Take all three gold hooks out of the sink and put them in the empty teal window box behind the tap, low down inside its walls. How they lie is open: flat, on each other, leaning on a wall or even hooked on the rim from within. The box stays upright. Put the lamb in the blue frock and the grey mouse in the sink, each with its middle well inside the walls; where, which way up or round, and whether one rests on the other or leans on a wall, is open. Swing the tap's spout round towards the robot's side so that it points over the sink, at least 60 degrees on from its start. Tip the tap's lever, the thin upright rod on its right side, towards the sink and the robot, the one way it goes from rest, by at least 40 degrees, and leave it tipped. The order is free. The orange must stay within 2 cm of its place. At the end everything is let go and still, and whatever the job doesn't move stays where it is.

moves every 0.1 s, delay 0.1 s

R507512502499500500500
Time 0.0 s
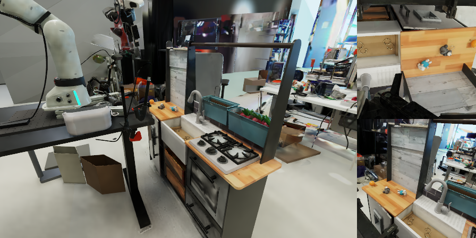C524 R441503503507594533447476581088e324424444

R515525504497500501500
R528545507495501501500
R538561510493501502500
R545573511492500503500
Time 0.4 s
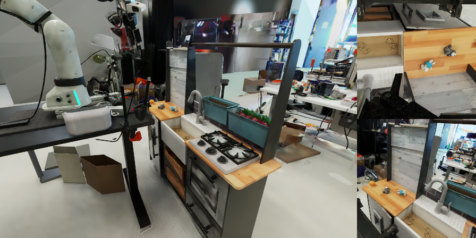C524 R445509504508595531448477583088e330421447

R549580512491500504500
R545571509492500504470
R542558507493500504470
R539547505495500503472
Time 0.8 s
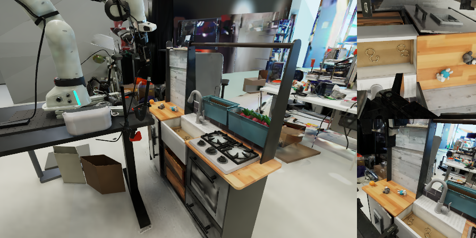C524 R454530507506597523450483585082e352411456

R537540505496500502482
R542549504495500501492
R547561503494500501500
R551573500493500502500
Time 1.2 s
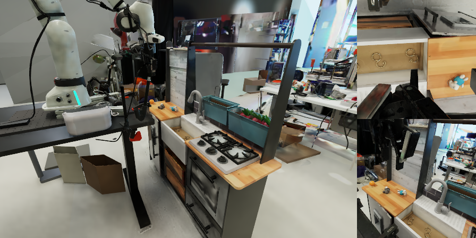C524 R463543508503598518451486586059e372409468

R554582496491500503500
R556586492490500503500
R556587490490500502500
R555587488491500502500
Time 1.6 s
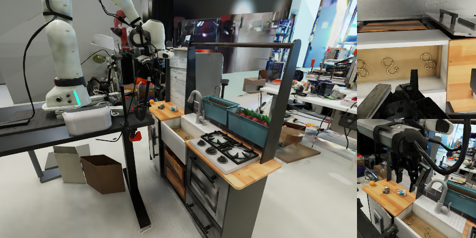C524 R474564506500599510452491587059e395416484

R554586486492501502500
R553586483493501501500
R553585482493501501500
R553585486494501501500
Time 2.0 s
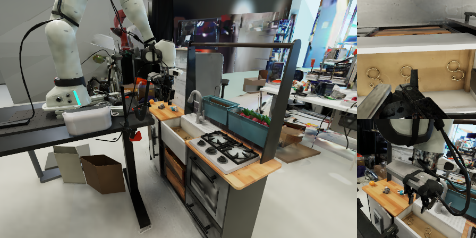C524 R484585502498600501453498588059e414430495

R553585491495500501500
R551582499
R549580505498501500500
R546574511
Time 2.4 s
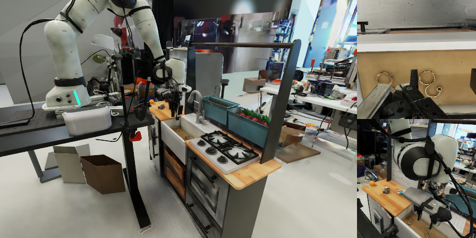C524 R496608497496600494453503588059e429451501

R544570515
R539560516
R535552515
R527535511
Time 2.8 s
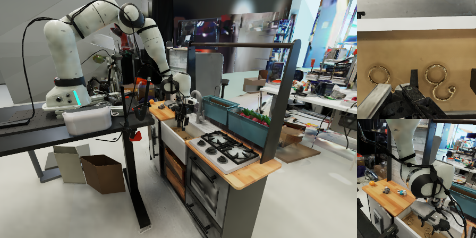C524 R506629500496600492453505588059e437473504

R520520507
R514509505
R510502503
R508500503
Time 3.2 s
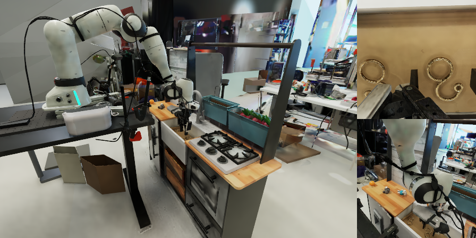C524 R510636501497600492453505588059e439482504

R506500502
R505500501
R503501500
hold
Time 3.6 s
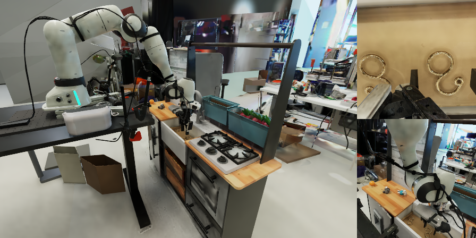C524 R512636502496600493454504589059e439482503

hold
R499501501
hold
hold
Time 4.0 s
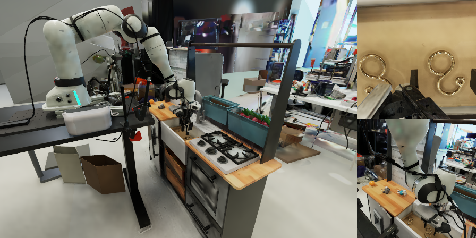C524 R512636502496600494454504589059e439483502

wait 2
R500513501500503499500
R500526502499506499500
R500533502499506499500
R501535501499505499500
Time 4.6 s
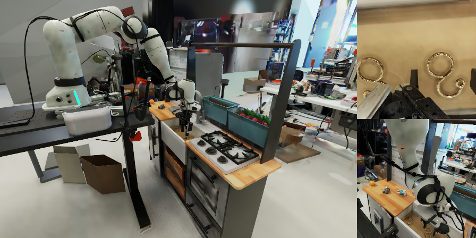C524 R511639502495600494457504590059e439485502

R503528501500503498500
R505520501
R506512501
R507507501
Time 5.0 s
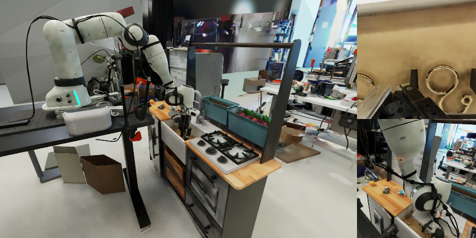C524 R510646502494600493459505591059e440492502

R506505500
R504505499
R503506499
R502506498
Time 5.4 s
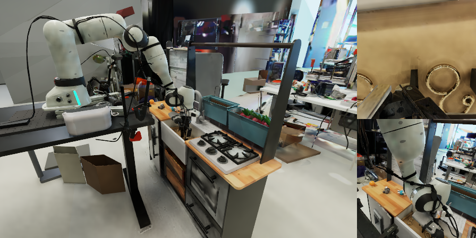C524 R511648503495600493459505591059e440494502

R502506498
R501507498
R501506498
R501505498
R501503498501501498460
R501501498501501498460
R501501498501501498460
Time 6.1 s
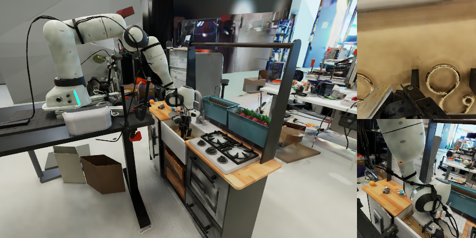C524 R511648503495600493459505591057e440494502

R499502496500501499460
R498503495500501499463
R498503495500501499466
R498503495500501499466
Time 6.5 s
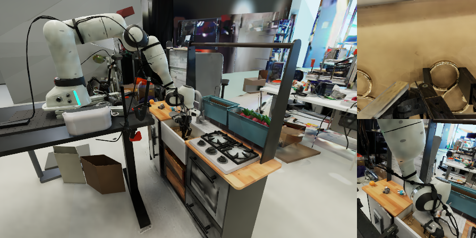C524 R512647503495600493460504591034e440494502

R498503495500501499466
R498503495
R498503495
R498503496
R497503496
R497503497
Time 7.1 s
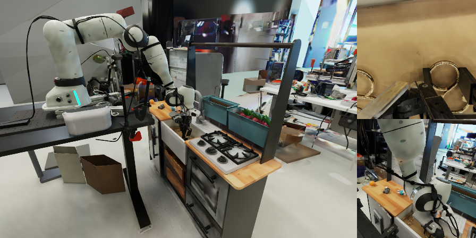C524 R512647503496600493460504592034e440494502

R497503497
R497503497
R497503497
R497503497
R496488496
R496473496
R496448494501499498490
R496424494502499497490
R496403493505497494490
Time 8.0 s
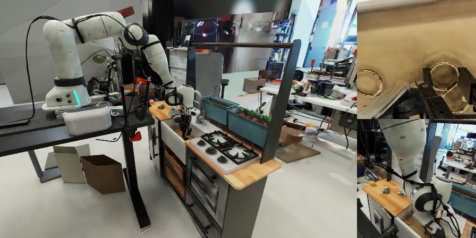C524 R513644501498600493461506592034e440489502

R493392490508495491490
R488388488510494490490
R483389486511494489490
R485390487511493488490
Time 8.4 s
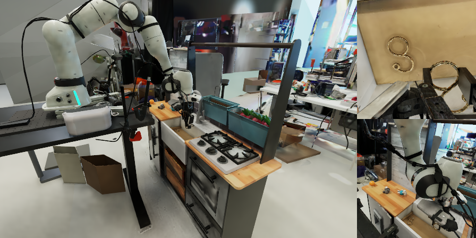C524 R517622497508600497461506592034e439470499

R488391489511493487490
R499394493511492487490
R509397496510492486490
R525405500510492486490
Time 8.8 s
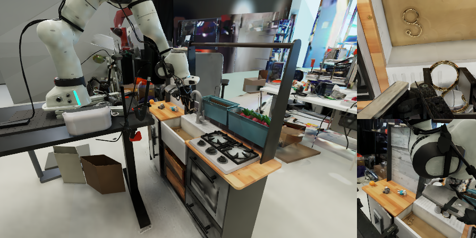C524 R518595492522597508458502591034e432447484

R536413504509492486490
R547435513507493488490
R555456521506494490490
R557482531504495494490
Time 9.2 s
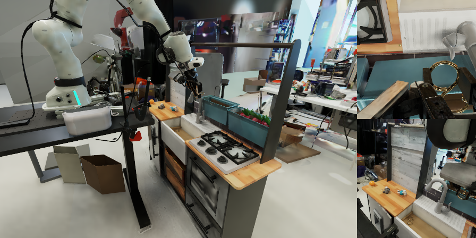C524 R531568491537591518454501589034e425436473

R557502536503495497490
R557517538502496499490
R558525536501497500490
R555524533
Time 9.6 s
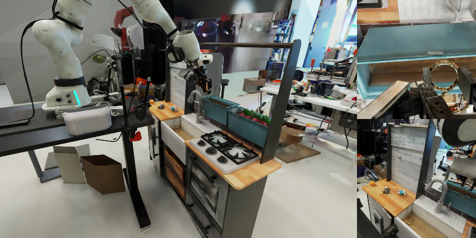C524 R545566499540589522453500588034e430442474

R552521530
R539512522
R526504515
R516499510499497500490
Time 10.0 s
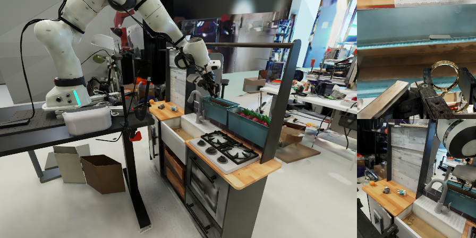C524 R556573505540589523452499588034e437453479

R510495507499497501490
R506493507499497501490
R505493507498497501490
R503495507
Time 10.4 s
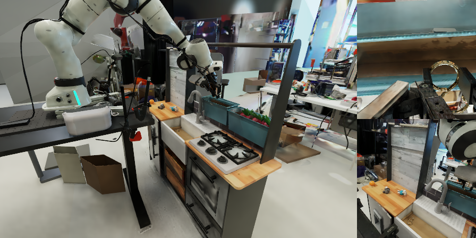C524 R559574506540589523452499587034e438456480

R501497505
R500500503
hold
R499501498
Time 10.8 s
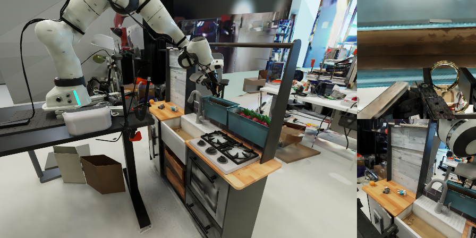C524 R560573508539589522450500587034e438456481

R500501498
hold
hold
hold
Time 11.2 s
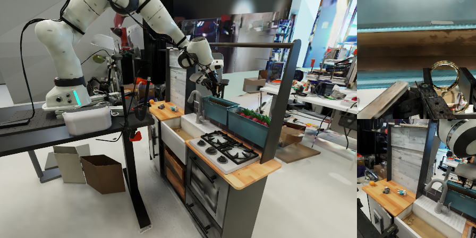C524 R560573507539589522450500587034e438456481

hold
R492504497
R483508495
R486517496
R491524499
R497525502
R503525504
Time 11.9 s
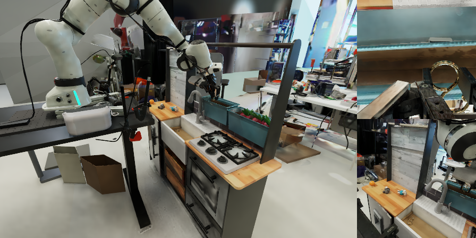C524 R557578507537590522451500587034e439457481

R507520505501499497490
R511516505501499497490
R512511504501499497490
R511508504501499497490
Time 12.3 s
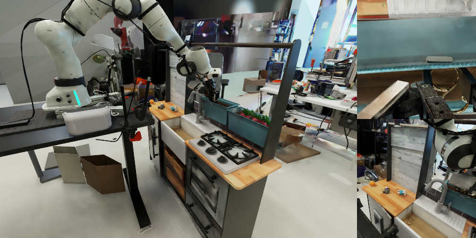C524 R557585508537590522451499587034e440462481

R509504503501499497490
R507502503500499497490
R505500502500499497490
R504499502
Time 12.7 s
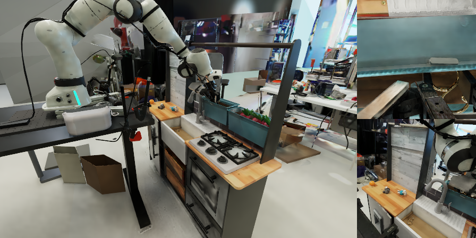C524 R559587508537590522451499587034e441465481

R503499502500499497514
R503500502500499497512
R502501502500499498512
R501501500500499499506
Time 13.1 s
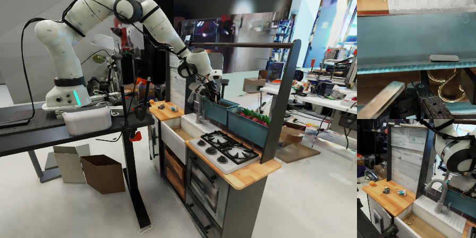C524 R559586508539590522451500587043e441465482

hold
hold
hold
hold
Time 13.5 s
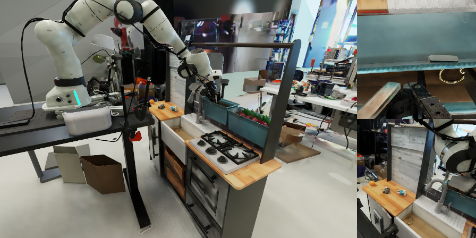C524 R559587509539589522451500587046e441465482

hold
R499489499
R498477500
R496466499
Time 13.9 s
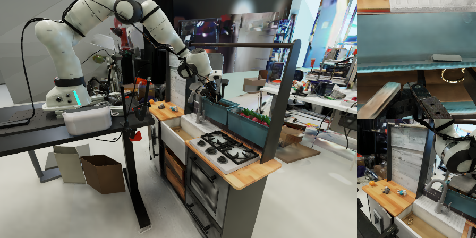C524 R560587508539589522450500587046e442465481

R493457499
R487454498
R481454497500500503500
R472460492500500505500
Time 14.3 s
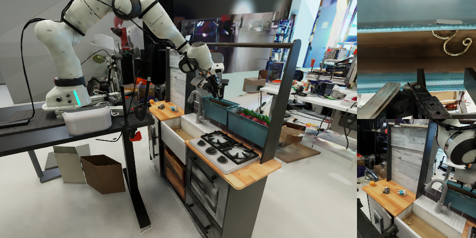C524 R563576509543588523450502587046e440460481

R465466487501500506500
R445478475502500510500
R428487466503500512500
R411497463504499515500
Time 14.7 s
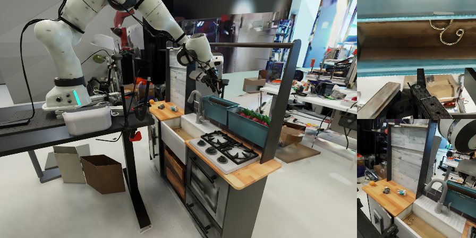C524 R558568505541588523450500587046e436451478

R400503464505499516500
R402519485506498516505
R408534506506498516505
R419548526506498516500
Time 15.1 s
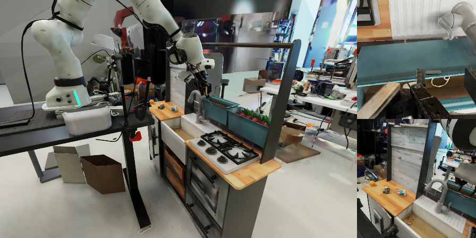C524 R538572496529592528450490586049e431442470

R430557537505499515500
R440562541505499514500
R447566540505500513500
R451569539505501512500
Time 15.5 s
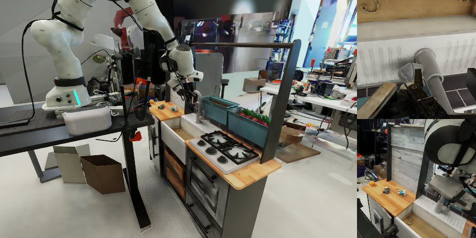C524 R520586505516593533449479584051e432444469

R454570539504501512500
R457571539504501511500
R462572539504501510500
R470574533503501508500
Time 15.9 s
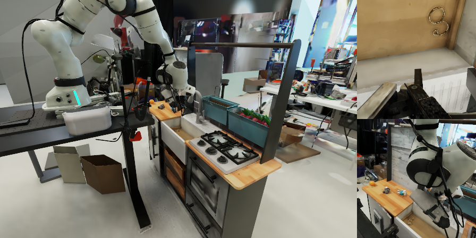C524 R504608518502592538451468581051e439457471

R476576526502502506500
R486568516501502504500
R492560509501502502500
R499539504
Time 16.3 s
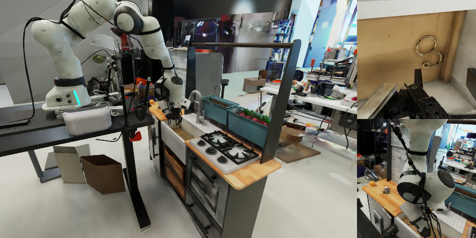C524 R495628526496591540453463580051e444473474

R502521502
R503508501
R501501501
hold
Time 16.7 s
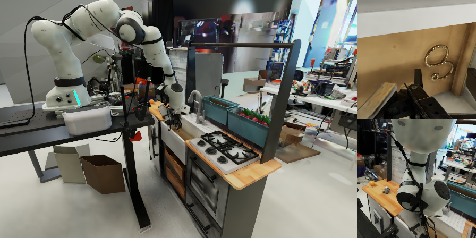C524 R496636526497591541454462580051e445481474

R496500500
R496500500
R496500500
R496500499
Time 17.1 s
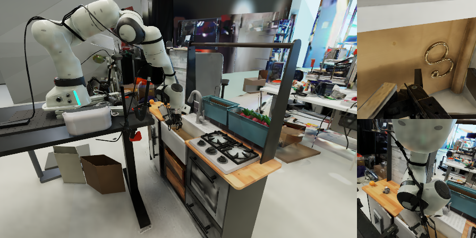C524 R496636527497591541454462580051e445481474

R496500499
R497500498
R498500497
R498500497
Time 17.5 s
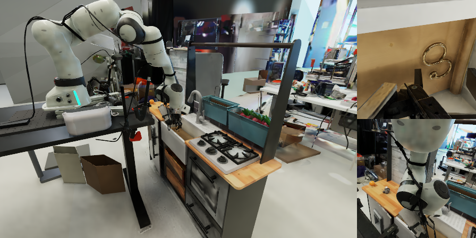C524 R496636527497591541455462581051e445481475

R498499497
R499499499
R499498499
R499498500
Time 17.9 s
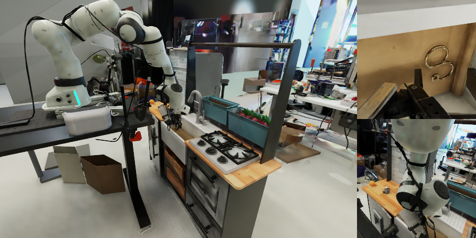C524 R496637527497591541455462581051e445481475

R499498500
R499498500
R500498500
R500498500
R500498500
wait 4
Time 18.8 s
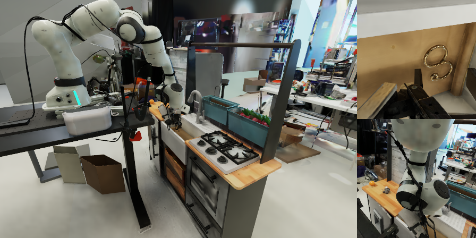C524 R495636527497591541454462581051e445480475

hold
R498509504500500500460
R496517508500500500460
R494527512500500500460
R494536515500501499462
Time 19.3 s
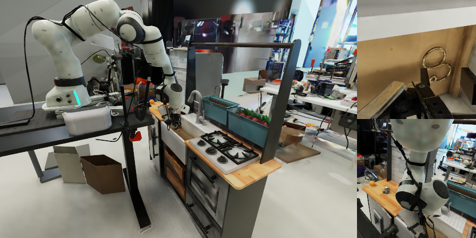C524 R495636527496591541454462581039e445481475

R499540515500501499471
R505540515500502498481
R509534513500502498490
R511529510500502497500
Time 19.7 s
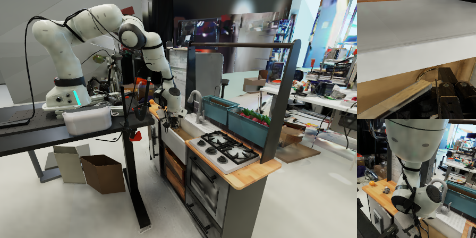C524 R490644531494591540454462580001e446487478

R512521506500502498500
R509520503
R507518501
R506516501
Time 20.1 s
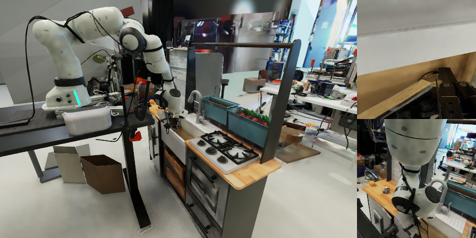C524 R492646533496591541453462580001e446490479

R505514501
R506512501
R507511499
R508510496
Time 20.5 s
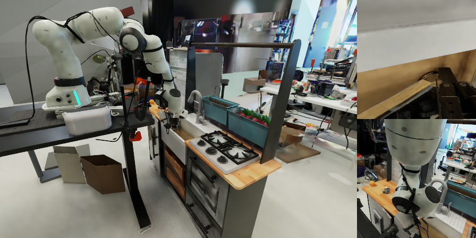C524 R492646533496591541453462580001e446490479

R510509491
R511508487
R512507482
R512506479
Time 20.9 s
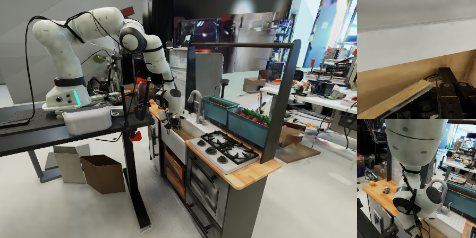C524 R494646530497592540454463581001e446490479

R513505476
R512504474
R512504473
R511504473
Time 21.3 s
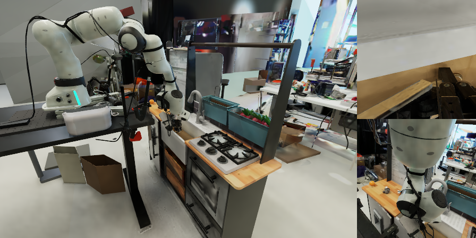C524 R497646524497592539455464582001e446490476

R509504481
R506503489
R504489496
R503475500
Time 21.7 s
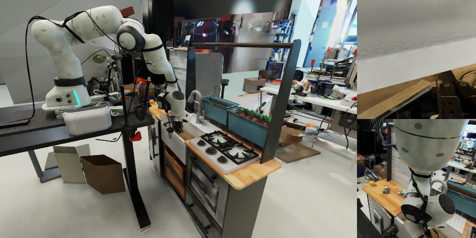C524 R499646518498592540456463582001e446489473

R502456501
R500441501
R497450503497503502500
R494463504494508503500
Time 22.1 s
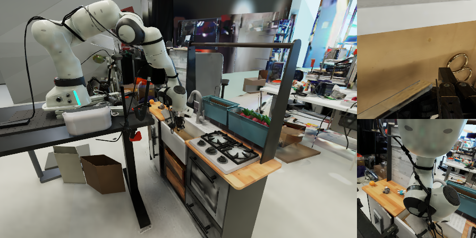C524 R502636518499592539454464581001e445481474

R492482505490512504500
R492497506487514504500
R495504506486515503540
R498507506485515502540
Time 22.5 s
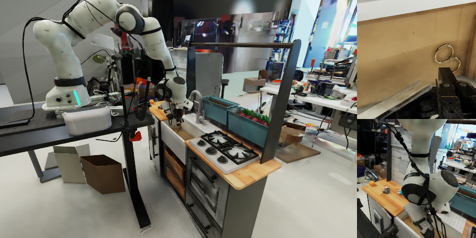C524 R500629520499595532463470588002e443472481

R500506505486516502540
R502506504486516502540
R504506505487516501540
R505507506487516502540
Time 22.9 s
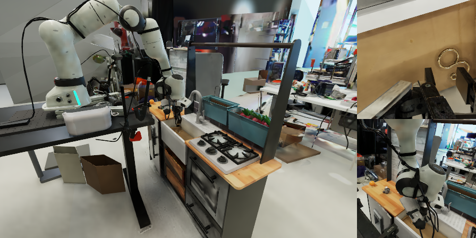C524 R499630521500598518476483596034e440471496

R505508508488516502540
R505511508488516503539
R505518507488515503530
R504525505487515503521
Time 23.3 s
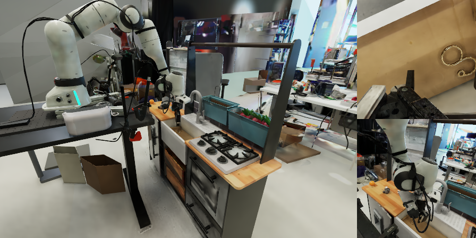C524 R499629523500600505491495599070e434472510

R504533502487514502512
R504538501487513502500
R505534500490509501500
R505528499494505501500
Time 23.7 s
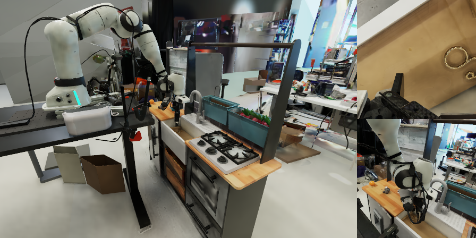C524 R499632524498600494505506600087e429477520

R505521498496502501500
R504516497
R504514497
R503513499
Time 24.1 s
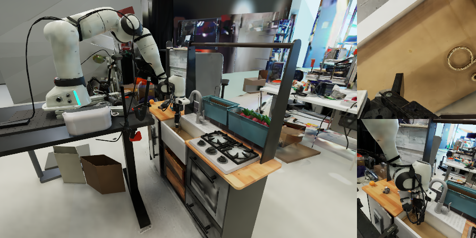C524 R500635524498600491508509599087e427481522

R502513500
R502510500
R502506500
R501502500
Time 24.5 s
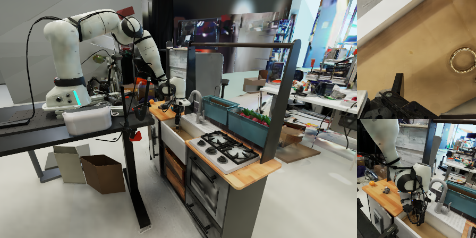C524 R500638523497599489508511599087e428485522

hold
R499497502
R498497502
R497498502
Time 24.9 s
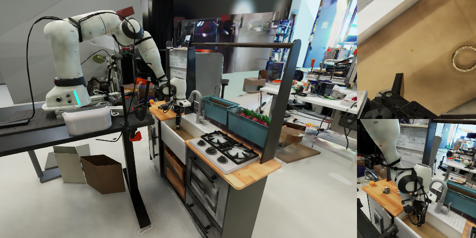C524 R501639523497599489508511599087e428486522

R497498502
R498498501
R498497500
R499497500
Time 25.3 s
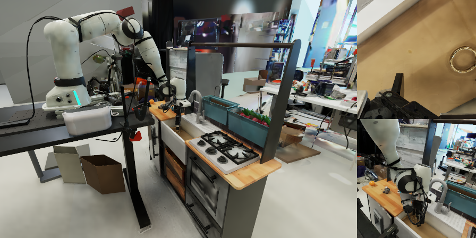C524 R501639524497599489508511599087e428486522

R499497500
R499497500
R498498499
R497499499
R497499498
R497500498
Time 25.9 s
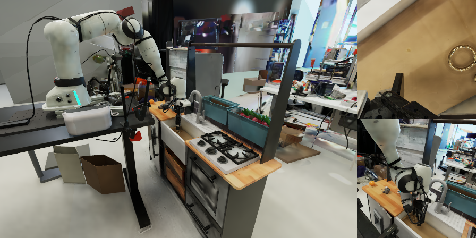C524 R501638524497599490508510599087e428485521

R498499499
hold
hold
hold
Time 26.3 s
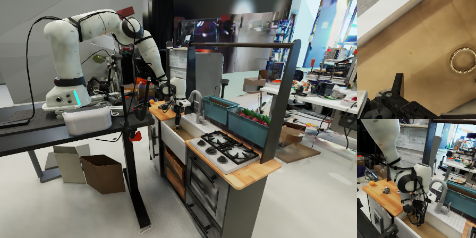C524 R500638524496599490508511599087e428485521

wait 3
R501491502505497499500
R501482505509493498500
R502473509517489496463
R503466511522486495463
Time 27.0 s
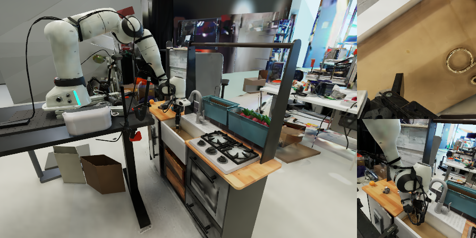C524 R500637525498600494503507600086e430482519

R502476508522487496465
R502488505519489496475
R501501503516491496484
R499512504514493496494
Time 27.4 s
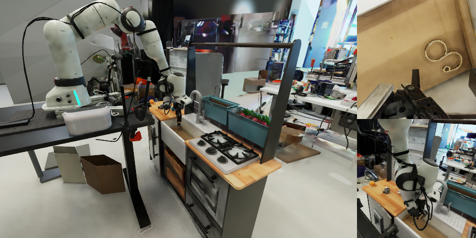C524 R501630528500599514488486598053e437473504

R498522505513493497500
R500529505513494497500
R501528502509497497500
R505524499505500497500
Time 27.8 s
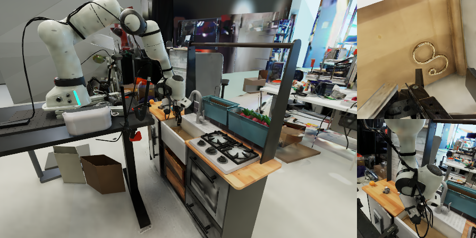C524 R500631531500596528478473594050e442475492

R507520499502502498500
R507516500
R507514501
R506514499
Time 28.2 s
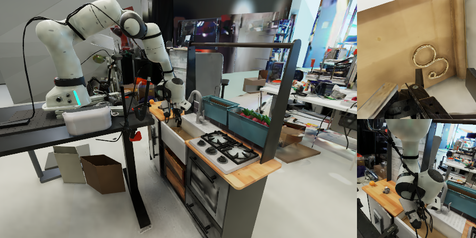C524 R500633531500595531477470592050e443478488

R505514498
R503511498
R502507499
R502502500
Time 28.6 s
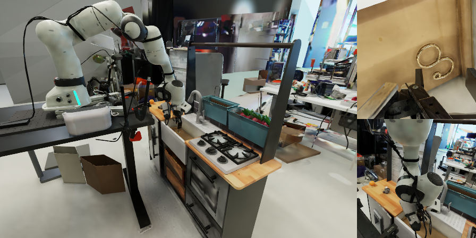C524 R501636530501595531478470593050e443480489

R501498500
R501497499
R500497498
R499498497
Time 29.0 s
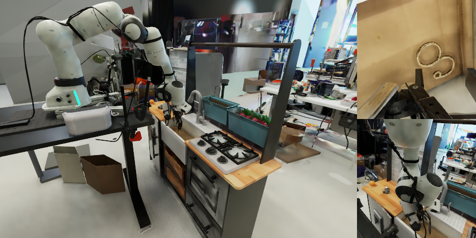C524 R501637531502595531479470593050e443482489

R498498498
R498497499
R498497500
R498497500
R498497500
R496506501500500500460
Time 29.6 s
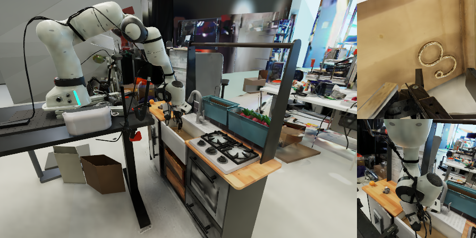C524 R502637531502595531478470593050e443482489

R494516502500500501460
R493526503500500501460
R494536505500500500463
R498539507500500500472
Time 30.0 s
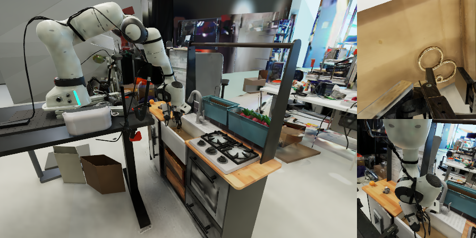C524 R500639531501595531478470593024e443483490

R503539508500500499482
R506533508500500498491
R508527507
R508519505
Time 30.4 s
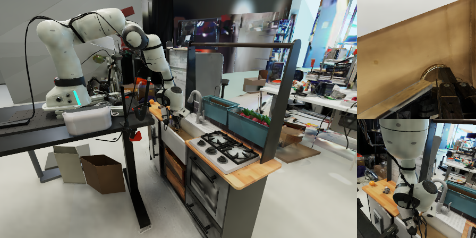C524 R498647533500595531478470593000e443490491

R506516502
R503514500
R503512500
R503510500
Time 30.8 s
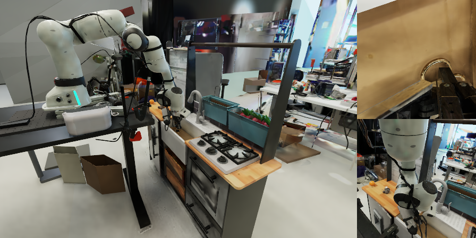C524 R500648534501595531478470593000e443492492

R503509500
R503508498
R503506495
R502505490
R501504485
R500503478
R498502472
R495501468
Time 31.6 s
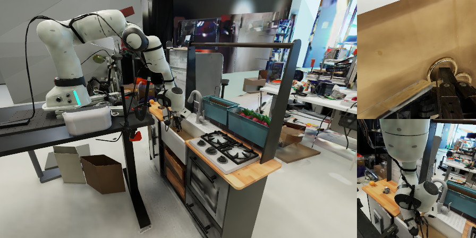C524 R501648531502595531478471593000e444491491

R491500466
R489500467
R487500468
R487500477
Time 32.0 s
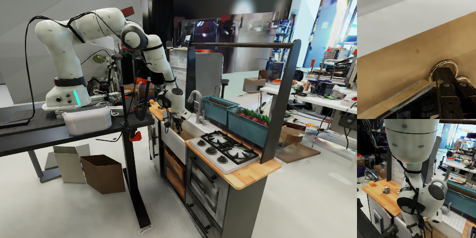C524 R502647522503595530479471593000e445490486

R488501486
R490488494
R491474498
R493462500498496500500
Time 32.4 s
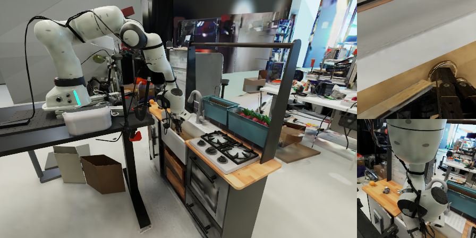C524 R500646518502595530479471593000e445487483

R495453502496493501500
R495464502491487502540
R492478502486481504540
R490492502482479505540
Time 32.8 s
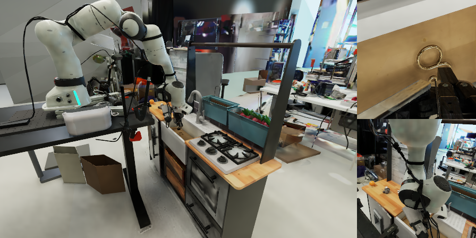C524 R502637518502596528474473593003e444479485

R490501502480478505540
R493506502480478505539
R498509500480478504530
R501511498483480504521
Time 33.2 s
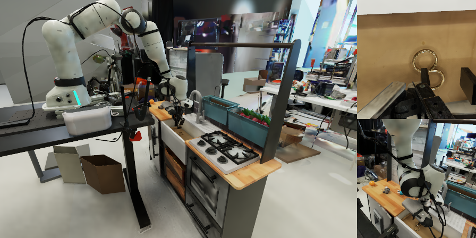C524 R499633520493599508451490587043e438475502

R502515495484483503512
R502516493489489503500
R502516492493494502500
R502515493496497501500
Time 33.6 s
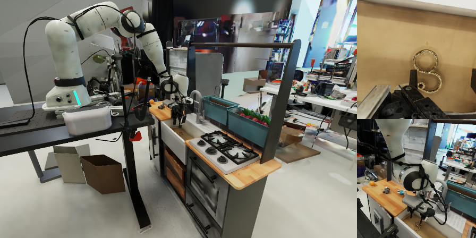C524 R499633521491599494438499578060e434477511

R502513493497499501500
R502512494
R501511496
R501510497
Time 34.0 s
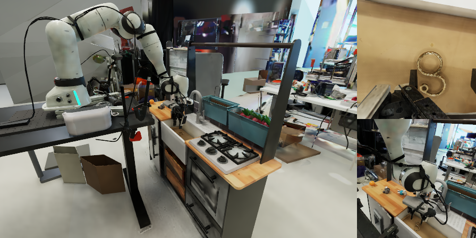C524 R499634520491599491437501577060e434479512

R500508498
R501504499
hold
R500499502
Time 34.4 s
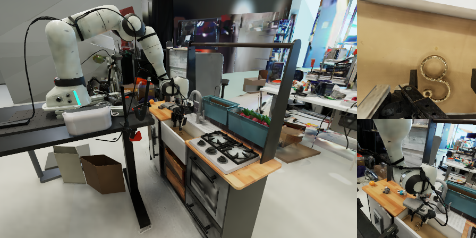C524 R499637519490599490436502577060e434481512

R499498502
R498498503
R497498502
R498498501
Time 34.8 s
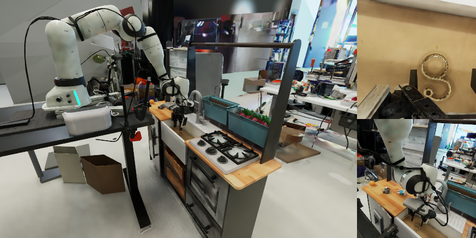C524 R500637519490599490437502577060e435481511

R498498500
R499498500
R499498499
R499498500
R503498499502500498500
R507498499504500495500
R508512497505499495500
R505525496504499495500
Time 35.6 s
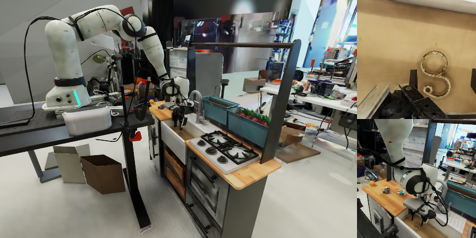C524 R501637519492599492437501578060e435482510

R501532495503498497500
R500536496501498497500
R503532498501497497500
R506526500501497497500
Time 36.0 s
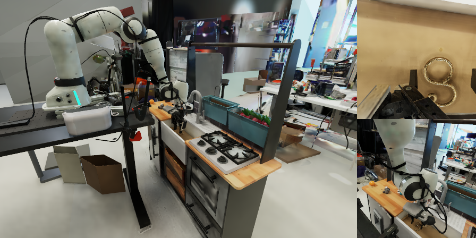C524 R500643518493600495438500579060e437485508

R507519501501497497500
R508514501501497497500
R507512500500498497500
R506512500500498498500
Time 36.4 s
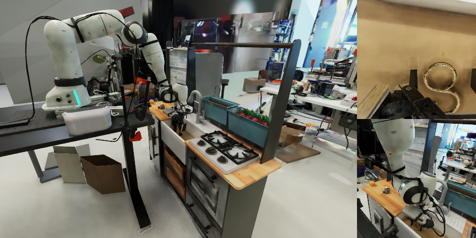C524 R500646518493600495438500579060e437489508

R504513499500498498500
R503513498500498498500
R503513498500498498500
R503512498500498498500
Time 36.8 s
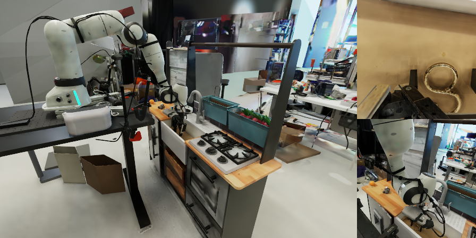C524 R500647518493600495438500578060e437490508

R504509499501498498500
R505507499501498497500
R505505499501498497460
R505503499500498498460
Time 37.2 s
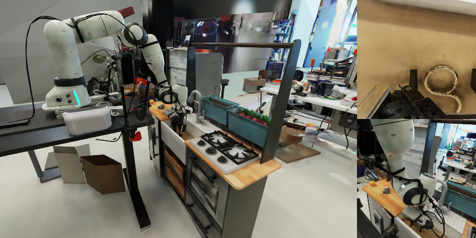C524 R499648518493600495438500579060e437490507

R503503499500497498460
R502504497500497498460
R501505497500498499462
R500505496500498499467
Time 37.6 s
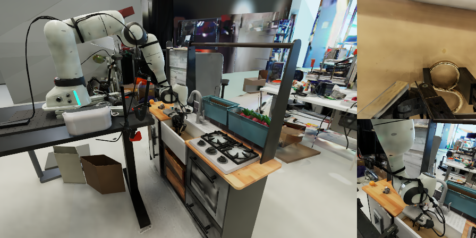C524 R500647519494600495438500579034e437490507

R500505496500498499467
R500505496500498499467
R500505497
R500505497
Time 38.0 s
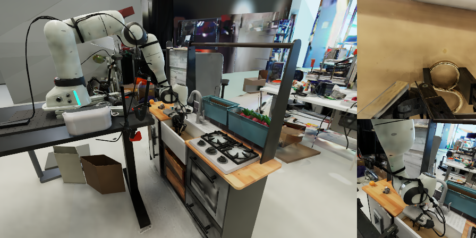C524 R501647518494600495437500578034e437490507

R500505497
R499505497
R499505497
R499505497
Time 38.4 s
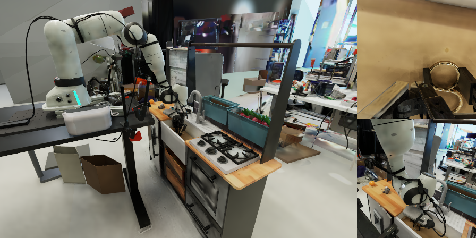C524 R501647518495600495436500577034e437490507

R498505498
R498505498
R498505498
R498490498
R498476498
R500453494500501498490
R501430491501501498490
R502411484504503495490
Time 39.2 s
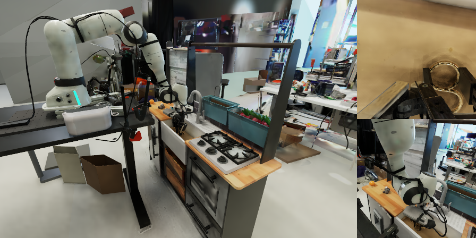C524 R502646517496600495436501577034e437488507

R501401477507504493490
R498398470508505492490
R494399467510505492490
R493401467510504492490
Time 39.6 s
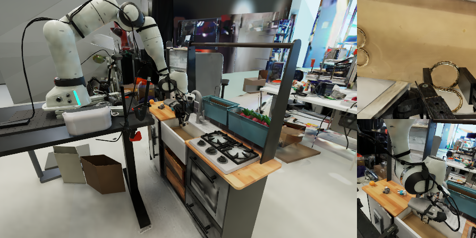C524 R508622510507600500439504579034e436467501

R494402469511504491490
R501404471510504490490
R508407473510504489490
R520412475510504489490
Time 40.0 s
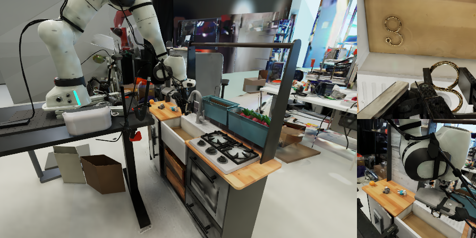C524 R511601500516598507443503582034e433449487

R530418477510504489490
R541426480510504489490
R548433482510504489490
R557447493509503491490
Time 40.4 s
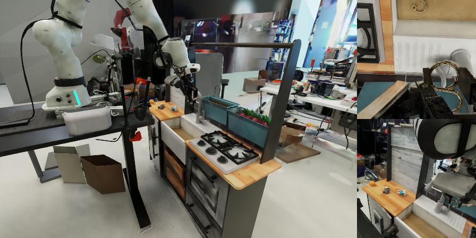C524 R523576489531594515448503585034e426436473

R565459503509502492490
R564479518507501496490
R562496529506500498490
R558510535505500500490
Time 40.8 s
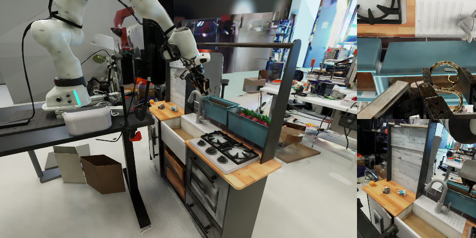C524 R540564486540590520450503587034e426437469

R556518536503501501490
R555520535
R556519534
R547522528
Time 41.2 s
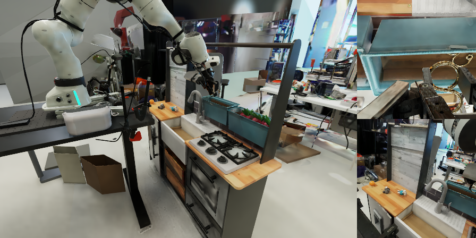C524 R552568493540589522450501587034e433446472

R539525522
R526527514
R516527509
R510524506
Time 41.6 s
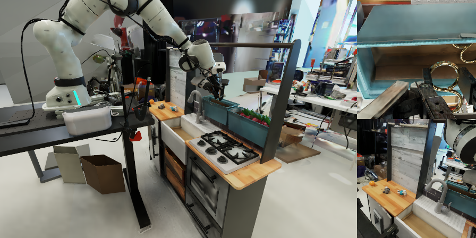C524 R562577499540589523450500587034e440459476

R507520506
R507516506
R507515506
R507508506
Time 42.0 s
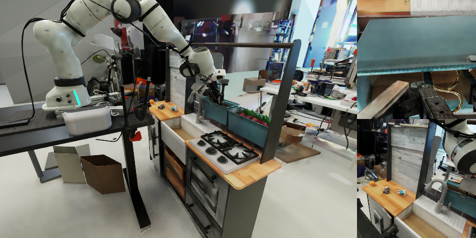C524 R562585499539589523451499587034e442465476

R508502507
R508497508
R508494508
R507494508
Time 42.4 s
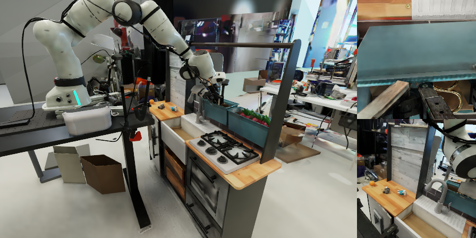C524 R562588498539589522451500587034e443467476

R506494508
R505495508
R503497507
R501500504501500501514
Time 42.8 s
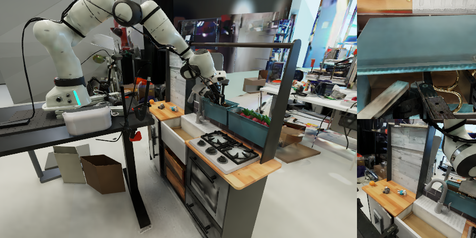C524 R564587500540589522450501587034e443468476

R499502502500500501512
R498502500500500501512
R499501499500500501506
hold
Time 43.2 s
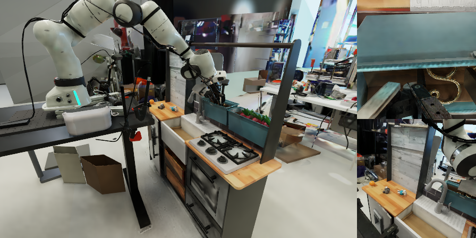C524 R564587501540589523450500587046e443468477

hold
hold
hold
hold
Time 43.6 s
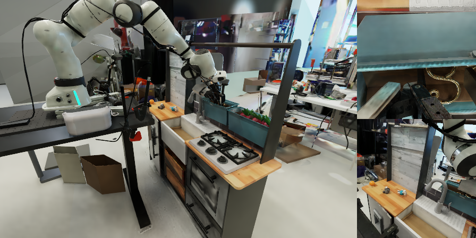C524 R564587501539589523450500587046e443468477

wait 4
R498489500
R497477499
R495466499
R492458498
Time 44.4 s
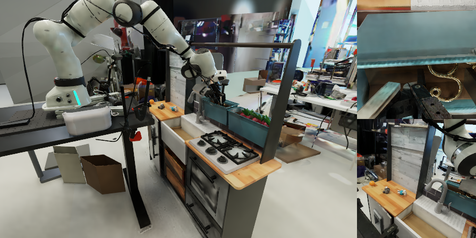C524 R565585500540589523450500587046e443467477

R488455497
R484455497
R477461494
R471466492498500503500
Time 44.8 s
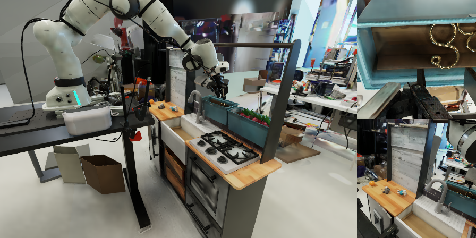C524 R566573500541588523450500587046e440460476

R452478481495501504500
R436487472492502505500
R420497464489503505500
R411502460487504505500
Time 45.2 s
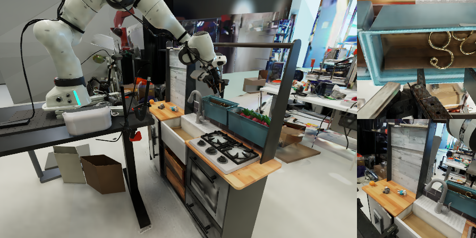C524 R560567496539590521450501587046e436452476

R414522467486504505505
R422540475486504505505
R438558487487504504500
R452571495487503503500
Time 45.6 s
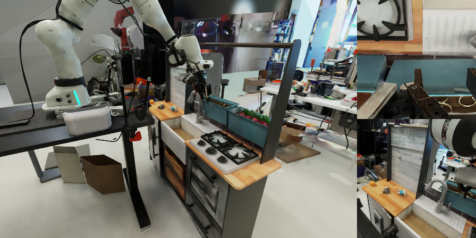C524 R538576485532594506454510588051e431443480

R465579499487503502500
R473584499487503502500
R479586498487503501500
R485586497488502500500
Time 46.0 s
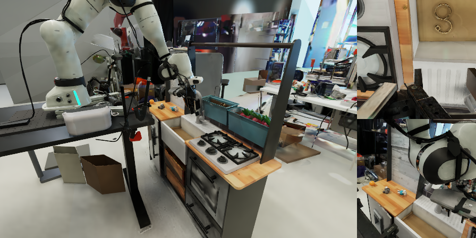C524 R524599485526596494456518588051e434453491

R494583496490502499500
R501580494493501498500
R508568492495501497500
R512557491497500497500
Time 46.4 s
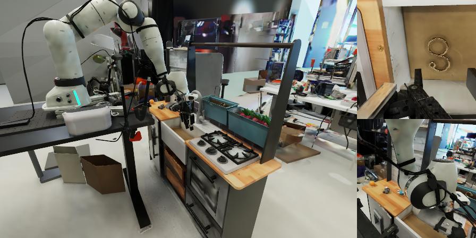C524 R519620485523596485456524587051e438470501

R513536493499500496500
R512519496500500496500
R510507498501501496500
R508500498501501497500
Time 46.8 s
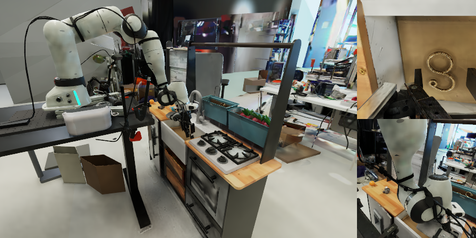C524 R520634483523596482456527586051e440484502

R506499498501501497500
R504499497
R502500497
R500501498
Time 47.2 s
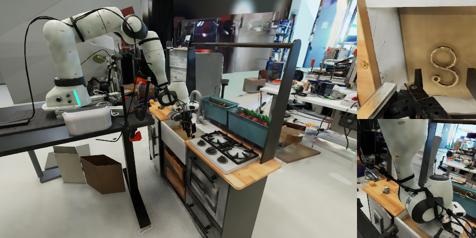C524 R522634483525595482457527586051e440485502

hold
R498502502
R498501503
R499500502
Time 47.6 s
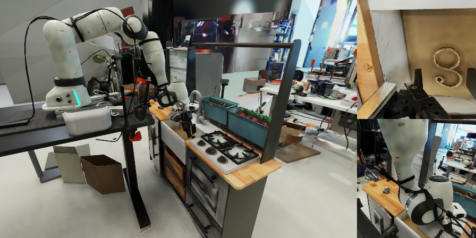C524 R522635482526595482458528587051e440485501

hold
hold
hold
R502508499499499501460
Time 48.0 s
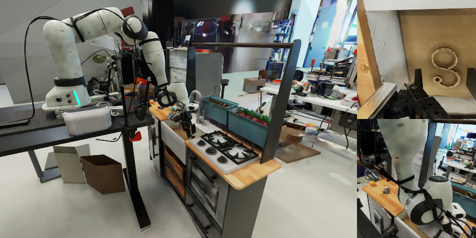C524 R522635483526595483458527587051e440485501

R503517497498499502460
R505527496498500502460
R507535494497500503462
R509536492498500502471
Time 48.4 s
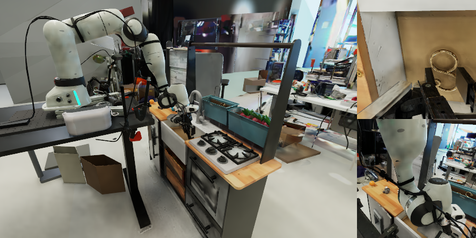C524 R522637483525595482458527586030e440487501

R511534492498501501481
R510527493498501501490
R510521494
R500500500500500500500
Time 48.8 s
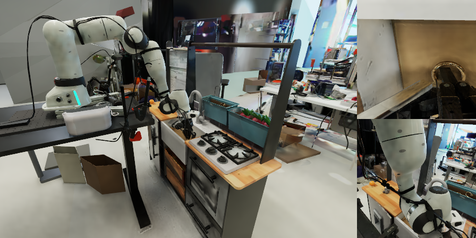C524 R523646481525595482456528586001e440497500

R500500500
R497500500
R497500500
R496501501499501501500
R496501502498502502500
R493502506
R491503510
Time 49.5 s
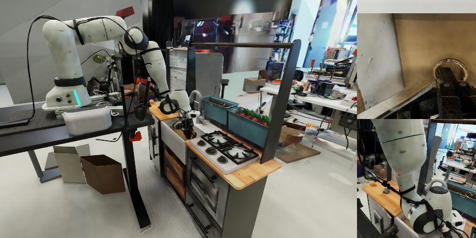C524 R524646481525595482457528586001e440497500

R489503513
R487503514
R486502512498502502500
R486502510498502502500
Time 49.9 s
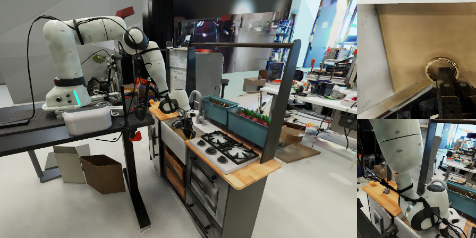C524 R523646485525595482456527586001e439497502

R487501505498502502500
R488501501498502502500
R489487499498502502500
R490473498498503502500
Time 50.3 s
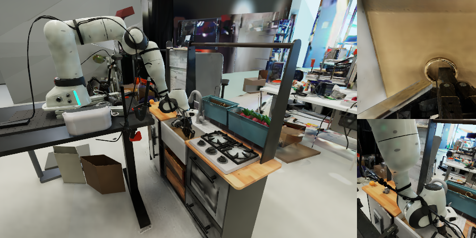C524 R522646488525595482456527585001e439497504

R491461499500503505500
R494452499501503509500
R494461499505502516540
R493474498508502523540
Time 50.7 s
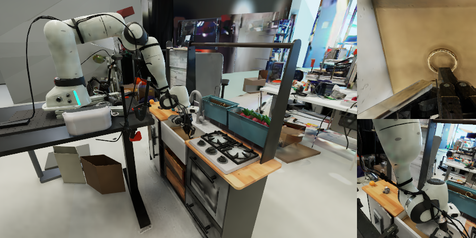C524 R522640489522596483457525587002e439491503

R493487496510501524540
R496496496510500521540
R499500497506499514537
R499502499502499509528
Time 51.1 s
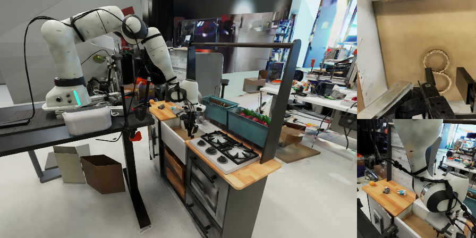C524 R521635488502600493455507589034e442485495

R498503501499499505519
R497503503498498503510
R497504502498498503500
R497503499497498503500
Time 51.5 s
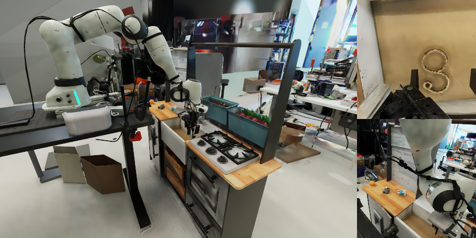C524 R521635488498600496455503589058e443485492

R498502498498499502500
R500501497
R500500497
R500500497
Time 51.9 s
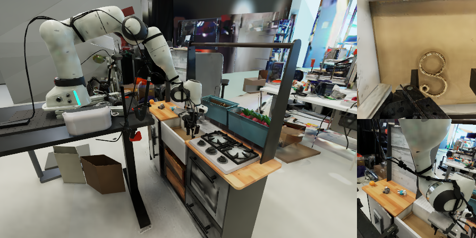C524 R520636489496600495453503588058e443486492

R500499498
R500499498
hold
hold
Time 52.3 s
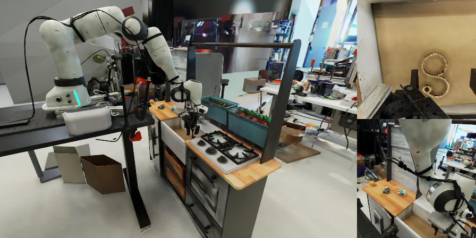C524 R521636488496600494454503589058e443486492

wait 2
R503513500
R506527499499501500500
R507534498
R507536497
R506530498
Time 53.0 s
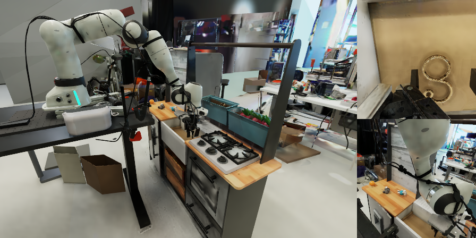C524 R521641488495600493454504589058e443491492

R506521498
R507513499
R507507499
R505505499
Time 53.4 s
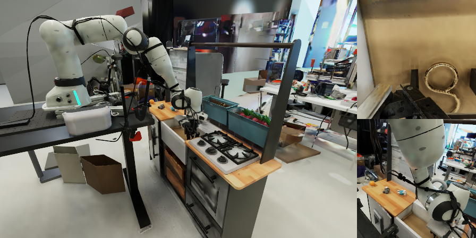C524 R521647487495600492454505589058e443498492

R503505499
R501505498
R500506498
R500506497
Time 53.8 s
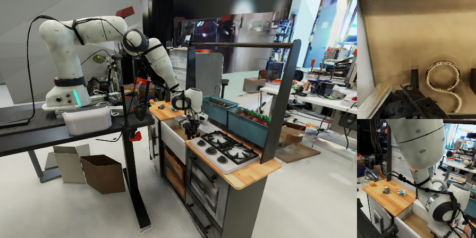C524 R522648487496600492454505589058e443499491

R499507497
R499506497
R499505497
R499503497501500500460
R499501498501500500460
R499501497501500500460
R497502496501500500460
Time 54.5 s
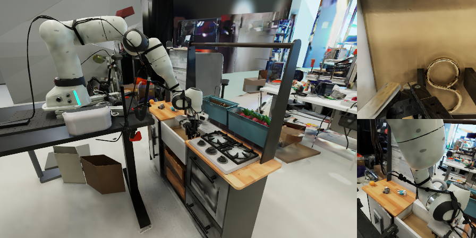C524 R522647488496600493454505589041e443499491

R496503496501500500464
R496503496501500500467
R496503496501500500467
R496503496501500500467
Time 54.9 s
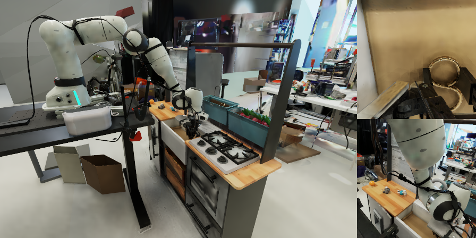C524 R523647488496600493454505589034e443499491

R496503496
R496503497
R496503498
R496503498
R496503498
R496503499
R496503499
R496503499
R496503499
R496503499
R494488499
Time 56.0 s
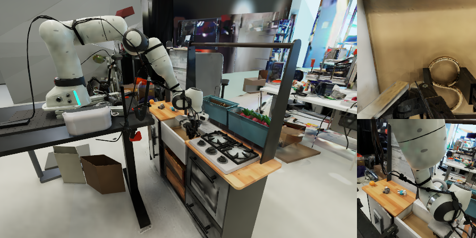C524 R523647487496600493455504589034e443499491

R492474500
R489452501
R489432504
R490413505502498498490
R488402504503498496490
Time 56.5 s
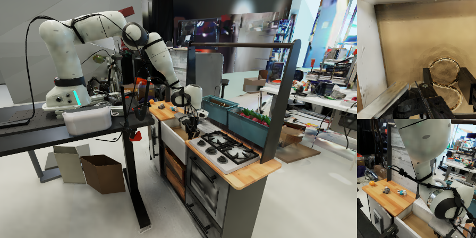C524 R522639485497600493456505589034e443490491

R487397497505498493490
R486396491508497490490
R488397485510497487490
R490398482512497486490
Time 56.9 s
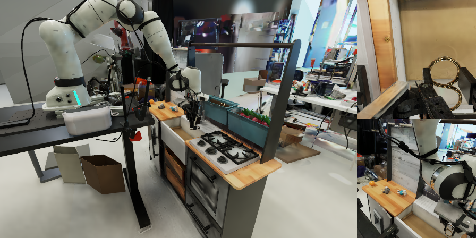C524 R524617484503600495455506589034e441469490

R499399483513498484490
R507400487514498483490
R520405495513497482490
R531410500513497482490
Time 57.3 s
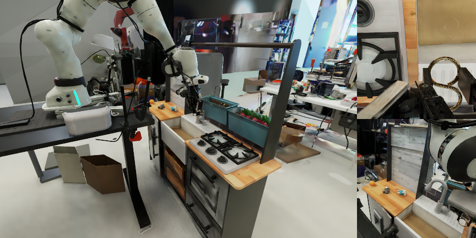C524 R528588477521597508453502588034e433446475

R544426509511497484490
R553440517509498486490
R557466524507499489490
R559487531505499493490
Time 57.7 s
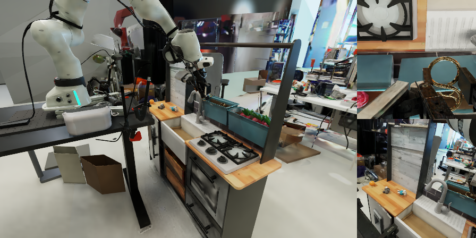C524 R538568477534592518451501587034e427438466

R558505534504499496490
R558516534503500498490
R559521532
R560521531
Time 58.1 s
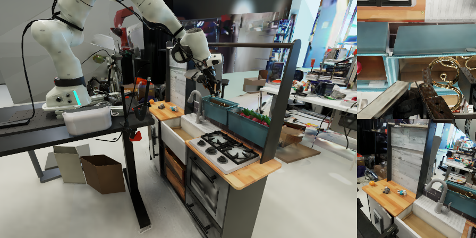C524 R553566485539590522450501587034e433446468

R553524526
R546526522
R532528515
R522529509
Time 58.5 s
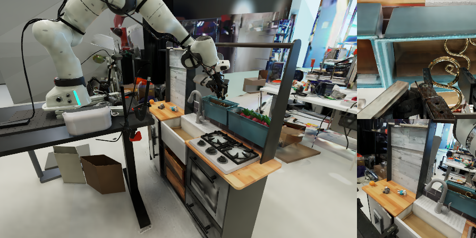C524 R564572492539589522450500587034e439457473

R514526505
R511522504
R510519504
R510517504
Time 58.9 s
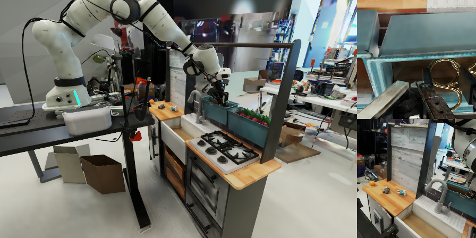C524 R566583492538590522451499587034e443467473

R510510505
R510504505
R511498505
R510496506
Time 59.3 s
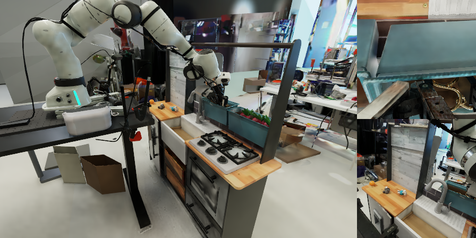C524 R566587492538590522451499587034e444470473

R510495506
R509495506
R507497506
R505499505
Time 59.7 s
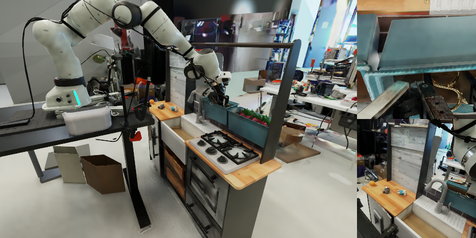C524 R567587492539590522451499587034e444470474

R503501503500500499514
R501502500500500500512
R500502498500500500512
R500501498500500500506
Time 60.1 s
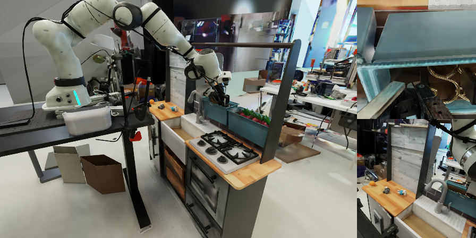C524 R569586494540589522451500587043e444472474

hold
hold
hold
hold
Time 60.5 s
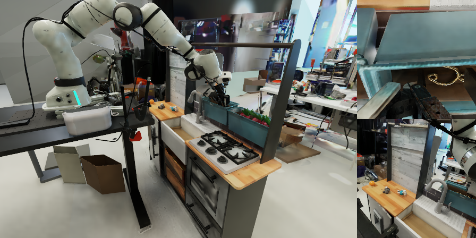C524 R569587494540589522451500587046e444472474

hold
R498488499
R496477499
R495466498
R492457498
R486454497
R481455498500500504500
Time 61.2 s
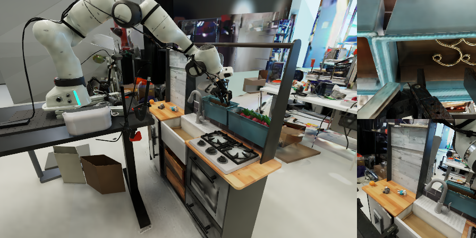C524 R572579493543588522451502587046e443468474

R472461495500501505500
R466467492501502506500
R446479481501506508500
R428488472502510510500
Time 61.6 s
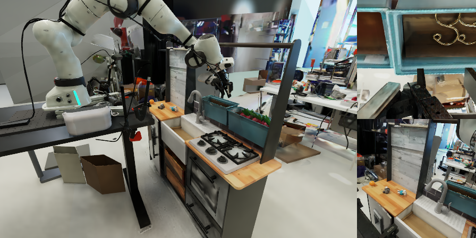C524 R571569492543588521450503587046e440460474

R411494467502514511500
R400496466502517511500
R396503489502518511500
R395509513502519511500
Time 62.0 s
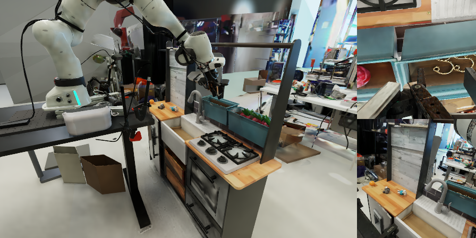C524 R553569482538591518461498592046e434447472

R402514538502518510537
R409518553501518510537
R415520559501518509535
R420520558501518509525
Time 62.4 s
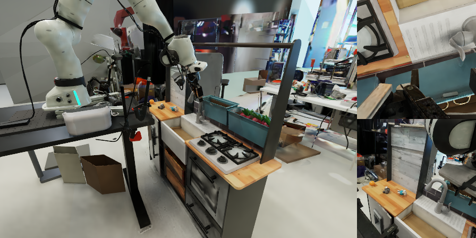C524 R532574490532594514474494596057e428439477

R424521555501518508516
R427520552501518508507
R429520551501518508500
R431521551501518508500
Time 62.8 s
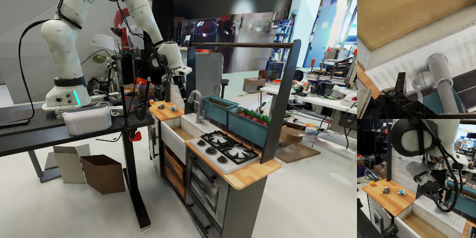C524 R509584512525596510491492599082e422438494

R439523556500519508500
R447526560500520508500
R466527566500521508500
R481527572501521509500
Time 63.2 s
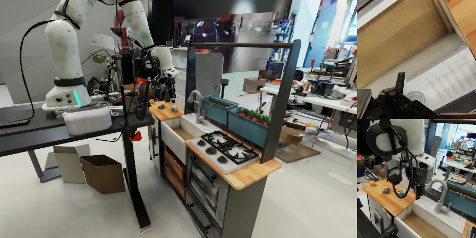C524 R493590531520598507508491599082e416440509

R506524575501520509500
R523523575501519509500
R522528572500516508500
R514535569499514507500
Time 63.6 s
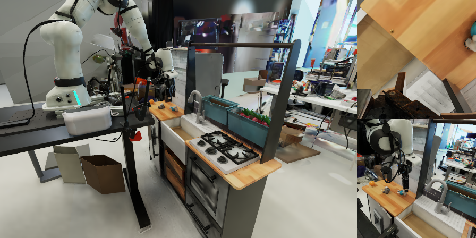C524 R491596555513599506525490596082e410448524

R499538554498510505500
R489537542498506503500
R489527522498504502500
R494516508498503502500
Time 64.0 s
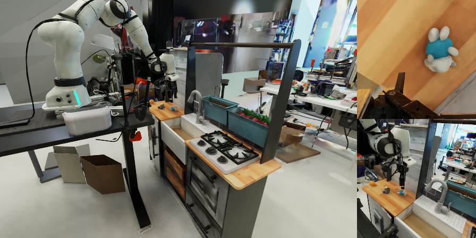C524 R491604573510599506533491594082e409460533

R499506500499504502500
R501501496499504502500
R500499495499503502500
R498500496499503503500
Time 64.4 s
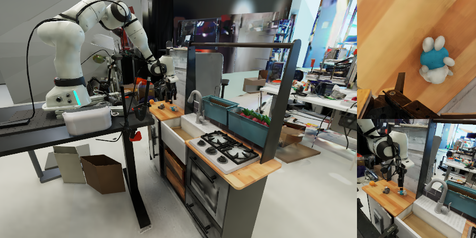C524 R491607575511599505533491594082e408464535

R497501496499502503500
R497501497
R498500498
hold
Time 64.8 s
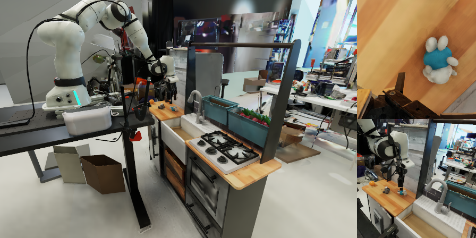C524 R491607574509599504535493593082e408464534

hold
R499499502
R499499502
R499499501
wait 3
R500499502500493499493
R500499504499486499493
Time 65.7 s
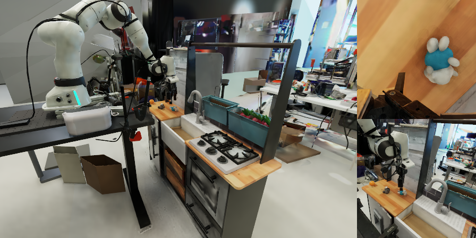C524 R491607574508600504535493593082e409464534

R502512504499486499494
R504525504500488499500
R506535503500492499500
R509542502500494498500
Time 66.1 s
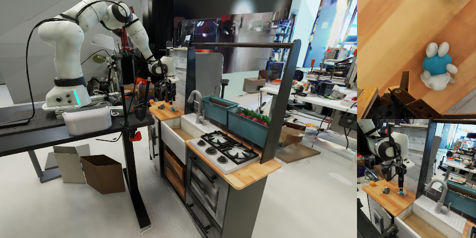C524 R489609575507600504526494596075e410465534

R510542502500495497500
R511539503500496497500
R510530503500497497500
R510523504500497497500
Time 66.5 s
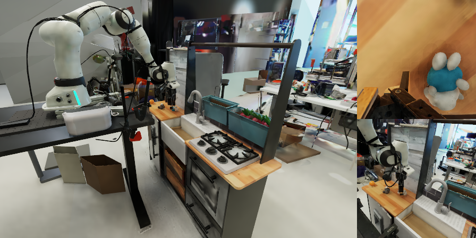C524 R490619575506600504524495597075e413473534

R509516503500497496500
R508512503501497497500
R507508502500498497500
R506506501500498497500
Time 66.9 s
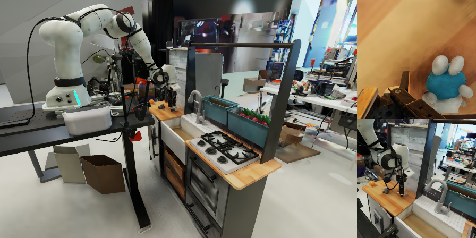C524 R491622575506600504523495597075e414476534

R505504501500498497500
R505503500500498497500
R504503499500498497460
R504502499500498497460
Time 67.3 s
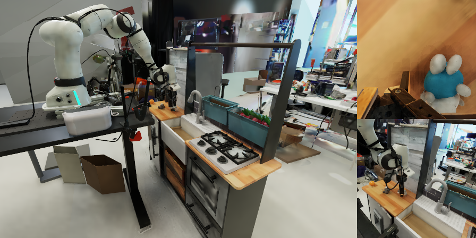C524 R491622576507600504523494597075e414477534

R504502499500498497460
R504502499500498497460
R503502499500498498460
R503502499500498498460
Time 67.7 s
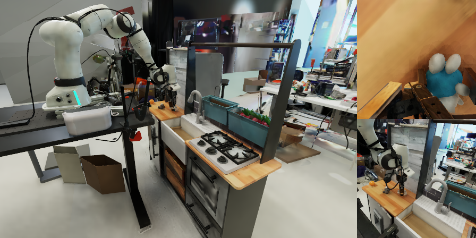C524 R491622576507600504523494597044e414477534

R502502499500498498462
R502502498500498498463
R500503498500499499464
R499502498499499499464
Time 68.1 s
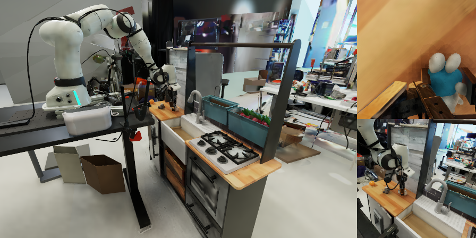C524 R492622576509600505522494597037e414477534

R498502499
R498501499
R499500500
hold
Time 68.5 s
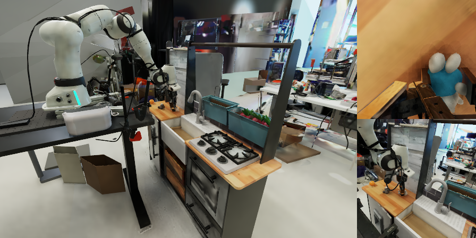C524 R492623576509599504521494598037e414477534

R498484499
R497469498
R492448485
R486431473500500501490
R478439447500499502490
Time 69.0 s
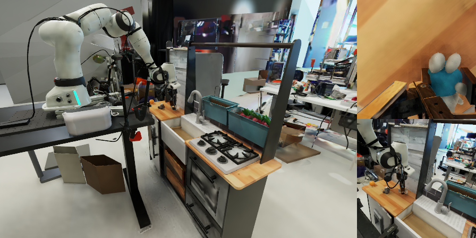C524 R493617575511599504520494598037e413473534

R472454426501497503490
R471473410501496503490
R474486404501495503490
R488491407501495502490
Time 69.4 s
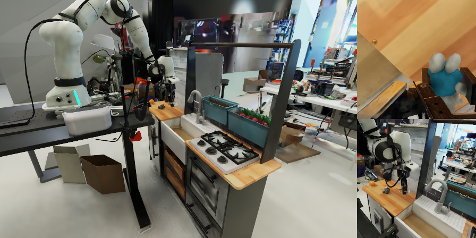C524 R490607555511599502517496599037e413457527

R502490413502495502490
R521489422503495502490
R536489429503495501490
R548492436503495501490
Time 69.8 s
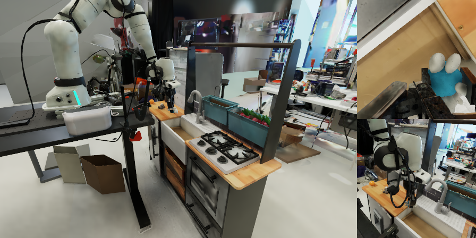C524 R490608530510600501512498599037e421452516

R555496441503494501490
R552519455503494501490
R548543464503495501490
R533570481502497501490
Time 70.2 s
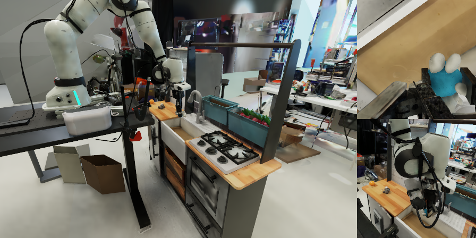C524 R506607506510599503507497600037e431454502

R521589494501498502490
R514586504
R514576508
R515559508
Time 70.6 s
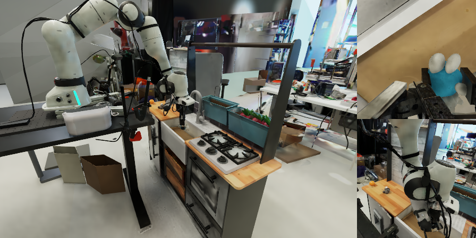C524 R509628502507600503505497600037e439471498

R517544506502500498490
R517531504503501498490
R516524503503501498490
R515515503503501498490
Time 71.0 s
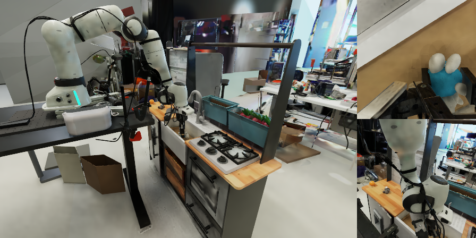C524 R509642503507600502504497600037e441484499

R513508503
R512504503
R510501503
R510500503
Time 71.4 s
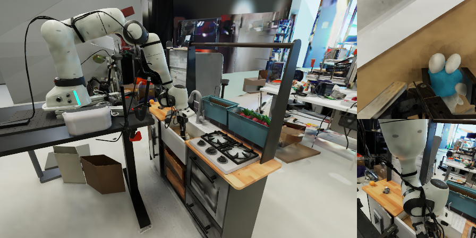C524 R510645502508600503505497600037e441488498

R509500503
R507501501
R504501500
R502502500500500500518
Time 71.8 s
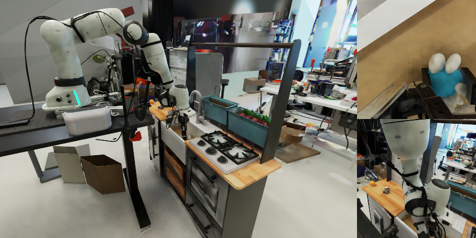C524 R512644503509600504504495600037e442488497

R500502501500500500518
R499502502500500500518
R499501502500500500511
hold
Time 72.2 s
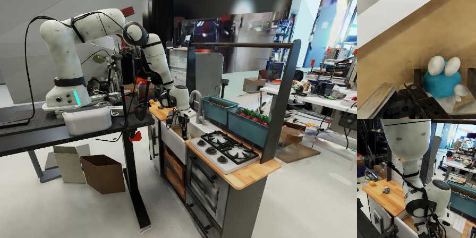C524 R513645503509599505504495600053e442489496

hold
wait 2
R498484498
R497470498
R493445496
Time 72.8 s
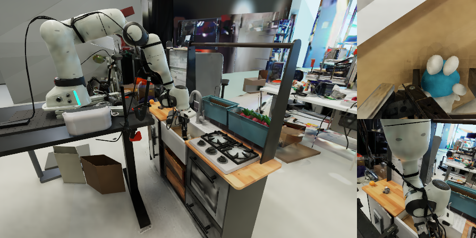C524 R514645503510599505504495600054e442488496

R488422495
R476408501499496503500
R464401507498490504500
R445414525497479505500
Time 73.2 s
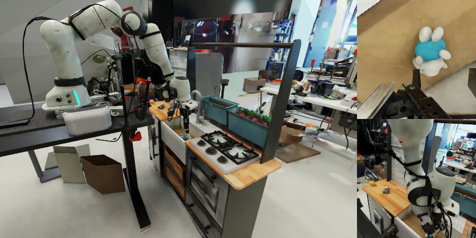C524 R516632504513599506504494600054e441478495

R431428540496470506500
R423443550495464506523
R421452554495461505522
R426460557495459505520
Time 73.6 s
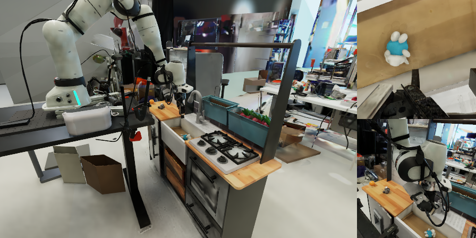C524 R507611515510599506481496598056e433457500

R432464557495459504511
R440470558495459504500
R446476560495459504500
R454483564495459504500
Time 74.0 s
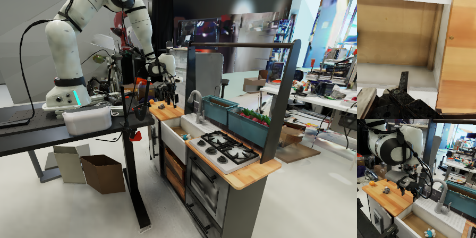C524 R488602539506600505439500579077e423447508

R460490567495459504500
R466496571495460504500
R472502574495461503500
R474513571496468503500
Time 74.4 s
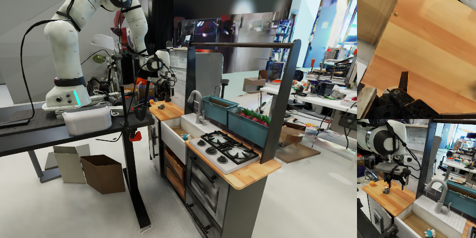C524 R476599562503600503412501548077e416446516

R474523568496474502500
R477529554497483502500
R481530543497490502500
R489522524497495501500
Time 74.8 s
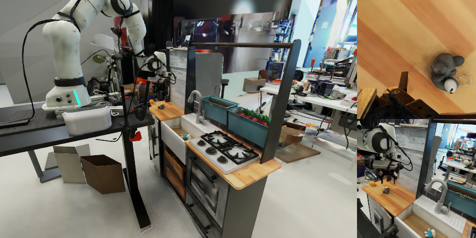C524 R467603582501600502403501525077e414452524

R497513510497497501500
R501505501
R502500497
R501498496
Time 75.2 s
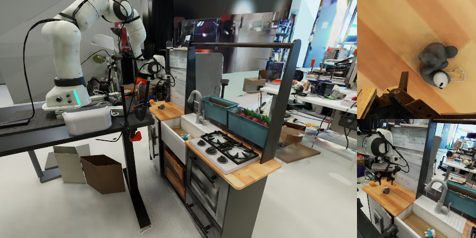C524 R465608588501600502402501522077e413458528

R500498496
R499498496
R499499498
R498499499
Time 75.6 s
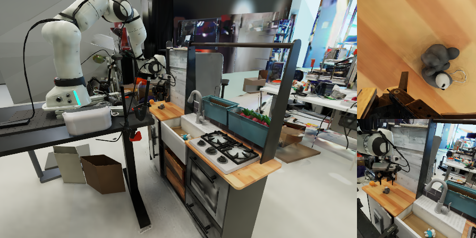C524 R466608587500600500402500522077e413458528

R498499500
hold
hold
hold
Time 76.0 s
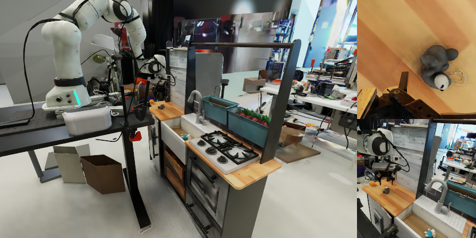C524 R465608587500600499402501521077e413458528

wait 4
R501512502501503500500
R503526504501505500500
R504536505501506500500
R505544508501507500500
R506543509501506500500
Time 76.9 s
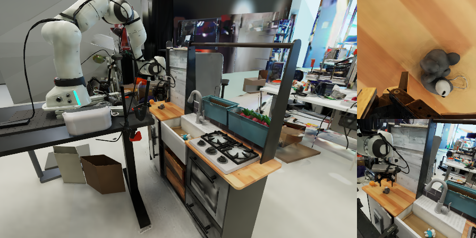C524 R465612586500600498403500524077e413461529

R506539509502505499500
R506531509503503499500
R505524509503503499500
R505516508503503499500
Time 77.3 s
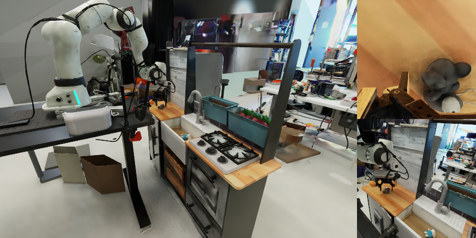C524 R465621586499600497403500526077e415469531

R505512508503503499500
R504508508503503499500
R504506507503503499500
R503504506503503499500
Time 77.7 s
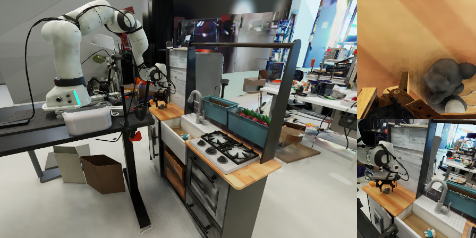C524 R466623587499600497403500526077e415471532

R502503505503503499500
R502503505503503499460
R502502505502503499460
R502502504502503499460
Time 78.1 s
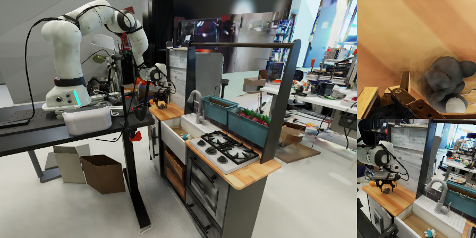C524 R466623587500600498403500526070e415471532

R501502504502503499460
R501502504502502500460
R501502504502502500460
R501502504502502500461
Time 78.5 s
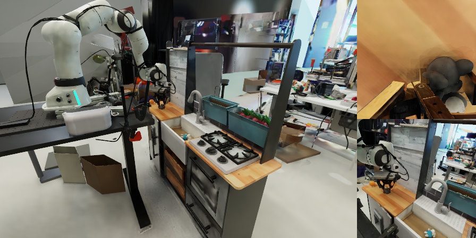C524 R466623588500600498403500526040e415471532

R501502504502502500461
R500502503502501499461
R500503502
R499503501
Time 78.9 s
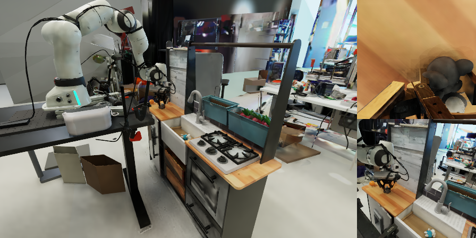C524 R467623588500600499404500528040e415471532

R498503500
R499502499
hold
hold
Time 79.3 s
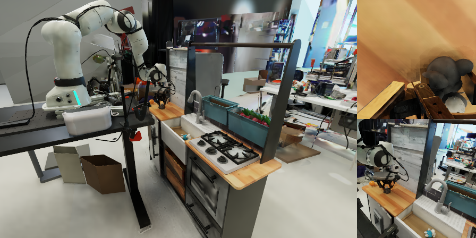C524 R467623589501600500404501528040e415471532

hold
R499485499
R499470499
R502448489500504500490
R503429478501507501490
R507436450501516501490
R510450426502523502490
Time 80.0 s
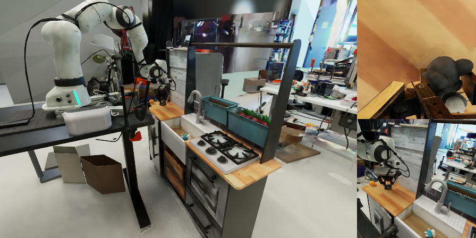C524 R470614588502600502405501532040e415465529

R512470408503528502490
R513484401505530501490
R513491402505530501490
R512491408505529501490
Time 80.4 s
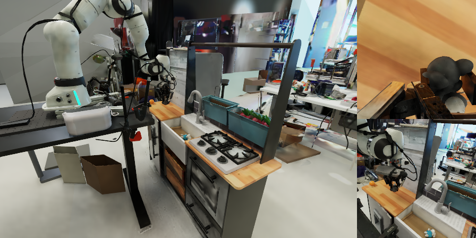C524 R476606568503600504415500552040e417453521

R516490416504525501490
R522489421503521502490
R533492430499511503490
R542496436496503504490
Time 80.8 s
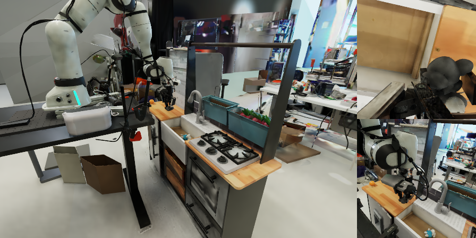C524 R484608540504600506433499574040e425450508

R539520453495497505490
R535545467494494505490
R523571484496494504490
R513589494497494503490
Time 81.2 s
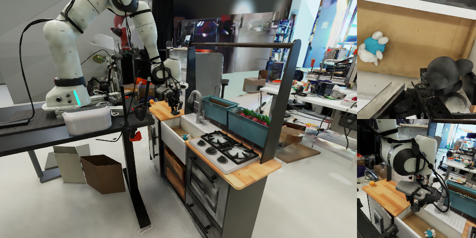C524 R496611521502600501436500577040e431455502

R508586500498495502490
R509575503500496500490
R511557504501497499490
R512543505501497499490
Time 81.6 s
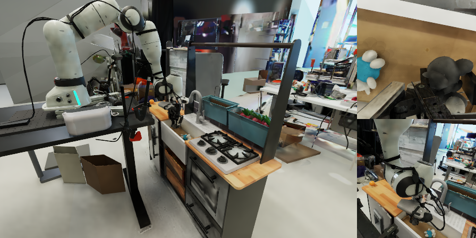C524 R496635519499600498435501576040e437474504

R512530505
R512522505
R510513504
R509508503
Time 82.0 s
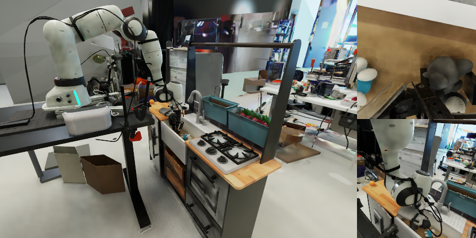C524 R497644520500600498434501575040e438483505

R507503503
R506501502
R505501502
R504501502
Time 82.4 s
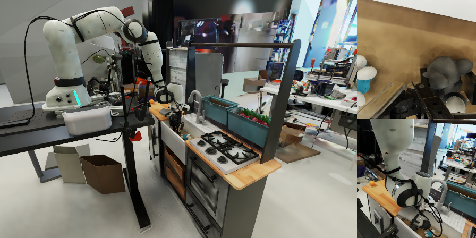C524 R498645520501600498434502575040e438485505

R503501501
hold
R500501500501500501518
R499501501500500501518
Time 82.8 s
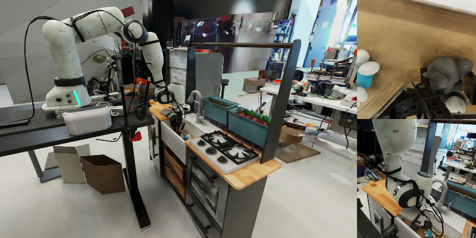C524 R499646520501600499433501574040e439486503

R498501501500500501518
R498501501500500501513
hold
hold
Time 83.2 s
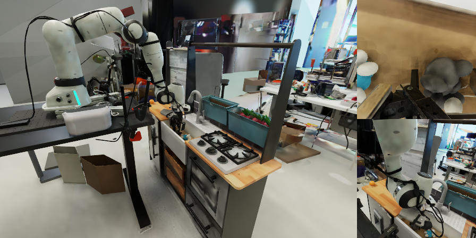C524 R499646520500600500433500574058e439486503

hold
hold
R500484499
R500469499
R500442499
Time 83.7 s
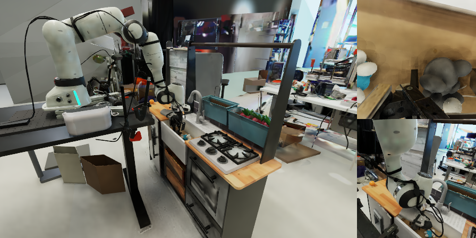C524 R499646521500600500433500574058e439485503

R497419498
R496404493501506502500
R495398489503512502500
R498416483507523503500
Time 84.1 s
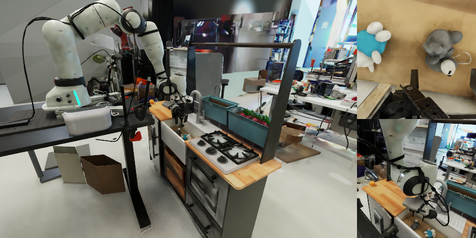C524 R504628522501600502434500575058e438473501

R500437479511532503500
R502457478514537504500
R505469480515539504500
R508474483516540503483
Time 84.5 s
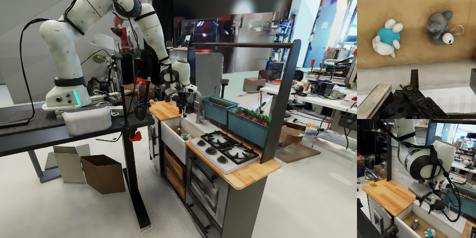C524 R509610517502599511458491590058e436458493

R510473486516540503483
R512471488516540502484
R515470488515541502494
R516470487515541502500
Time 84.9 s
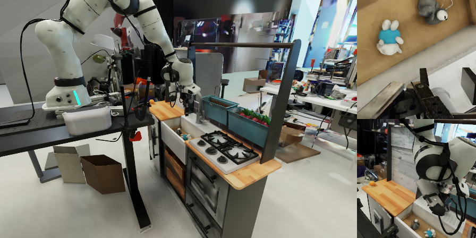C524 R514605513505597524491476597041e437455483

R516471486515541502500
R517472486515541501500
R517473485514541501500
R516473484514541502500
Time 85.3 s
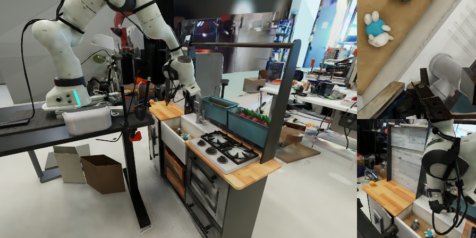C524 R523597508517591537533459585040e437453473

R516474484514541503500
R521479489514540503500
R527485493514538502500
R530499503510528502500
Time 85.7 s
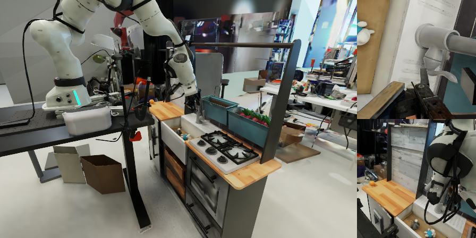C524 R531590504531585542562449559040e437453466

R530514511506519501500
R521520511502512501500
R511519509500508501500
R504514505499506501500
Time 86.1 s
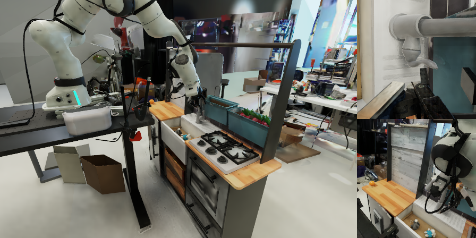C524 R539590506537582543571445544040e439456465

R501508501498505501500
R500505499498505501500
R499504498498504501500
R498504499498503501500
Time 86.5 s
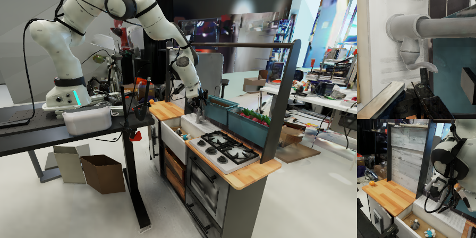C524 R540591507538582542572445542040e440459466

R497504499
R498502499
hold
hold
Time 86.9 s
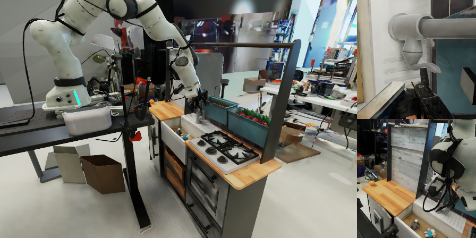C524 R539592507538583540573446541040e440459468

hold
hold
hold
hold
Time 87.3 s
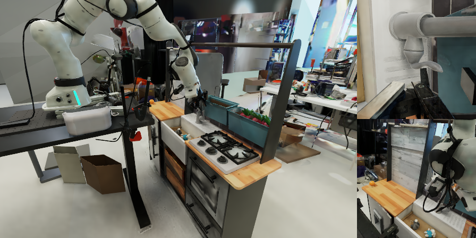C524 R539593507538583540574446541040e440459468

R503504503
R506509506
R506516506
R505522506
R504525504
R504525501
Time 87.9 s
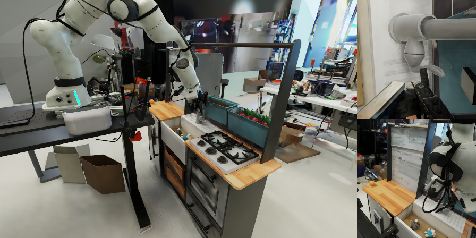C524 R540596508538583540574446541040e441462469

R504522500
R503519499
R498514498
R494510496
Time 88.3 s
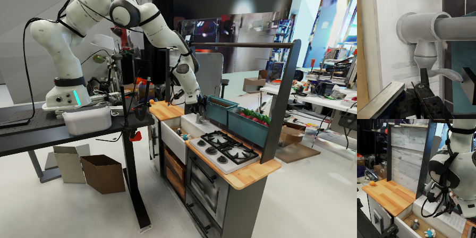C524 R540602508537584540575447540040e443467469

R489507494498498500500
R485504492498498502500
R481504490497498504500
R477504490496498505500
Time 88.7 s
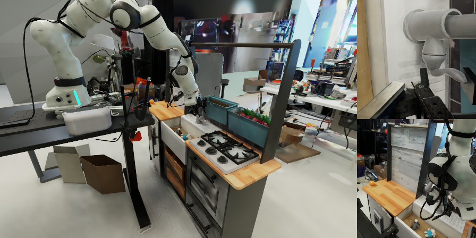C524 R538604506537584539575448540040e443468468

R478502492497498505500
R479500495497498506500
R480499496498497506500
R480499496498497506500
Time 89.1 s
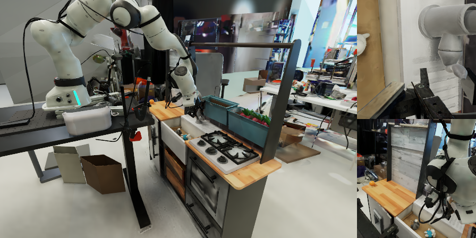C524 R535607504535586536577452541040e443467470

R481498497498497505500
R481499497499497505500
R481500497499497505500
R482500497499497505500
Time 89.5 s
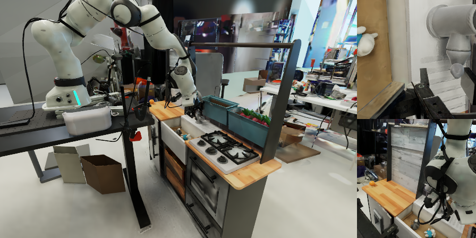C524 R534607503533588535578454542040e443466472

R483500497499497504500
R484499498499497504500
R486498500499497504500
R487497500499497503500
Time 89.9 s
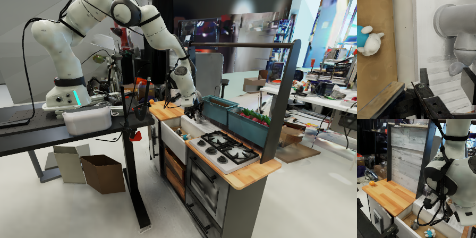C524 R532609501531589534579456542040e442466473

R488496501500497503500
R488496501500497503500
R488496501500497503500
R489496501500497502500
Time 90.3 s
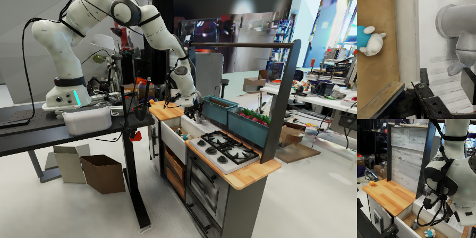C524 R531609501530589534579457543040e442465473

R491497501
R495498501
R498499500
hold
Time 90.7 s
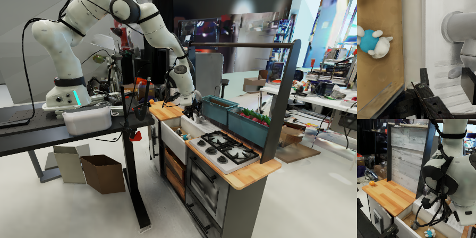C524 R529608502528590534579458545040e442463473

R502501499
R503501499
R503501499
R503501499
R503501499
R503501500
R503501501
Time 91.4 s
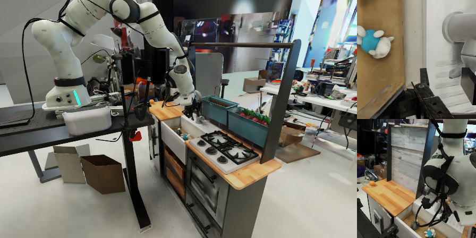C524 R528607501528590534579458545040e441463473

R502501501
R502501501
R502501502
R498488497
R494474492
R486451484
R476431478
R468416490499495501500
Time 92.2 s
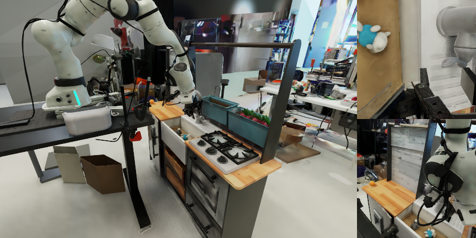C524 R529604500529589534579458544040e441461472

R462409503498492501500
R460410523496489502516
R460415537495487502516
R467427549494485501514
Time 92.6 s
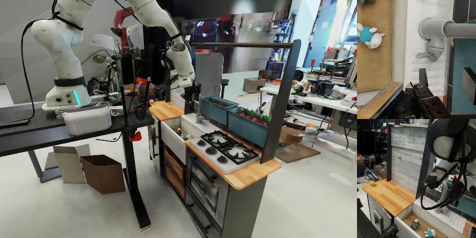C524 R525578501527589537574456551047e429440473

R475437554493485501505
R490462550494486501500
R503482544495488501500
R513501533496490500500
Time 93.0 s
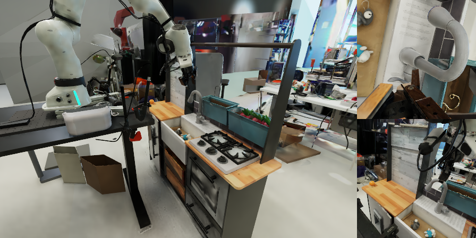C524 R520560518521591536564459565056e419430480

R522512526497492500500
R520513515498496500500
R516512508
R511508504
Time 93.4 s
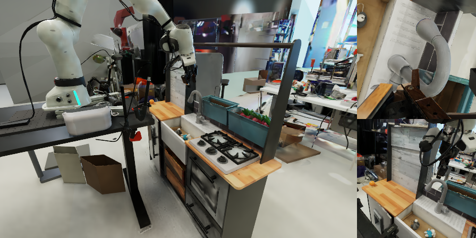C524 R523561526518592535558461571056e420432484

R508503503
R507500503
R505499503
R504500503
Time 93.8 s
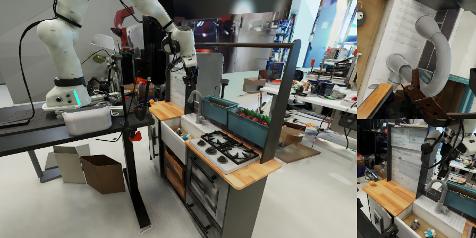C524 R525562526518592535558461571056e422433485

R502501502
R501502501
hold
hold
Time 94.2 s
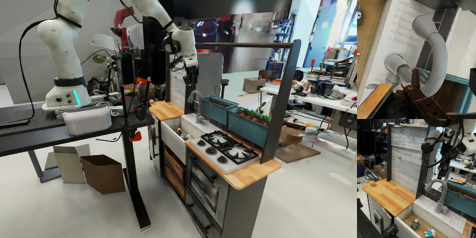C524 R525562527518592535558461571056e422434486

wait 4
R502511504
R504523509500499500500
R507535513
R510543517499498499500
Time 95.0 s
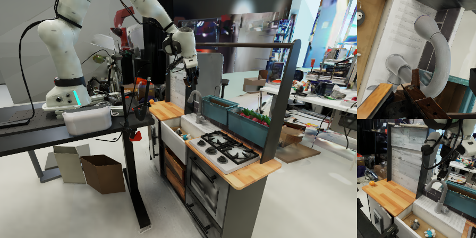C524 R525564527518592534559462571056e423435486

R512541517
R513537515500499497500
R512526511500499497500
R511516508501499497500
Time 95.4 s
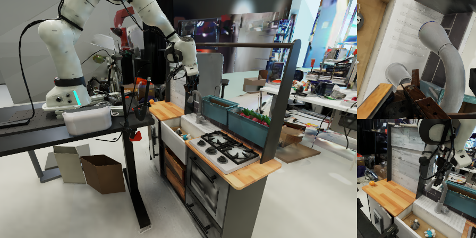C524 R526575531516593534559464572056e428442489

R509507504501499496500
R508501503501499496500
R503498499499496495500
R498497495497492494500
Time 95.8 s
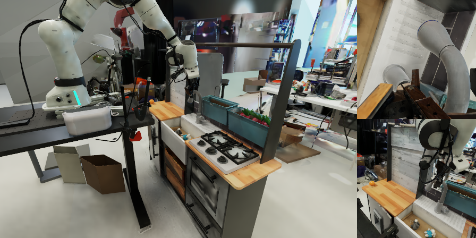C524 R528580532516593534559464572056e431446490

R494497491495489493500
R490497488493486492500
R486497482491482491500
R483495478489479490500
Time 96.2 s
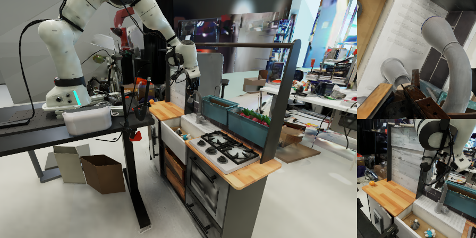C524 R528580531517593532551464578056e431446490

R483493473487476490500
R483492470486474490500
R486493467486473490500
R489494466485473491500
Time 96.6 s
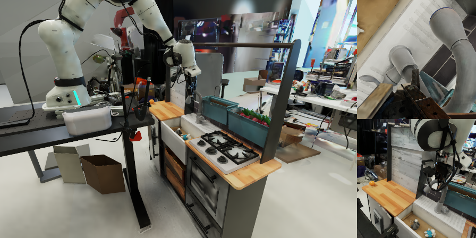C524 R526580526519595525527470592056e429444489

R493494467485473491500
R497494469485472492500
R499494474487475493500
R500494478489478494500
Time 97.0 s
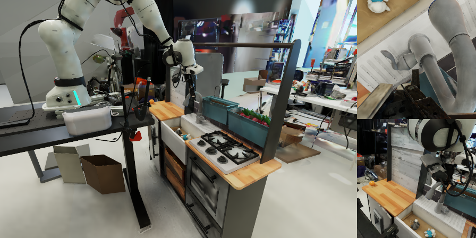C524 R526580518520596518504481598056e429443488

R498494485493485495500
R497494490496491496500
R496494493498495497500
R495494494498496497500
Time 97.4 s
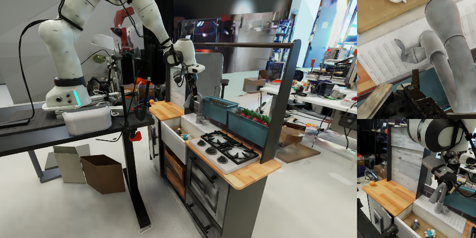C524 R527580514520597513487489599056e429443488

R495494495498497498500
R495494495499497498500
R495495496
R495495497
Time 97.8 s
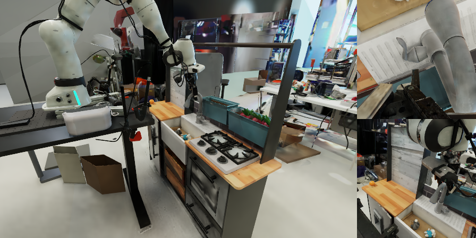C524 R527580514521597512485491598056e428442489

R496496498
R498498499
hold
hold
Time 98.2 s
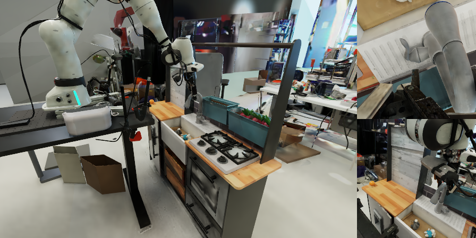C524 R526578513522597512484492598056e427441488

R501502502
R501502502
R501502502
R501502502
R502502502
R502502501
R502502501
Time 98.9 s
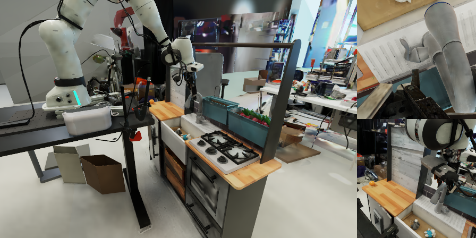C524 R525578513522597512484491598056e427440488

R502502501
R502501501
R502501501
R499488500
R496475498
R491454495500500500519
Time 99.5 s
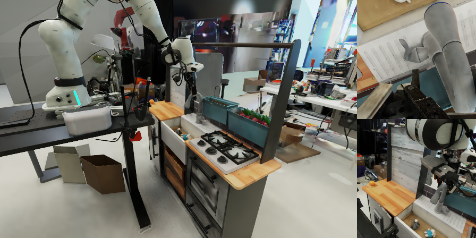C524 R526578513522597513484491598056e426440488

R484436492500500500519
R478433490499500501531
R474438489499500502521
R475458491498500503512
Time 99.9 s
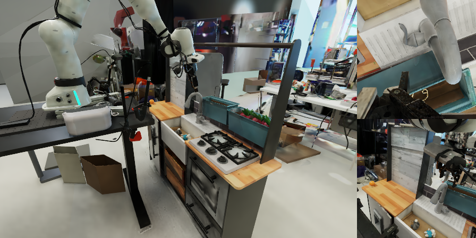C524 R527566512524596514484490598076e422434486

R478477493498500503500
R482491494497500503500
R485498495497500502500
R488499496497500502500
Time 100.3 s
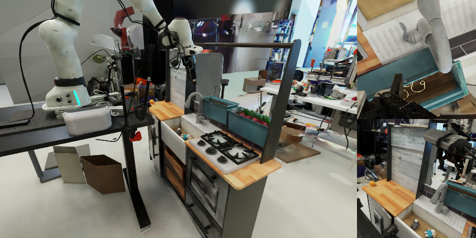C524 R524556511524596515484489598089e415427484

R490497496497500502500
R492496497
R494495498
R496496499
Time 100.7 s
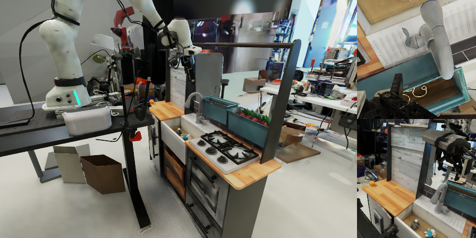C524 R522557510523597513483491598089e414427485

R498498499
hold
hold
hold
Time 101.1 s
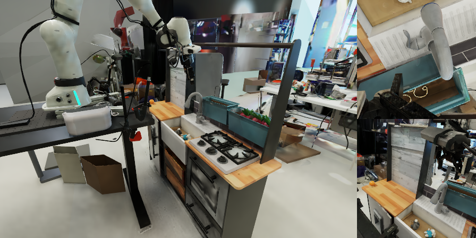C524 R520555510522597512484491598089e413426485

R501501501
R502501501
R502501501
R502501501
R502501501
R502501501
R502501501
R502501501
R502501501
R502501501
R502501501
R502501501
R502501501
R502501501
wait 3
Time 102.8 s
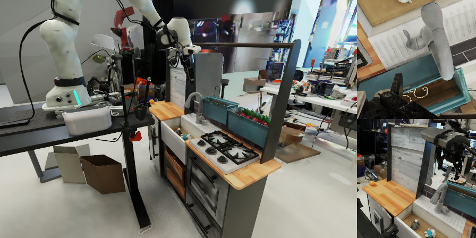C524 R520556510522597512484491598089e413426485

done
